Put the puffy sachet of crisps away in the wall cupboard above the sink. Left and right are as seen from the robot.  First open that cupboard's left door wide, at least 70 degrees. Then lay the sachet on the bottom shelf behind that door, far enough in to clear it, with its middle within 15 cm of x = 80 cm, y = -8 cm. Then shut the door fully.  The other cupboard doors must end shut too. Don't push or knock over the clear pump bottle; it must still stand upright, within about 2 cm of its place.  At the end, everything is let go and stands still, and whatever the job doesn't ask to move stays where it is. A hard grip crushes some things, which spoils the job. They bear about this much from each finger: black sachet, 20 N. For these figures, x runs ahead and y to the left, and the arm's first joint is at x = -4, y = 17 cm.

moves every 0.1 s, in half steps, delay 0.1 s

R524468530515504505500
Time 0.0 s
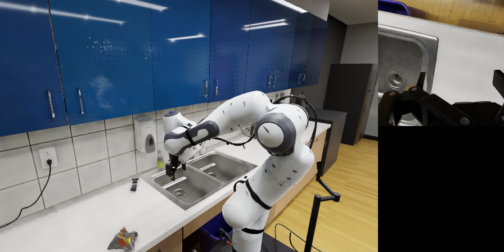C516 R487638484507598519442520421088e570544394

R545436561528508511500
R566406586539512518500
R580388594544514522500
R586380588544514522500
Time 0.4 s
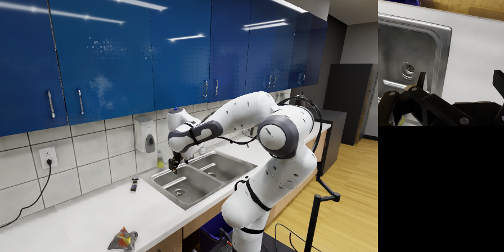C516 R494626497501594535436527428088e574547388

R584380584543514523500
R580378582540512522500
R578378583538512523500
R575378583534512524500
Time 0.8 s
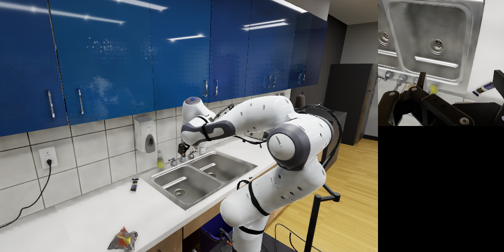C516 R504608511493585553427531440088e578551380

R572376585534510524500
R569370587531508523500
R567366588530508521500
R566362591528508522500
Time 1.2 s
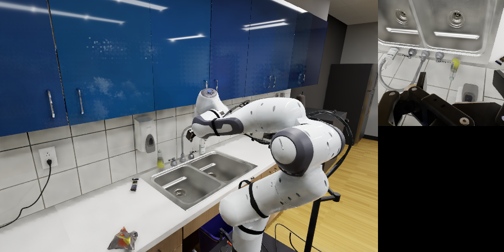C516 R513593521486576564420529448088e580553377

R563362593525508522500
R561362594525508522500
R557364599524508523500
R552364602522508524500
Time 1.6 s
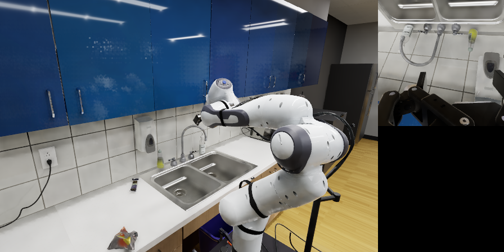C516 R522573533481564575413524457088e581552379

R549366604520508525500
R545366606519506526500
R539364608517504527500
R536364610517504527500
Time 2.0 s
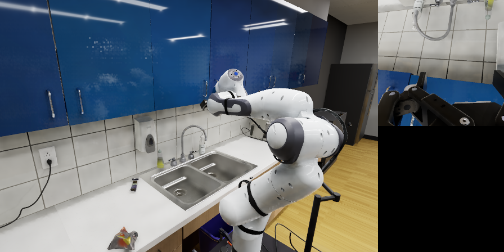C516 R532552548476551583408514465088e581549387

R533364614515504528500
R529368621514502526500
R525370631514502526500
R513404607511502517500
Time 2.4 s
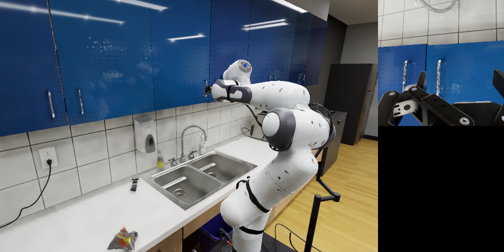C516 R538537560471542586406502467088e580546396

R502436582510500508500
R491462557506500501500
R489476540
R495480527
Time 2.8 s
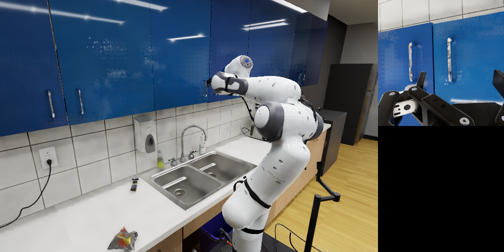C516 R538531569471539587405499469088e578544405

R497482518
R499484513
R497486511
R497488511
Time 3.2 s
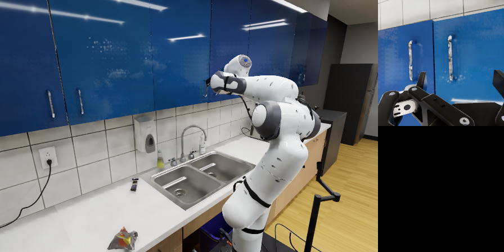C516 R538530571471538588405499469088e577544406

R499490510
R498494508
R498496504
hold
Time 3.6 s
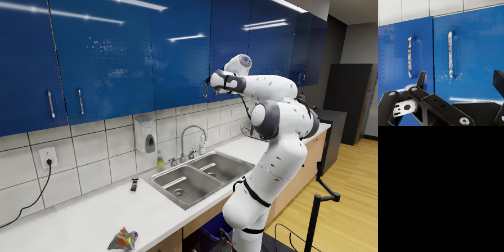C516 R538529572470538588405500468088e576544407

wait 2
R502502496
R502502496
R502502496
R502502496
R501502497
R501502497
R495510518500500500460
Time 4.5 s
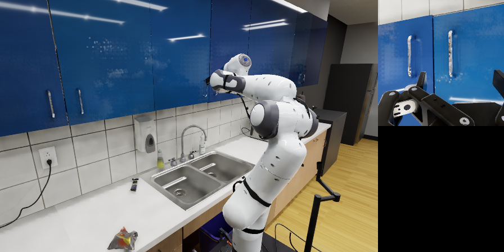C516 R538528572470537588405500468087e576544409

R488520538500500500460
R481528559500500500460
R476528574502500499460
R472522584504502500468
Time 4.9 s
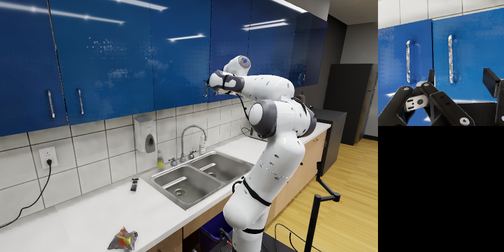C516 R536533577469539587406499467057e574543412

R473518585504502500478
R476514581505504497487
R480510574505504497500
R484506562505504497500
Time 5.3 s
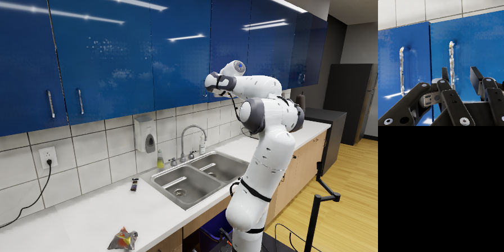C516 R532537587468539586406498466035e569543420

R488502552505504497500
R493500545505504497500
R496500538506504499500
R499498532504504500500
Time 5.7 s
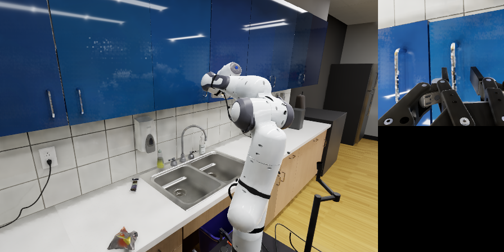C516 R530539592468539586406499466035e563543425

R499500529503504498500
R498500527
R500500526
R499502524
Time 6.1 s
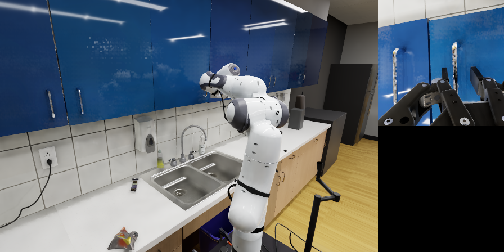C516 R529539595468538587406499466035e560543428

R500502523
R502500518
R504500514
R504500510
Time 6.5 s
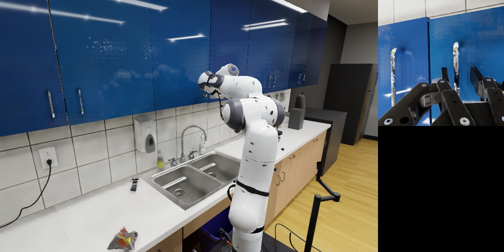C516 R528540597469538587406500467035e558543429

R505500508
R506500506
R506500506
R503500505
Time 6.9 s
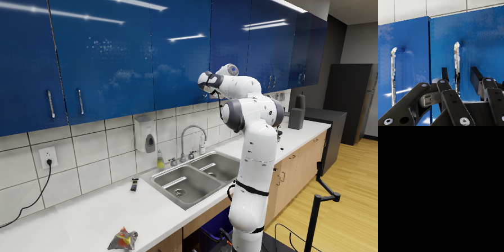C516 R529539597469538587406500467035e557543429

R502500503
hold
hold
R501500502501500502466
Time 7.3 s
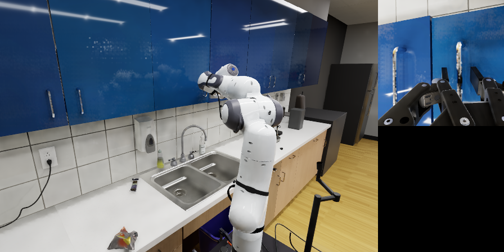C516 R529540598470538588405501467035e557543430

R500500500501500502466
R500500500501500502469
R500498500500500500478
R500500500500500500488
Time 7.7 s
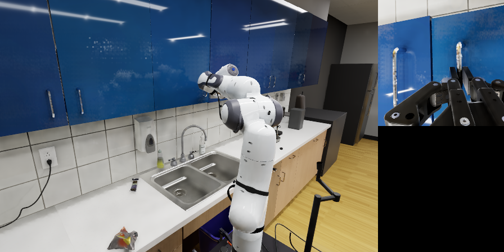C516 R529540598470538587406500467008e557543430

R503500501502500499493
R503500501502500499493
R503500501502500499493
hold
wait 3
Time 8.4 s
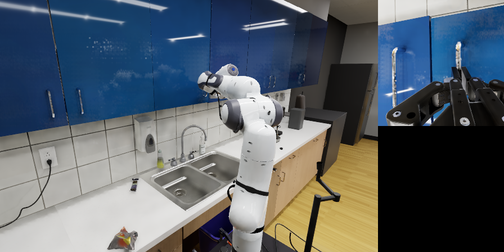C516 R529540598469538587406500467008e557543430

R513500487500506500493
R523500473500510500493
R541500448500518500493
R558500426499522503493
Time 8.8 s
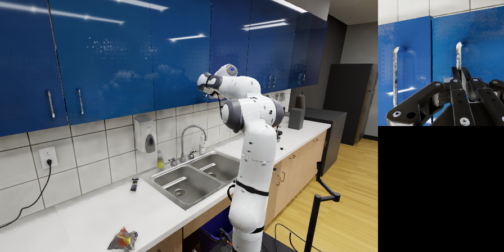C516 R530540597474538589404502471008e559543428

R556500427498518504492
R559500413499520506492
R561500405498522504492
R564500399498526504492
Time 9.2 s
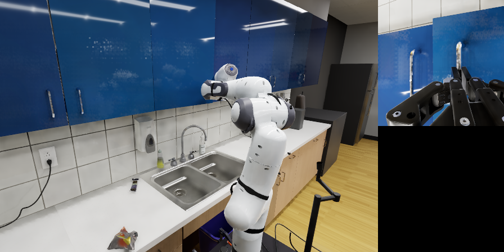C516 R537540587484538591402502482008e565542418

R563500390498526504492
R561500384498528504493
R559500383497528502493
R556500378497530502493
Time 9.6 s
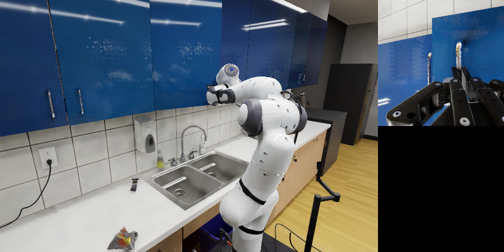C516 R543540575494538592400501493008e568542406

R551500374497532502493
R548500373497532502493
R544500371497532502493
R539500370497532502493
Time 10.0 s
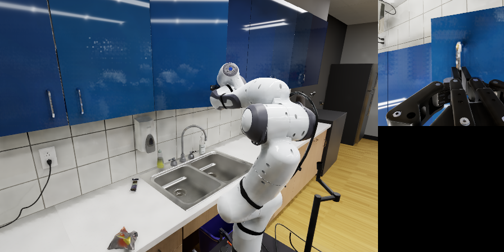C516 R548540563503539592400500503008e567544395

R534500370498534501493
R529500369500534500493
R525500366500536500493
R521500369500534500493
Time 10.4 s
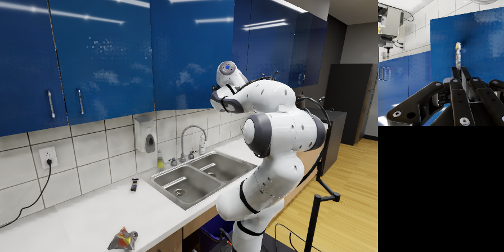C516 R551540549514541590401499516008e565548381

R514500368500534500493
R510498369502536499493
R506498371503536498493
R500498372503536498493
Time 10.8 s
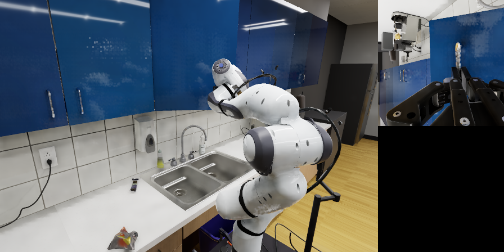C516 R552540532527543586405499530008e562554369

R496498373503536498493
R493498377503534498493
R487498378503534498493
R483498379503534498493
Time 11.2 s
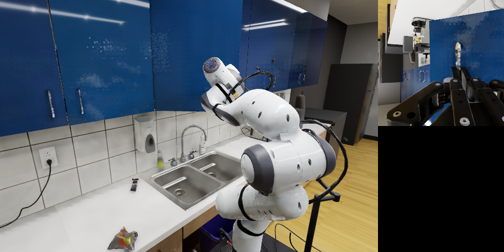C516 R551540517539544581410500543008e558560360

R479498381503534498493
R475498381503534498493
R470498384504534500493
R468498388504534500493
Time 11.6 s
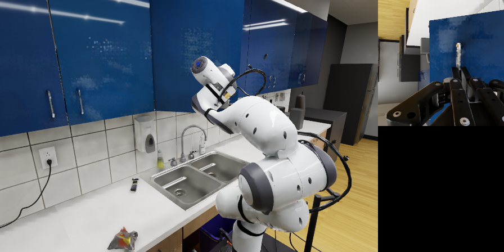C516 R547540502549544575416501554008e555566353

R464498390504536500493
R459498393503536501493
R458498396503536501493
R452498398503536501493
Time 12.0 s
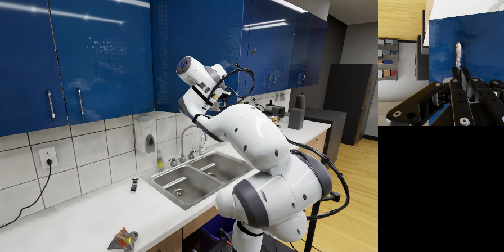C516 R543540490557544569422501563008e550570350

R449498400503536501493
R448498403504536502493
R443498406504536502493
R440498408504538502493
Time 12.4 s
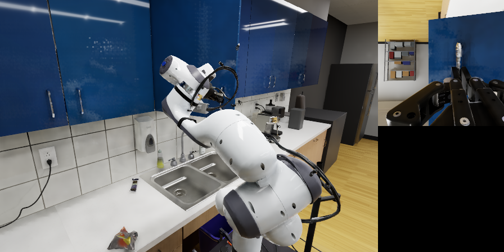C516 R535540477565544562431501572008e544573348

R438498409504538502493
R433498412504538502493
R430498414504538502493
R430498419504538502493
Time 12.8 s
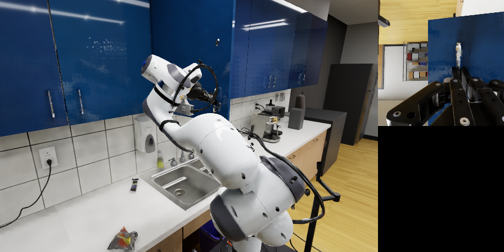C516 R526540466572545553441501580008e536574349

R448498440504530502493
R451500448504530502493
R455500455502528503493
R456500457502526503493
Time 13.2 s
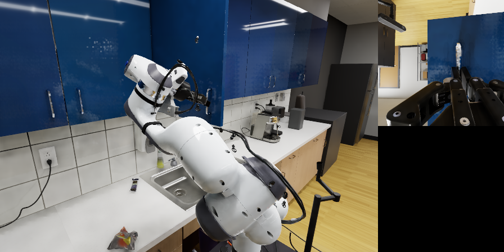C516 R519540458577545546448501586008e528575352

R458500460502526503493
R463500464504524502493
R469500470504522502493
R474500474504520502493
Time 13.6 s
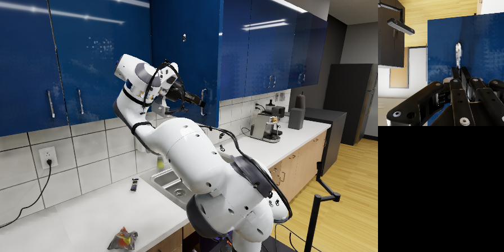C516 R514540454579545541454502589008e523576354

R478500476504518502493
R479500478504518502493
R478500476504518502493
R477500479504518502493
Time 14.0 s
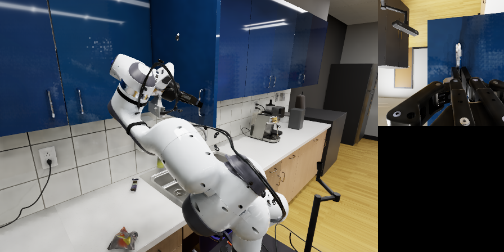C516 R512540452580545538456502590008e520576356

R481500481504516502493
R486500485504516502493
R490500488504514502493
R493500488503514501493
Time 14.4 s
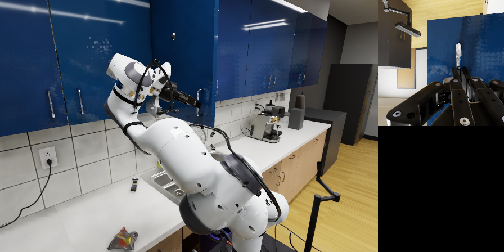C516 R510540451581546537457502590008e519576356

R494500490504514500493
R494500490504514500493
R496500490504512500493
R500500493504510500493
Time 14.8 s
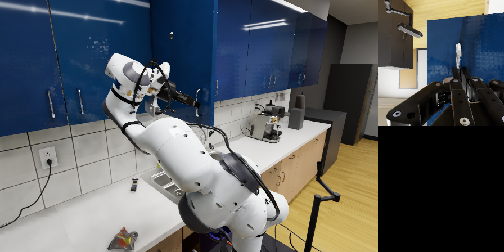C516 R509540450581546535459501591008e518575357

R505500497504508500493
R506500499
R506500499
R506500499
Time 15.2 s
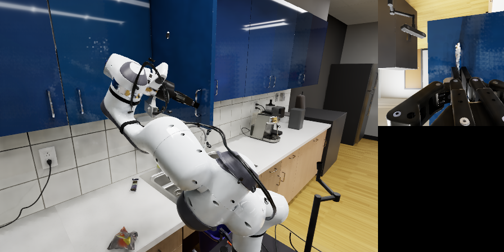C516 R509540450582546534462500593008e517575359

R505500497
R505500497
R505500497
R505500497
R505500497
R505500497499500498525
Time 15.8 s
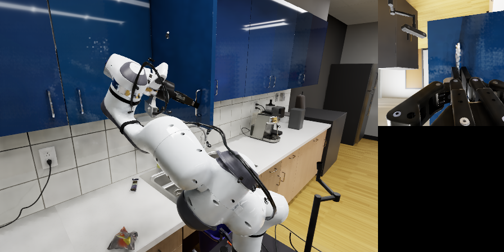C516 R509540450582546533463500593008e517575359

R505500497499500498525
R503500498499500498523
R498502504500496500514
R495502503498496501505
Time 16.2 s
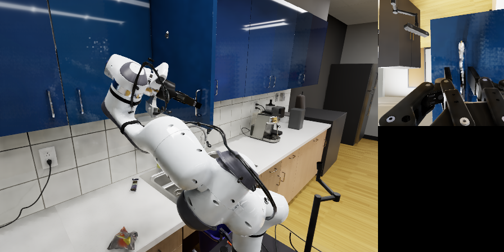C516 R510540450583545532464500593033e517575358

R495502503
R496500505
R496500505
R496500505
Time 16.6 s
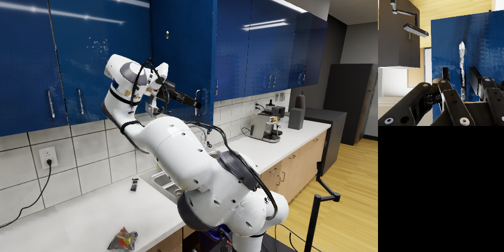C516 R510540449583545532464500593033e518575358

R496500505
R496500505
R496500505
R469494500499492503500
R442486494499488503500
R417476488501486502500
R411494504499474503500
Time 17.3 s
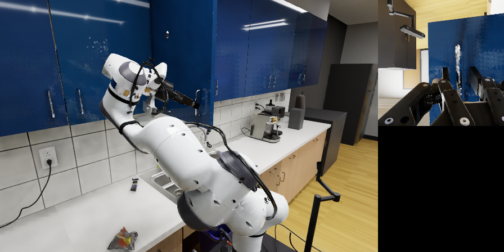C516 R505539449581546537458499591033e517575358

R415518523499466506500
R429544542497456507500
R445558551498452508500
R459572554498450508500
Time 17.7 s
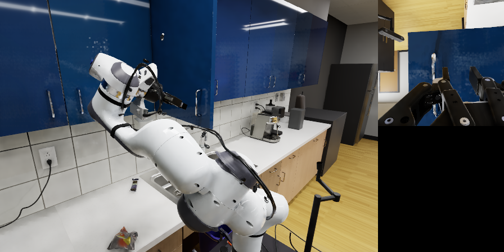C516 R492542454571547552441499581033e520575357

R470578554499452510500
R477582554500454512540
R480586555502454511540
R482588554502454511540
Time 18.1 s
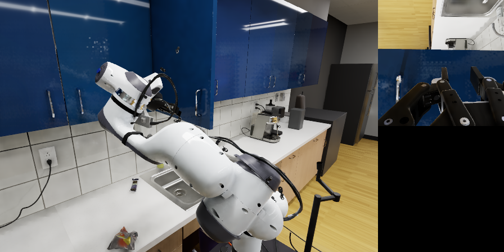C516 R485554464550551570420497560049e533574350

R484588553502456511540
R486586549504456510535
R488584545504458510526
R489584542504458510518
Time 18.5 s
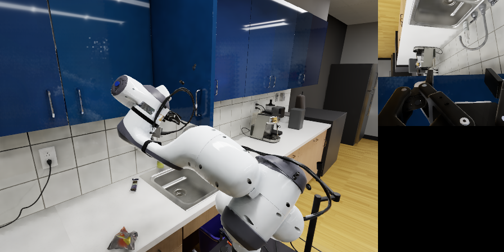C516 R481564472532553579409494541079e545574347

R491584541503456508509
R489582540503454505500
R489584540503454505500
R487584536502454503500
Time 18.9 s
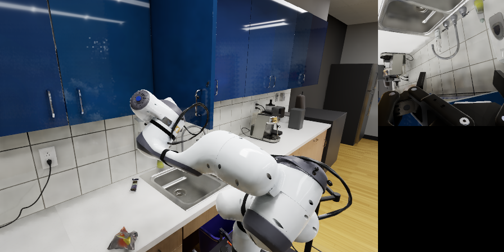C516 R476576479511553584402490519088e555574346

R486586535502454503500
R484586531499454503500
R480588529499452503500
R474590526498452501500
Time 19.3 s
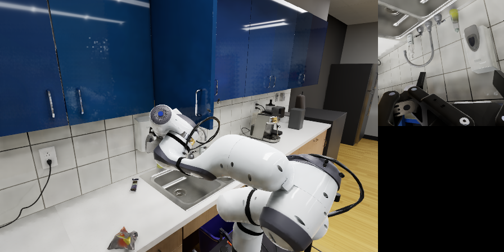C516 R472588485487551585401487493088e564571349

R470592524497452499500
R465596520496452498500
R461598517495452496500
R458600512497454495500
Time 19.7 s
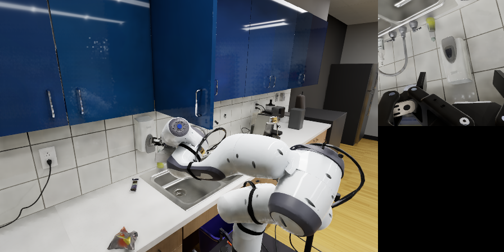C516 R467601489468551580406487470088e567565356

R455600507496454493500
R452600499496456490500
R449600494496456490500
R451590490498460489500
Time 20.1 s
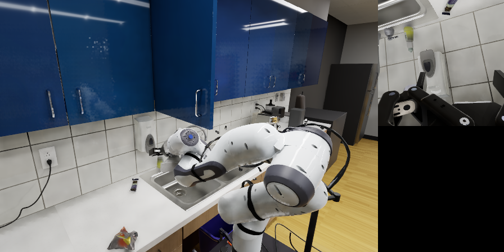C516 R461614489453553571413489451088e565556367

R450590484497462488500
R448590481499462487500
R448588478499462487500
R448590474499464487500
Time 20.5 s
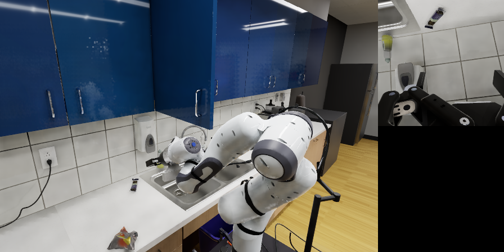C516 R454626486444556561423492437088e559548379

R448590469499466484500
R447588467500468486500
R443582462500468486500
R442578461500470486500
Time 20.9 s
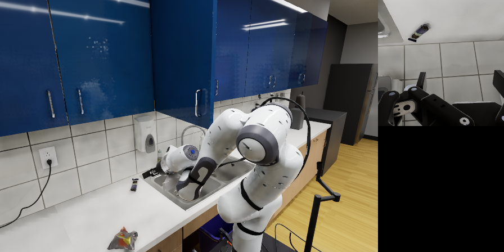C516 R449638481440560553432496427088e552545388

R440574457500472486500
R440572453500474486500
R440570450499476487500
R445566450499478487500
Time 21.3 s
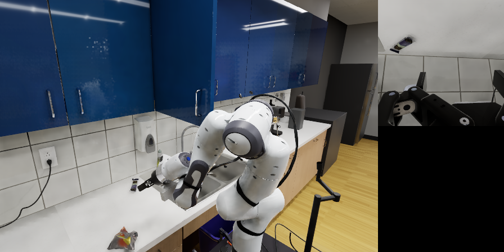C516 R441650473439565545443502418088e542544396

R447564446497480488500
R449562442497480488500
R452560443496482490500
R456558438495484492500
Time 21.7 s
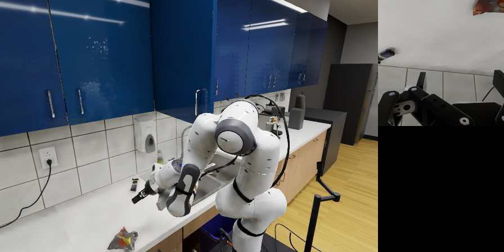C516 R436659465439569539450504414088e536545400

R460558436495486492500
R462556436495488492500
R468558438495492492500
R472562440494496494500
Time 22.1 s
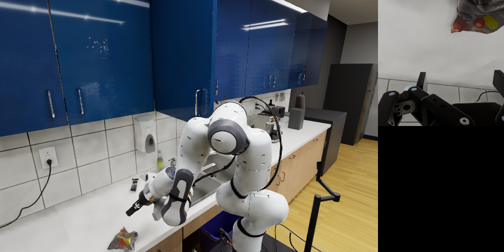C516 R431668455440573532456503410088e530546402

R478564446494498494500
R484556460497500495500
R490556476
R490554485
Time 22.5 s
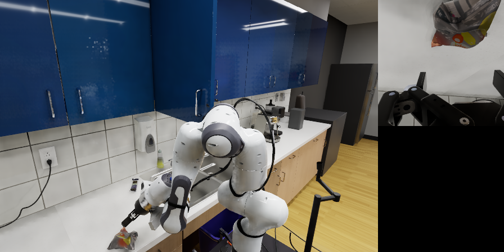C516 R429675447440576527458499409088e523549400

R489554490
R491552494502502496500
R491548496
R491542496
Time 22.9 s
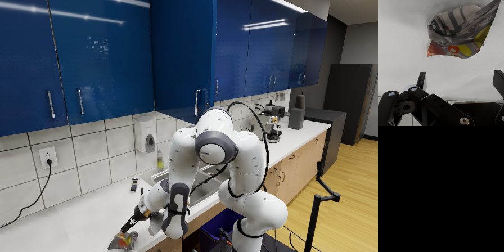C516 R429680445441576528457500410088e519552397

R491538496
R490538495
R490538495499500498500
R491534496
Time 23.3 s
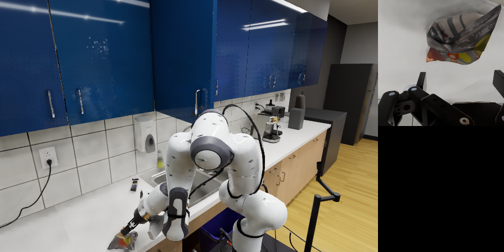C516 R429683444441576528457500410088e516554395

R492528498
R493522500
R492520498
R491520496
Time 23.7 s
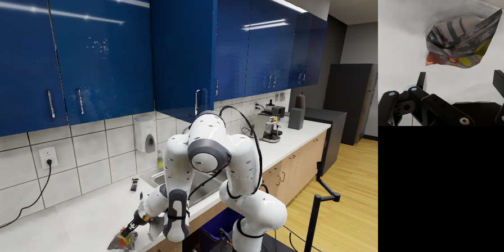C516 R429684444442576527457500410088e514555395

R492518498
R493516500
R494512501
R496506500
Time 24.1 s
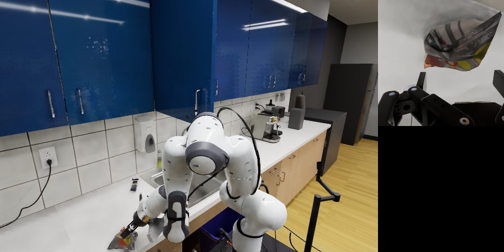C516 R428686444442577527457500410088e512556394

hold
hold
hold
R502496499
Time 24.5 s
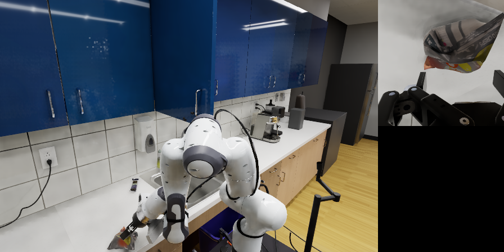C516 R427687444442577528457500410088e511558393

R502496499
R502496499
R502496499
R502496499
R502496499
R502496499
R500506500
R498514501
R497524502
R493532504
R492530505
R490530506e471516525
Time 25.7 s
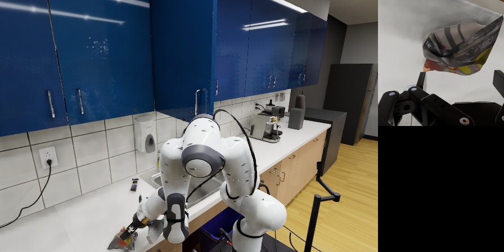C516 R427689444442577526457498410088e509558396

R489528509e473514529
R492524510
R494518509
R495516508506496501500
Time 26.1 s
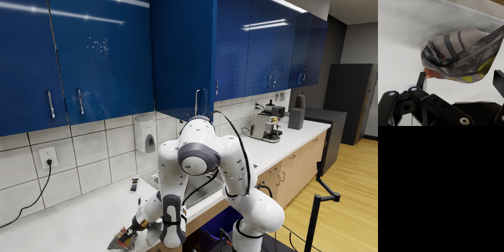C516 R427693444443578526456498410088e507559399

R496514505505498497500
R496512505
R497508507
R497508507
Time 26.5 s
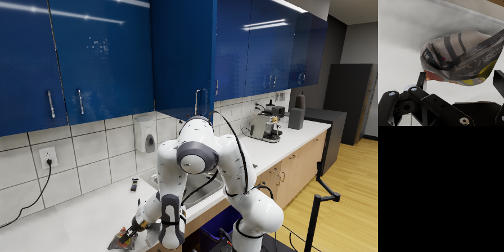C516 R426693444443578525457498410088e506560400

R497508507
R500508507
R499508506
R499508506
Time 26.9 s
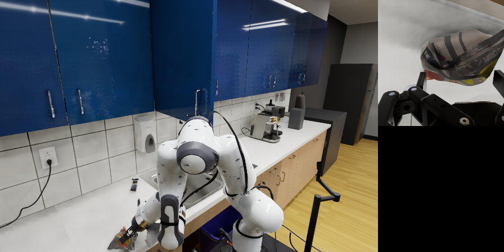C516 R426693445443578527457499410088e506560400

R499506503
R499504503
hold
hold
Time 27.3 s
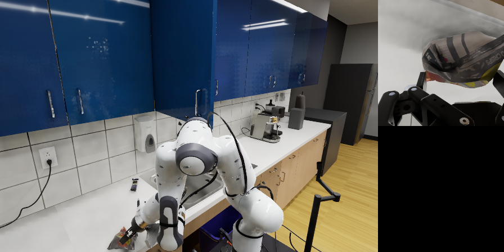C516 R426694445444578527457501410088e505561400

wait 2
R500502500
R500504500496500498500
R500506500
R500508500495500496500
R501508497497498495500
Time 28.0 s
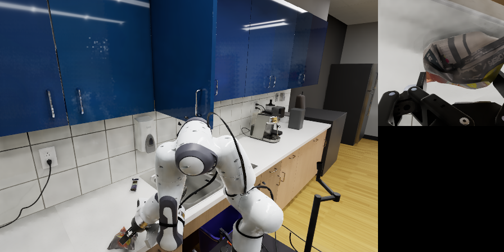C516 R426695446445579527456501410088e505561400

R500508496496498493500
R500508493496498493500
R500508493494498494500
R500506493495498496500
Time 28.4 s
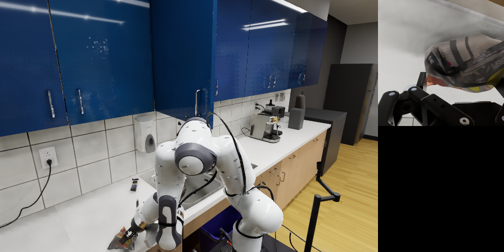C516 R426696446447580527456501410088e504561401

R501506494495498496500
R500502493495498496500
R500502493
R502500492
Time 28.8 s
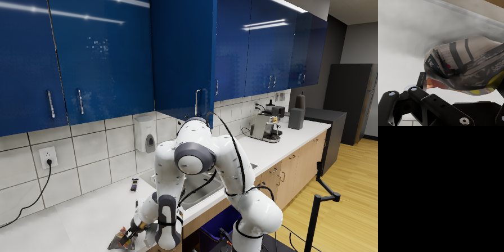C516 R426697446448581526457502410088e504561402

R502498492
R502498492
R501496494
R501496494
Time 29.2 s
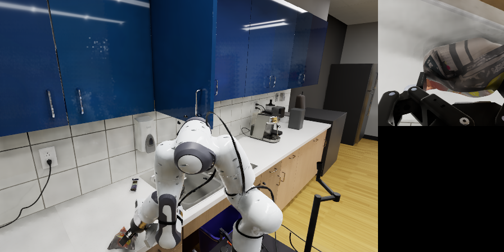C516 R426698446448582525458501409088e504561402

R502496496
R501496497
hold
hold
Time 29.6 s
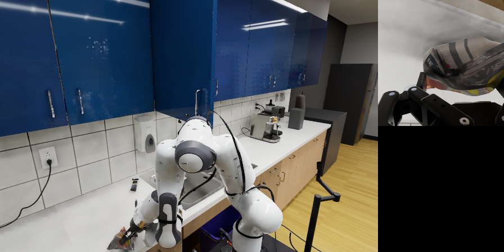C516 R426697445448582525457500410088e505560402

R504500500
R504502500
R504502500
R504502500
R504502500
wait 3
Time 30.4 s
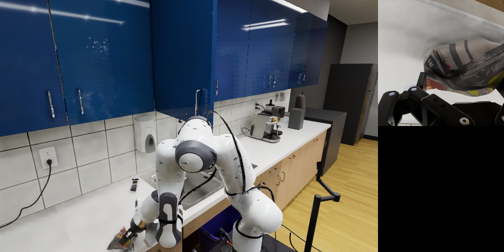C516 R426697445448582525457500410088e505560403

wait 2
R498500501
R498504501
R498504501
R498506501
R498508501
R498510501499502503500
R497512499
R497512499
R497514502
R496514505
R496514505
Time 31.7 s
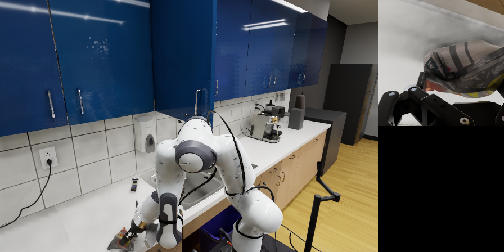C516 R427698445448582524456499410088e505560402

R496512505e480520487
R494512506e482518486
R494510506
R494508509
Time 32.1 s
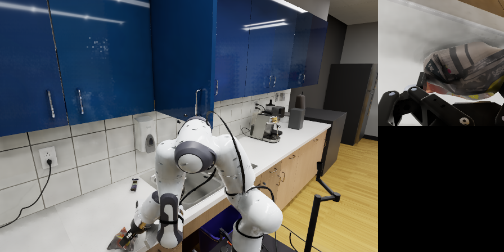C516 R427698444448582524456498410088e504561402

R494508506
R493506504
R492504503
R492502503
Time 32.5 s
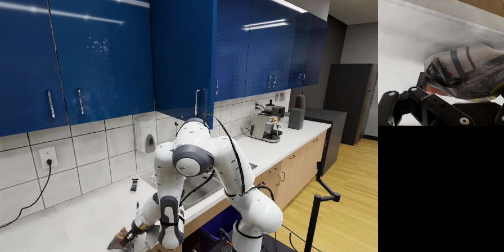C516 R427699445448582525456499410088e503562401

R494498501
R497498502
hold
hold
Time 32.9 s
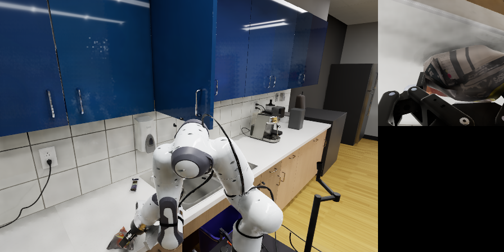C516 R426700445447581525456500410088e502563400

hold
R502496499
R502496499
R502496499
R502496499
R502496499
R502496499
R502496499
R502496499
R502496499
R502496499
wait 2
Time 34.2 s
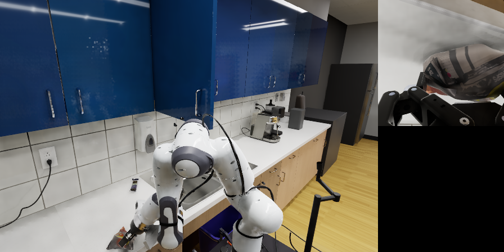C516 R425699445447581525456499410088e502563400

R504502500
R504502500
R504502500
R504502500
R504502500
R504502500
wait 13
R500500500500498500495
R500500500500498500495
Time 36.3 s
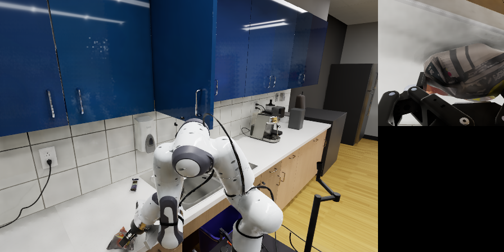C516 R426699445448581525456499410087e503562401

hold
hold
R499476503
R499452503
R501418502
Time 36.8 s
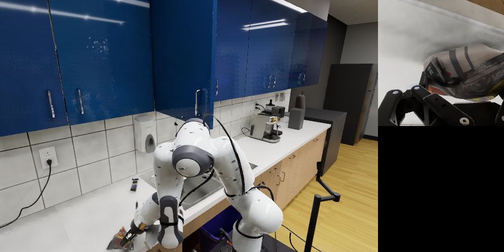C516 R426698445447581525457500410083e506560401

R502390499
R505410492
R509442487
R511474488
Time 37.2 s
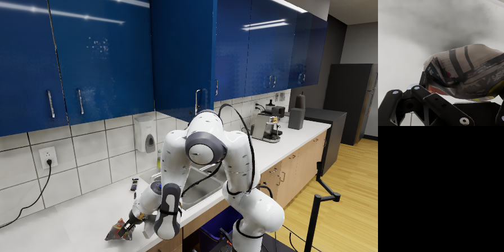C516 R425685445447581524458499409083e515553403

R510494496
R506498501
hold
hold
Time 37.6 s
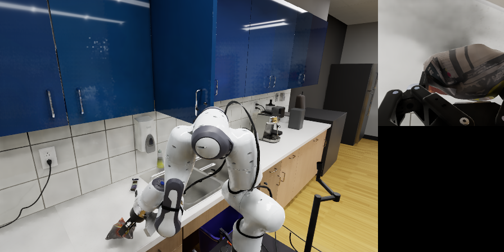C516 R426684445447582524458499409083e518551404

hold
hold
hold
R495500503498516501500
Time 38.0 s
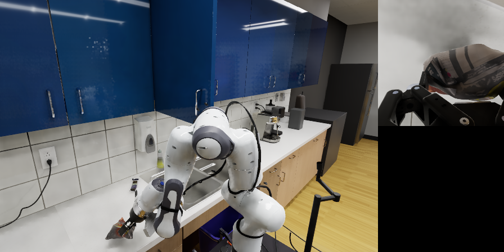C516 R426684445447581524457499410083e519551403

R489498502494532501500
R490490495492544503500
R486482490492548503500
R493468485493552504500
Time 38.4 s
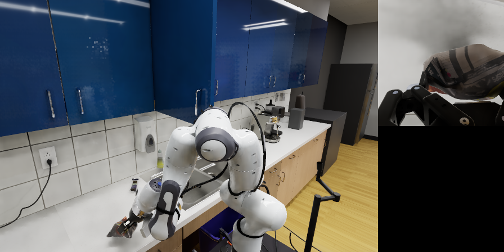C516 R428683445452583530441495419083e521551397

R498456485494554506500
R516430476495558508500
R531408471499558510500
R550384466505556511500e660562303
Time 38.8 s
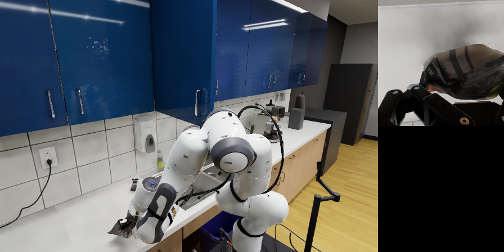C516 R431678440461586533424490436083e532552382

R565364461509554514500e693586299
R583350462514548515500e718610309
R564376481518536514500
R572376488520532513500
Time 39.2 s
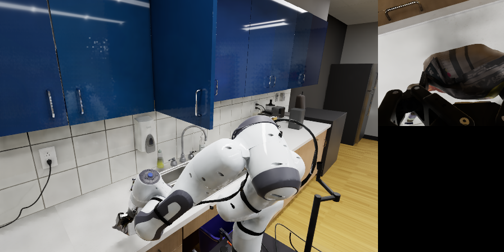C516 R440662430466586537413487452083e554558363

R582384496521530511500
R596378494517530508500
R603370487518528510500
R611366485520526509500
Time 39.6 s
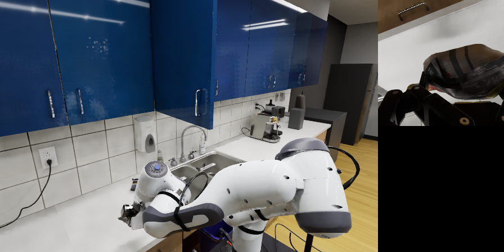C516 R450648424468585542409486460083e577572353

R616364486522524510500
R618364489522524510500
R621366493522522510500
R620366496521522511500
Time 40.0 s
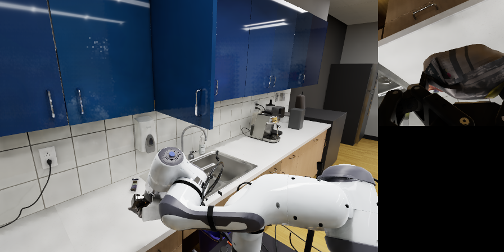C516 R467629416469583547408486464083e600590352

R617368495520522509500
R615366492520520509500e571588526
R611368492519520507500e562564534
R609372489519518507500
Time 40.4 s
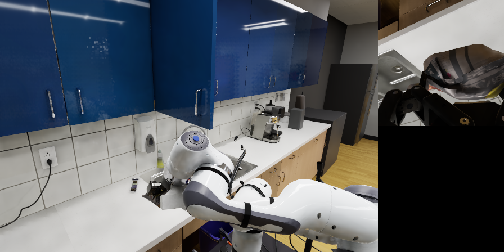C516 R483611412469580552407486466083e612602356

R609374489516516507500
R610370490515516505500e540514541
R613366495515518505500e535500544
R616364496514516503500
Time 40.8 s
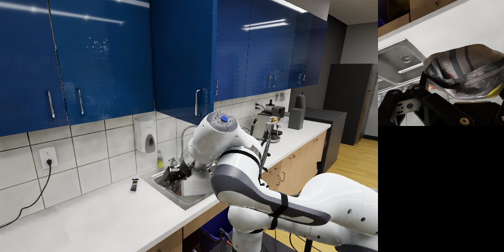C516 R498595408470578555407488466083e620605364

R615362499511516503500
R615360503511514503500e517470539
R613360511511514503500e512462538
R612362517511512498500
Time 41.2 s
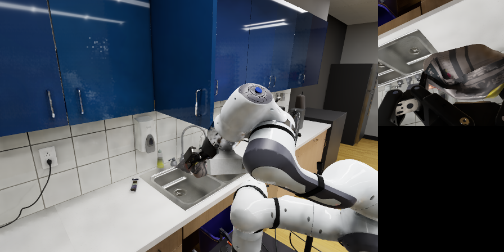C516 R516577407470576557407488467083e624604371

R606364526510508496500
R601364533507508493500
R597362545508506490500e489426531
R597362553507506489500e485418533
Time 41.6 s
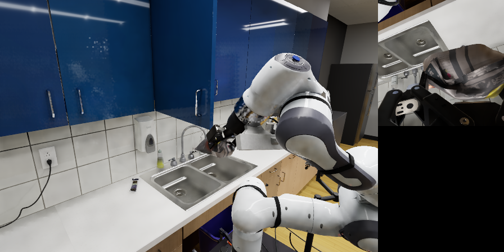C516 R530563410470576557407490465083e626600376

R592362567507504489500
R588362577505502490500
R582366590505500490500
R578370598505500492500
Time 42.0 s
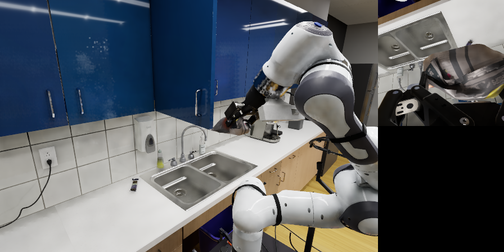C516 R544547420471577557408495461083e626592382

R566378605506502494500
R557386610508502495500
R543400606510502496500
R531412599510504496500e474442523
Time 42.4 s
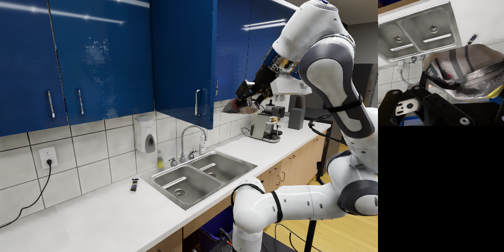C516 R553533437470577556410498456083e624584389

R522422588509504499500e474450519
R513428589510506501500
R505430594514506503500
R500432594515504505500
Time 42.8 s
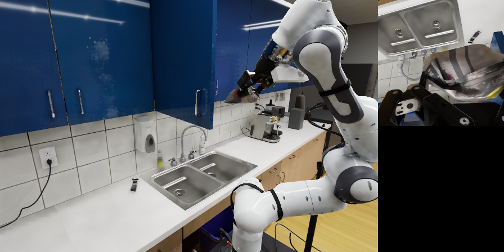C516 R555528448470577556411499454083e623580393

R493438599515504505500
R488442602514504508500
R485446604514504508500
R480450604514504508500
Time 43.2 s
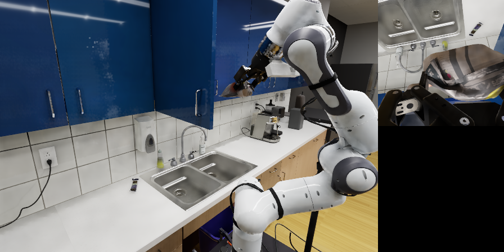C516 R552524463466575557413498451083e623577399

R477452602516504507500
R475456599516504507500
R472460598516504507500e487480517
R468464600516504507500e488480515
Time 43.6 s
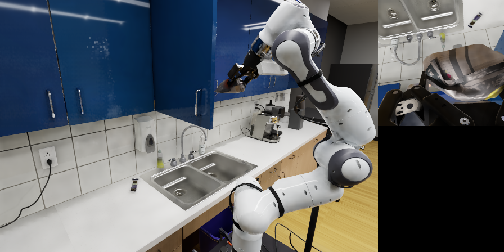C516 R547522476462573557415497447083e622574404

R471468594518506505500
R470472595518506505500
R467474594518506505500
R465474595518504505500
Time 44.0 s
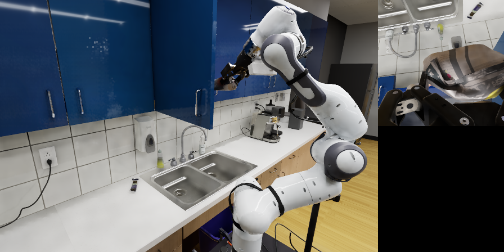C516 R542522487460571558416497446083e621573408

R462476597518504505500
R459476597518504505500
R463478592518504505500
R462478590518504505500
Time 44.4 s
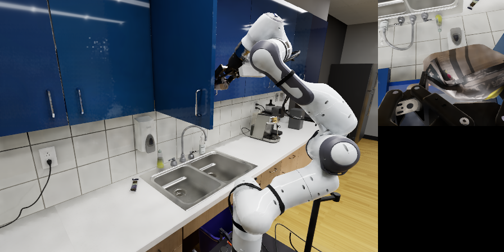C516 R534522500457568559417496444083e620571413

R463478592518504505500e481480519
R462478590516504507500e480478517
R461478593517504504500
R460478594517504504500
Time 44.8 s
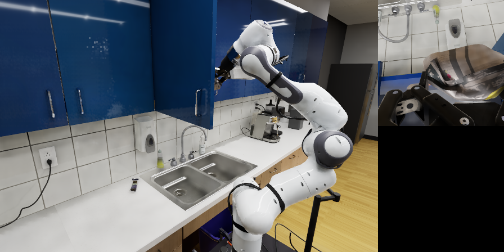C516 R527524512454565560419496442083e618569418

R459476592517504504500
R457476593518504505500
R458474595518504505500
R461472593518504505500
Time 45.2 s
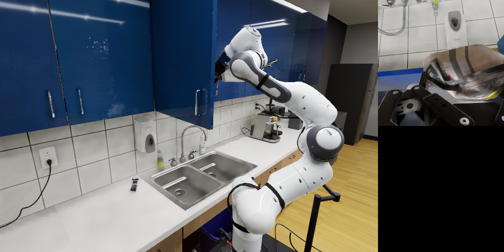C516 R518526525451563561420496440083e614567424

R461472593515504505500
R461468595515504505500
R463466592515504505500
R460464594517504504500e453466530
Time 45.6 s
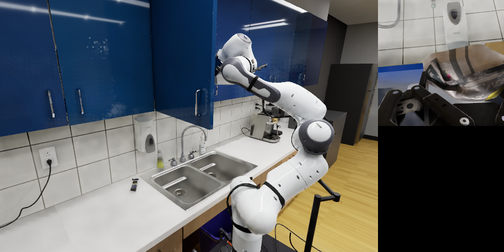C516 R510529536448560561422496438083e610564430

R461464595518504505500e450466529
R461466595517506504500
R458466595517504504500
R455466594515504505500
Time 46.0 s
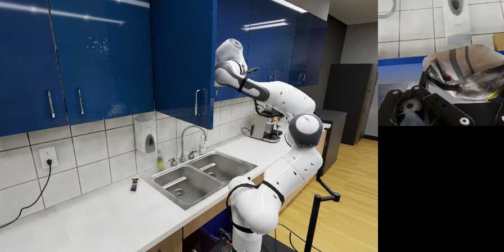C516 R503530547447558562423497437083e605562435

R455464594515504505500
R454464595515504505500
R454464595515504505500
R458462590514504503500
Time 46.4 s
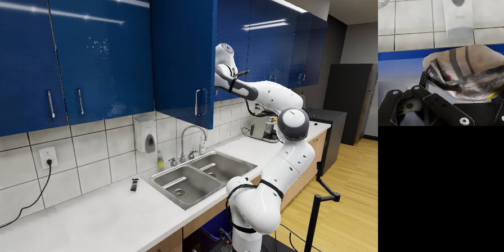C516 R494532558445556562424497435083e598560443

R458462590514504503500
R459460592512504504500
R459460589512504504500
R456462589512504504500
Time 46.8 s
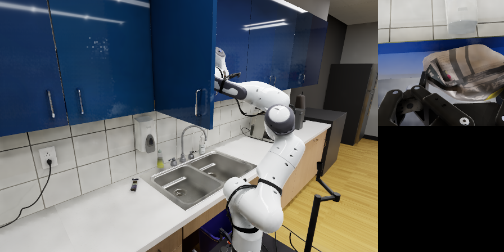C516 R484534571444555562425498434083e588559452

R456462589512504504500e415492541
R460462587512506504500e415496541
R466464581512506504500
R474464568512506504500
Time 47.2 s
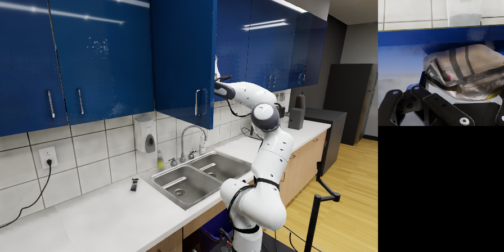C516 R475536581444554563425498434083e578560459

R482464558510506505500
R492468552509506504500
R498470546509506504500
R502472541509506504500
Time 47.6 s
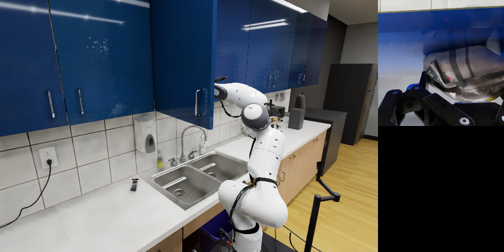C516 R471537586443553563425498434083e572561462

R505472537509506504500
R507474533508506502500
R509474530508506502500
R513476525508504502500
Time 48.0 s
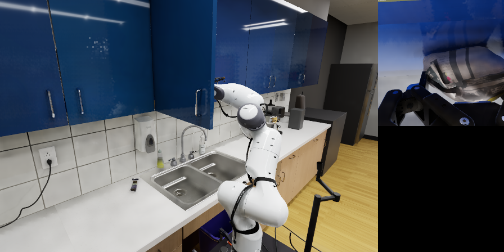C516 R469537589443553563425498434083e569561464

R517482523508504502500
R518488522507504503500
R520488521507506503500
R518488522507504503500
R517488520507504503500
R517488520507504503500
R517488520507504503500
R517488520507504503500
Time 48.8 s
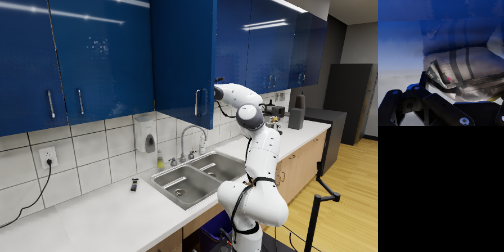C516 R469537589443552564425498434083e568562465

R518488517507504503500
R515490512506504501500
R509490506
R503490501
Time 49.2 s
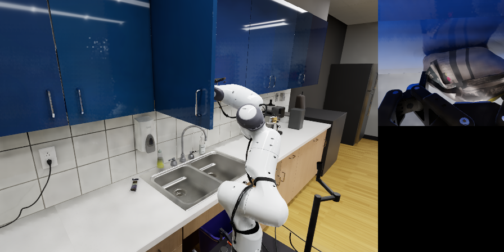C516 R471537592444551566424500436083e569562465

R498490497
R497492495
R497494495
R497494495
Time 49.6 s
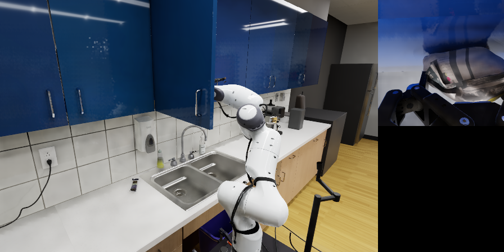C516 R471536592444550566424500435083e569562465

R500496496
hold
hold
hold
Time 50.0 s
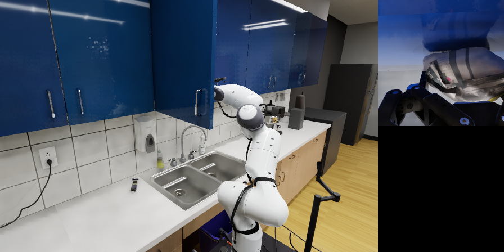C516 R471535591444550566424499436083e569562465

hold
R502500499500500500505
R502500499500500500505
hold
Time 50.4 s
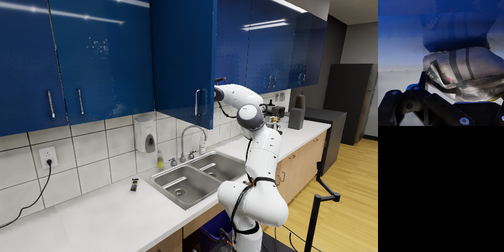C516 R471535591444550566423499436088e569562465

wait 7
R500496500
R500488500
R522462472
R546438445
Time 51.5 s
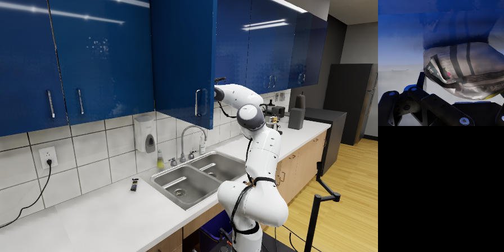C516 R472532590443548567424499436088e571561463

R562438426
R569458414
R561484417494500494500
R554502417492500495500
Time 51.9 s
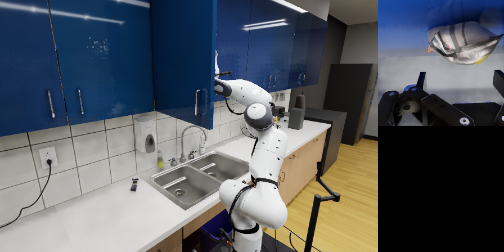C516 R481523581444547568423500436088e577558457

R551510416493498497500
R549512420493498497500
R549514417493496500500
R549514413493494500500
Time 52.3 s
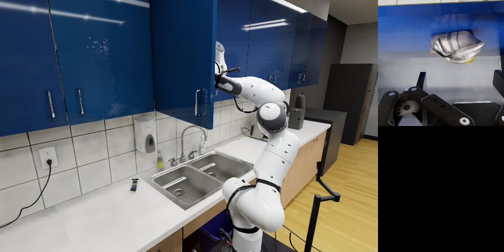C516 R489521570447549569422502438088e587556447

R550514410492494503500
R552514406492492503500
R554514405492492503500
R551512409494492501500
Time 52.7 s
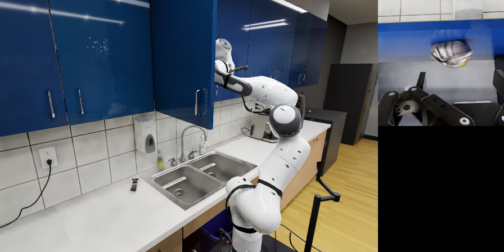C516 R498521557447551568422502438088e597557438

R552512406495492503500e572530445
R551514404495494503500e571532444
R551516404494494501500
R550516400494494501500
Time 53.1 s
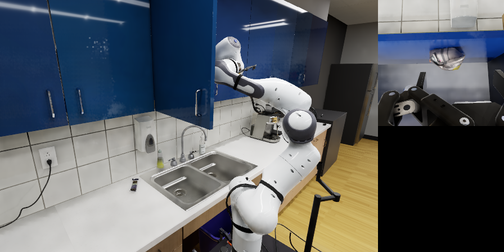C516 R504521546447551568422502438088e604559431

R550514400494492501500
R548514404494492501500
R547514402492492503493
R549516401492492503493
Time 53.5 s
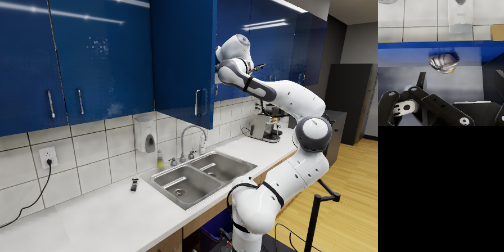C516 R511521534447552567422502437087e611563423

R547516402492492503495
R548516399495494503500
R548516399495494503500e547546442
R546516400494494501500e542546443
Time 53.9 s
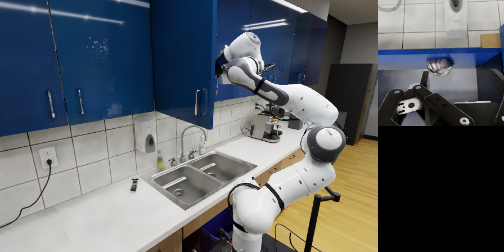C516 R518522522447552566423502437081e617568416

R548516399494494501493
R547516398494494501493
R544516401494492501494
R543516400494494501500
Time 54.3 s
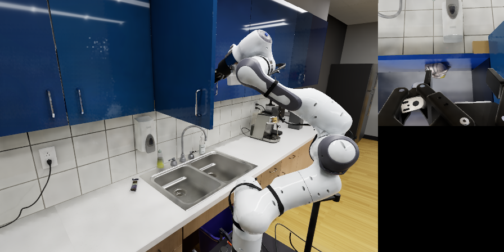C516 R525522509447553566423501437074e621573409

R543516400494494501500
R543516400494494501500
R542514398494494501483
R544514397494494501483e520546450
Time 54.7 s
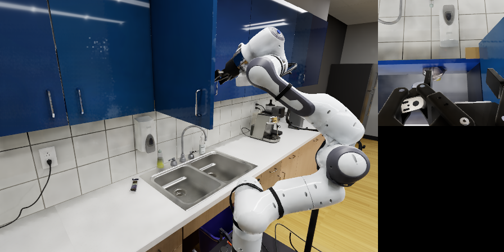C516 R531523496447554565423501436071e625579403

R542514398494494501486e518544449
R539516397496496500481
R538516396496496500486
R535514398496496500489
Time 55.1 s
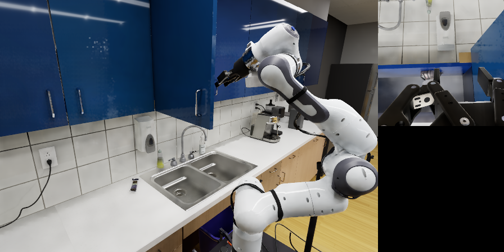C516 R536523482447555565423501436045e627584396

R532514397496496500484
R529512396496496500486
R527512396496498500489
R520512393496500500484
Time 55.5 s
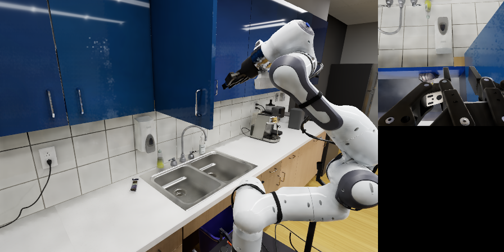C516 R540523468448555565422501437029e627588390

R512512391496504500486
R507510391496506500486e486520440
R492510397496514500479e477510429
R478510401496520500486
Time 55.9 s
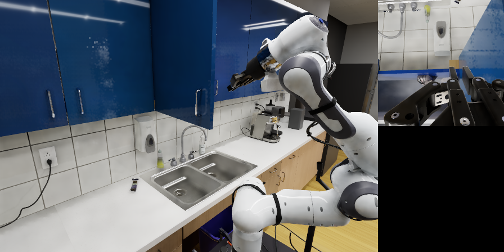C516 R541524451452555568419501442008e625591382

R469510406497524502488
R453512418498530501500
R441512428498536501500
R428512441497540499500
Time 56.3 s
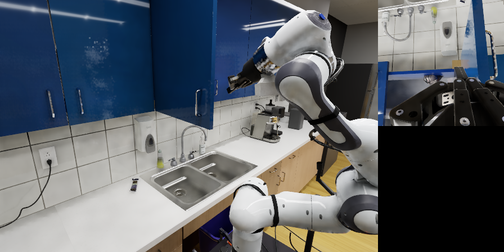C516 R535525440461554575412501453000e620590372

R420512451497546499500
R412512465497548499500
R409510475497550502500
R408506489497548502500
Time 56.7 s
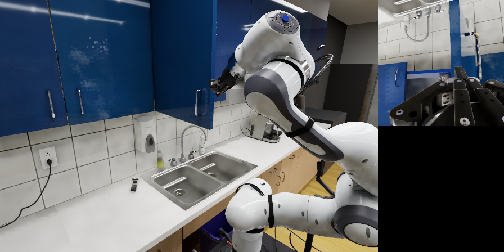C516 R522528435481552584403502477000e608585361

R409502498497546502500
R412498515495542503500
R415498527495538503500
R420496534495534503500
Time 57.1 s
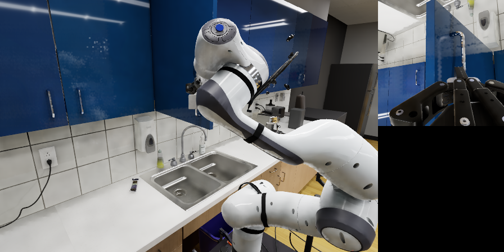C516 R510530438502550587400501501000e592578353

R423496543495528503500
R428494550496524505500
R434492553496520505500
R438488563498514504500
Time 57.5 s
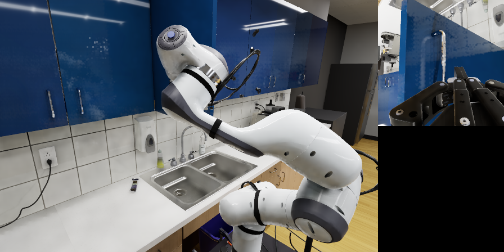C516 R499532448515551585402501517000e576570353

R438486570499512503500
R441484575499510503500e426454530
R443484578501508502500
R445484582501506502500
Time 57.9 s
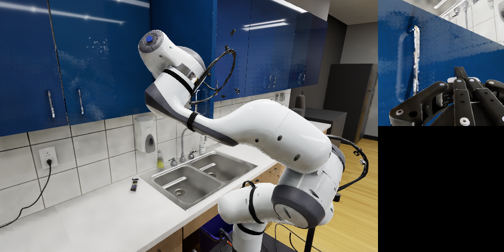C516 R491533460520552583403500524000e567564356

R450484579
R462482552
R467480545499500503500
R470478538
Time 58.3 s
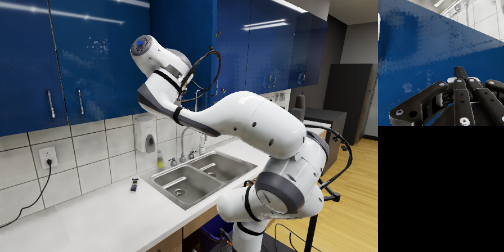C516 R487534470522552582403501526000e561560360

R471478537
R473480536
R475482532
R478480525
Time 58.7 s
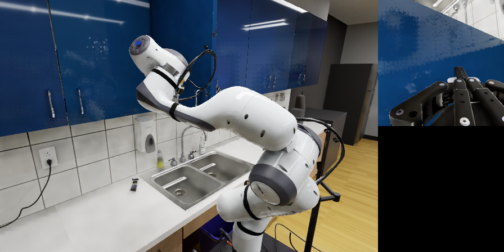C516 R485534475522553582403500526000e559558362

R479480520
R480480517503500501500
R483480511
R484480512
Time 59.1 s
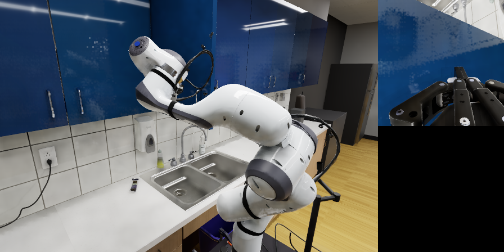C516 R484534478523552582404501527000e557556364

R484480512
R486478511
R485480507
R488480503
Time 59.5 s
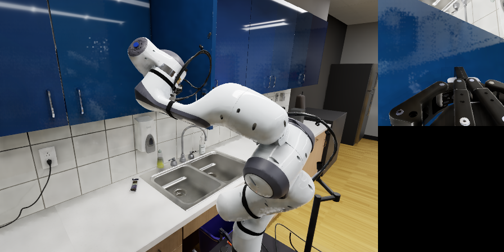C516 R483534480523552582404501527000e556556365

R488480500
R489478497
R489478497
R490482499
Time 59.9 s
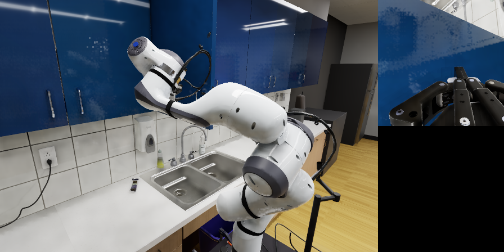C516 R483533480522552582404500526000e556555366

R493488500
R498494501
hold
hold
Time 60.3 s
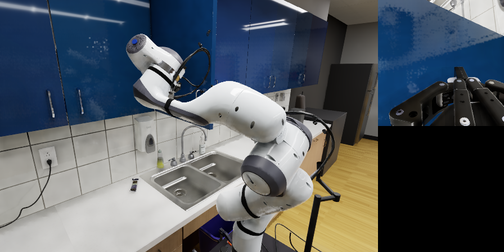C516 R482531480522552583403499526000e555555366

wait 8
R512502504
R522502512
R531502519
R534504521
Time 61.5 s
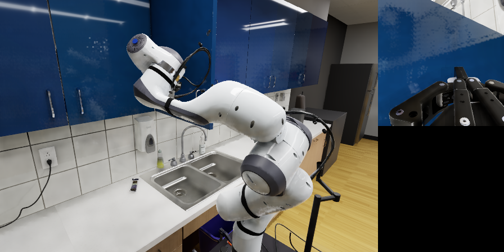C516 R483531481522552583404500526000e555555366

R530506521
R525508517
R518508514
R516508511
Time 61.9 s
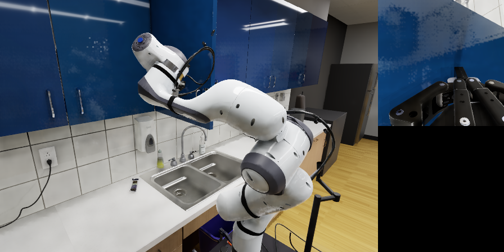C516 R487531484524553582404500528000e556555367

R516506511503494501500
R518506510503494501500
R524506516503492501500
R531506519501492502500
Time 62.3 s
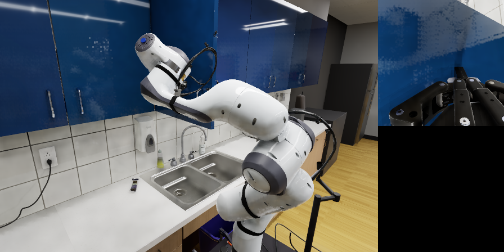C516 R488531485523553582404500526000e557555367

R538506526501490502500
R544506532501490502500
R552508541501488502500
R555508546503486501500
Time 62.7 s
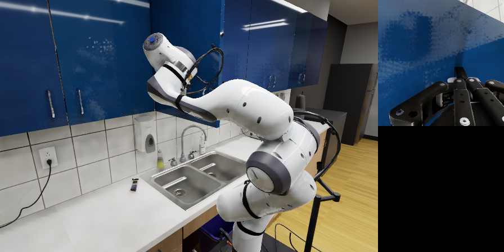C516 R493531489520553582403500523000e560555367

R561508556503484501500
R564510564503482501500
R565510573501482502500
R564512580501480502500
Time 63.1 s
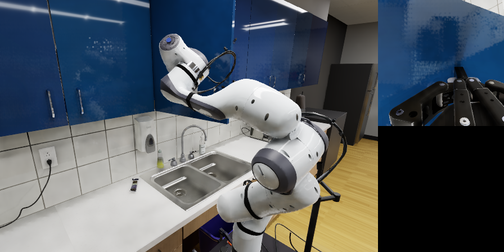C516 R501530498514553584401500516000e564555367

R551512567501484502500
R545514571501484502500
R533514576501482502500
R527514585498478501500
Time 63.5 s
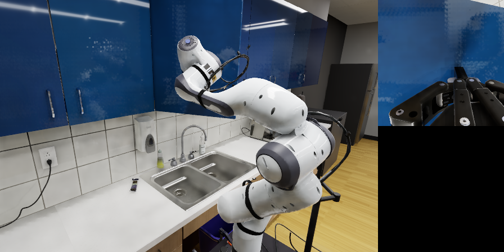C516 R510530508509553584401500510000e568554370

R521514593498478501500
R518514600498478501500
R514514605498478504500
R506512607498480504500
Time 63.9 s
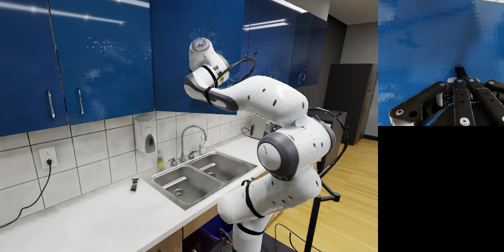C516 R515531523501553585400501500000e570550377

R497510608498478504500
R487504607498478504500
R478502608496478505500
R469500609496478505500
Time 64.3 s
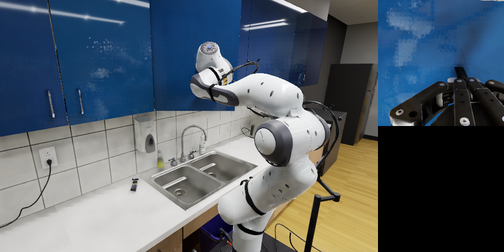C516 R517532536495554584400502493000e571547385

R465498607496478505500
R457498608497478507500
R452498608497478507500
R447498607497478507500
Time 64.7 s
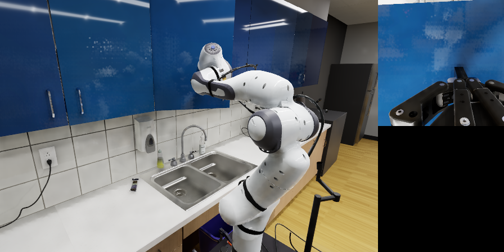C516 R514533549488555583401502484000e568544396

R443496604499478506500
R440496597499480506500
R450494574499484506500
R452494563499488506500
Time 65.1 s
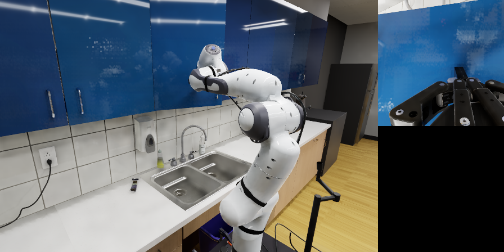C516 R509533562481556581403502476000e565542407

R456490554499488506500
R463490539501490506500
R466490536501492506500
R468492532501492506500
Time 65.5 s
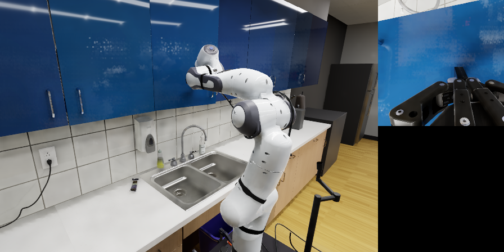C516 R505533568478556580404502472000e561541414

R470492531500492507500
R473494529500492507500
R474494526500494507500
R474494523500494504500
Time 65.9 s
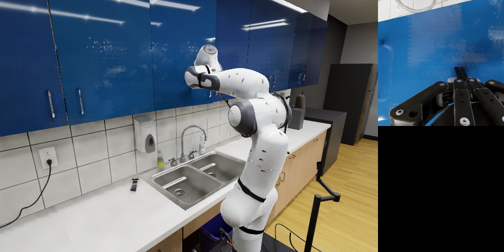C516 R503533571476557579405502470000e559541417

R475494520500494504500
R477494519500496507500
R479496516500496507500
R481496514500496507500
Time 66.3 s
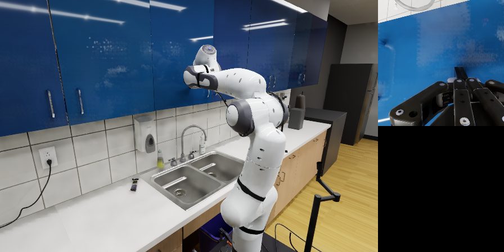C516 R502533573476557579405502469000e558541419

R481496512499496506500
R483496511499496506500
R485496510499496506500
R485498507499496506500
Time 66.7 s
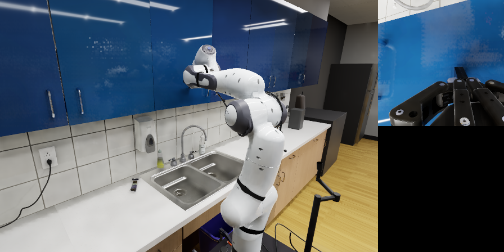C516 R501533573475556579405502469000e557541420

R487498506499498506500
R487498506499498506500
R489498505499498506500
R490500504
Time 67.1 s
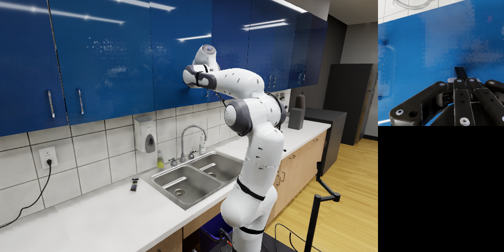C516 R500532574473556578405500468000e557542421

R494500501
hold
hold
hold
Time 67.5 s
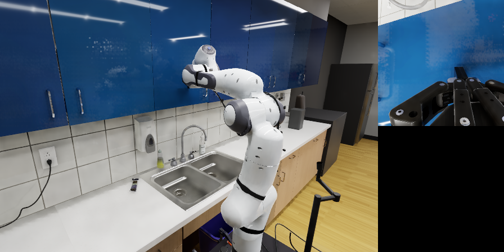C516 R499532574473556578405499467000e557542420

hold
R509486480
R515472460
R526452429500500500540
R534438401500500500540
R541434385498500497540
R544436378498502497540
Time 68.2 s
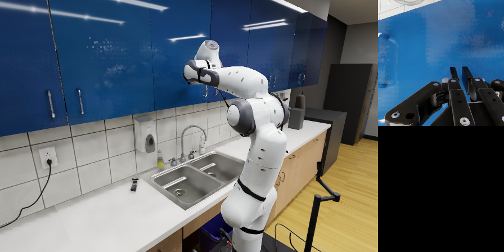C516 R502523566471554579406498466021e560541416

R534464408496504498540
R524490440496504498540
R514512470495506496540
R509524485495506496540
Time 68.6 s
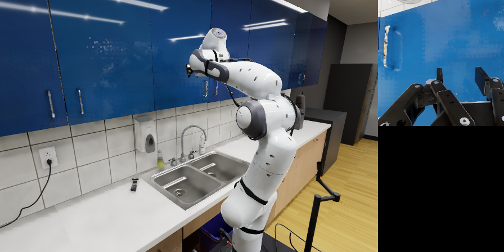C516 R505515556469554578406498465056e565541410

R507524489497506495532
R507520489498506497523
R509514487498506497515
R509508487499504498506
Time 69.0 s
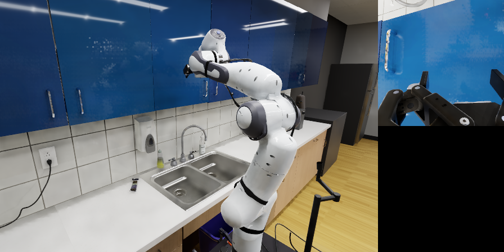C516 R505518556472556578406500466088e565542409

R507502489
R505500492
R502500496
hold
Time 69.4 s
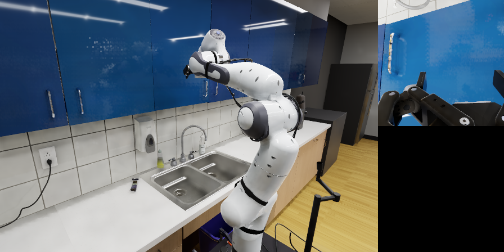C516 R506518554473556578406500467088e565542408

hold
hold
hold
R498498504
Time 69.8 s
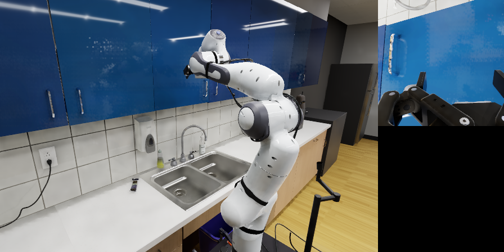C516 R506518554473556578406500467088e566542408

R498498504
R498498504
R498498504
R498498504
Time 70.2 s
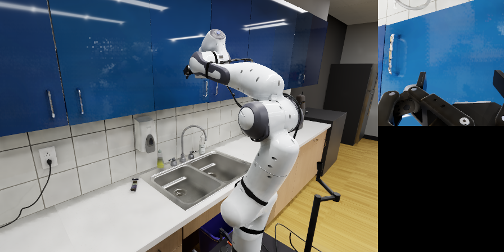C516 R506519554473556578406500467088e566542408

R498498504
R498498504
R498498504
R499498503
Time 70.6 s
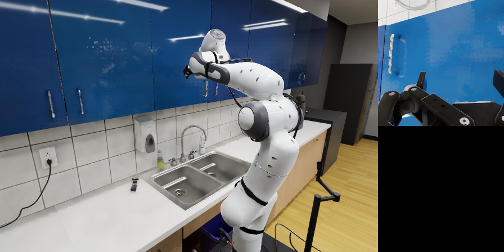C516 R506519554473556578406500467088e566542408

R499496503
R499496503
R499496503
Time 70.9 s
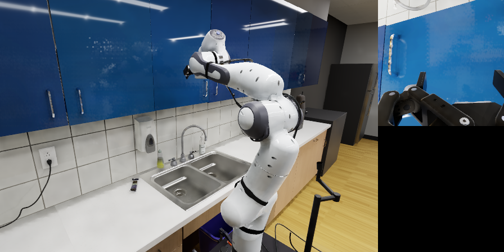C516 R506519554473556578406500467088e565542408

R499496503
R499496503
R499496503
done
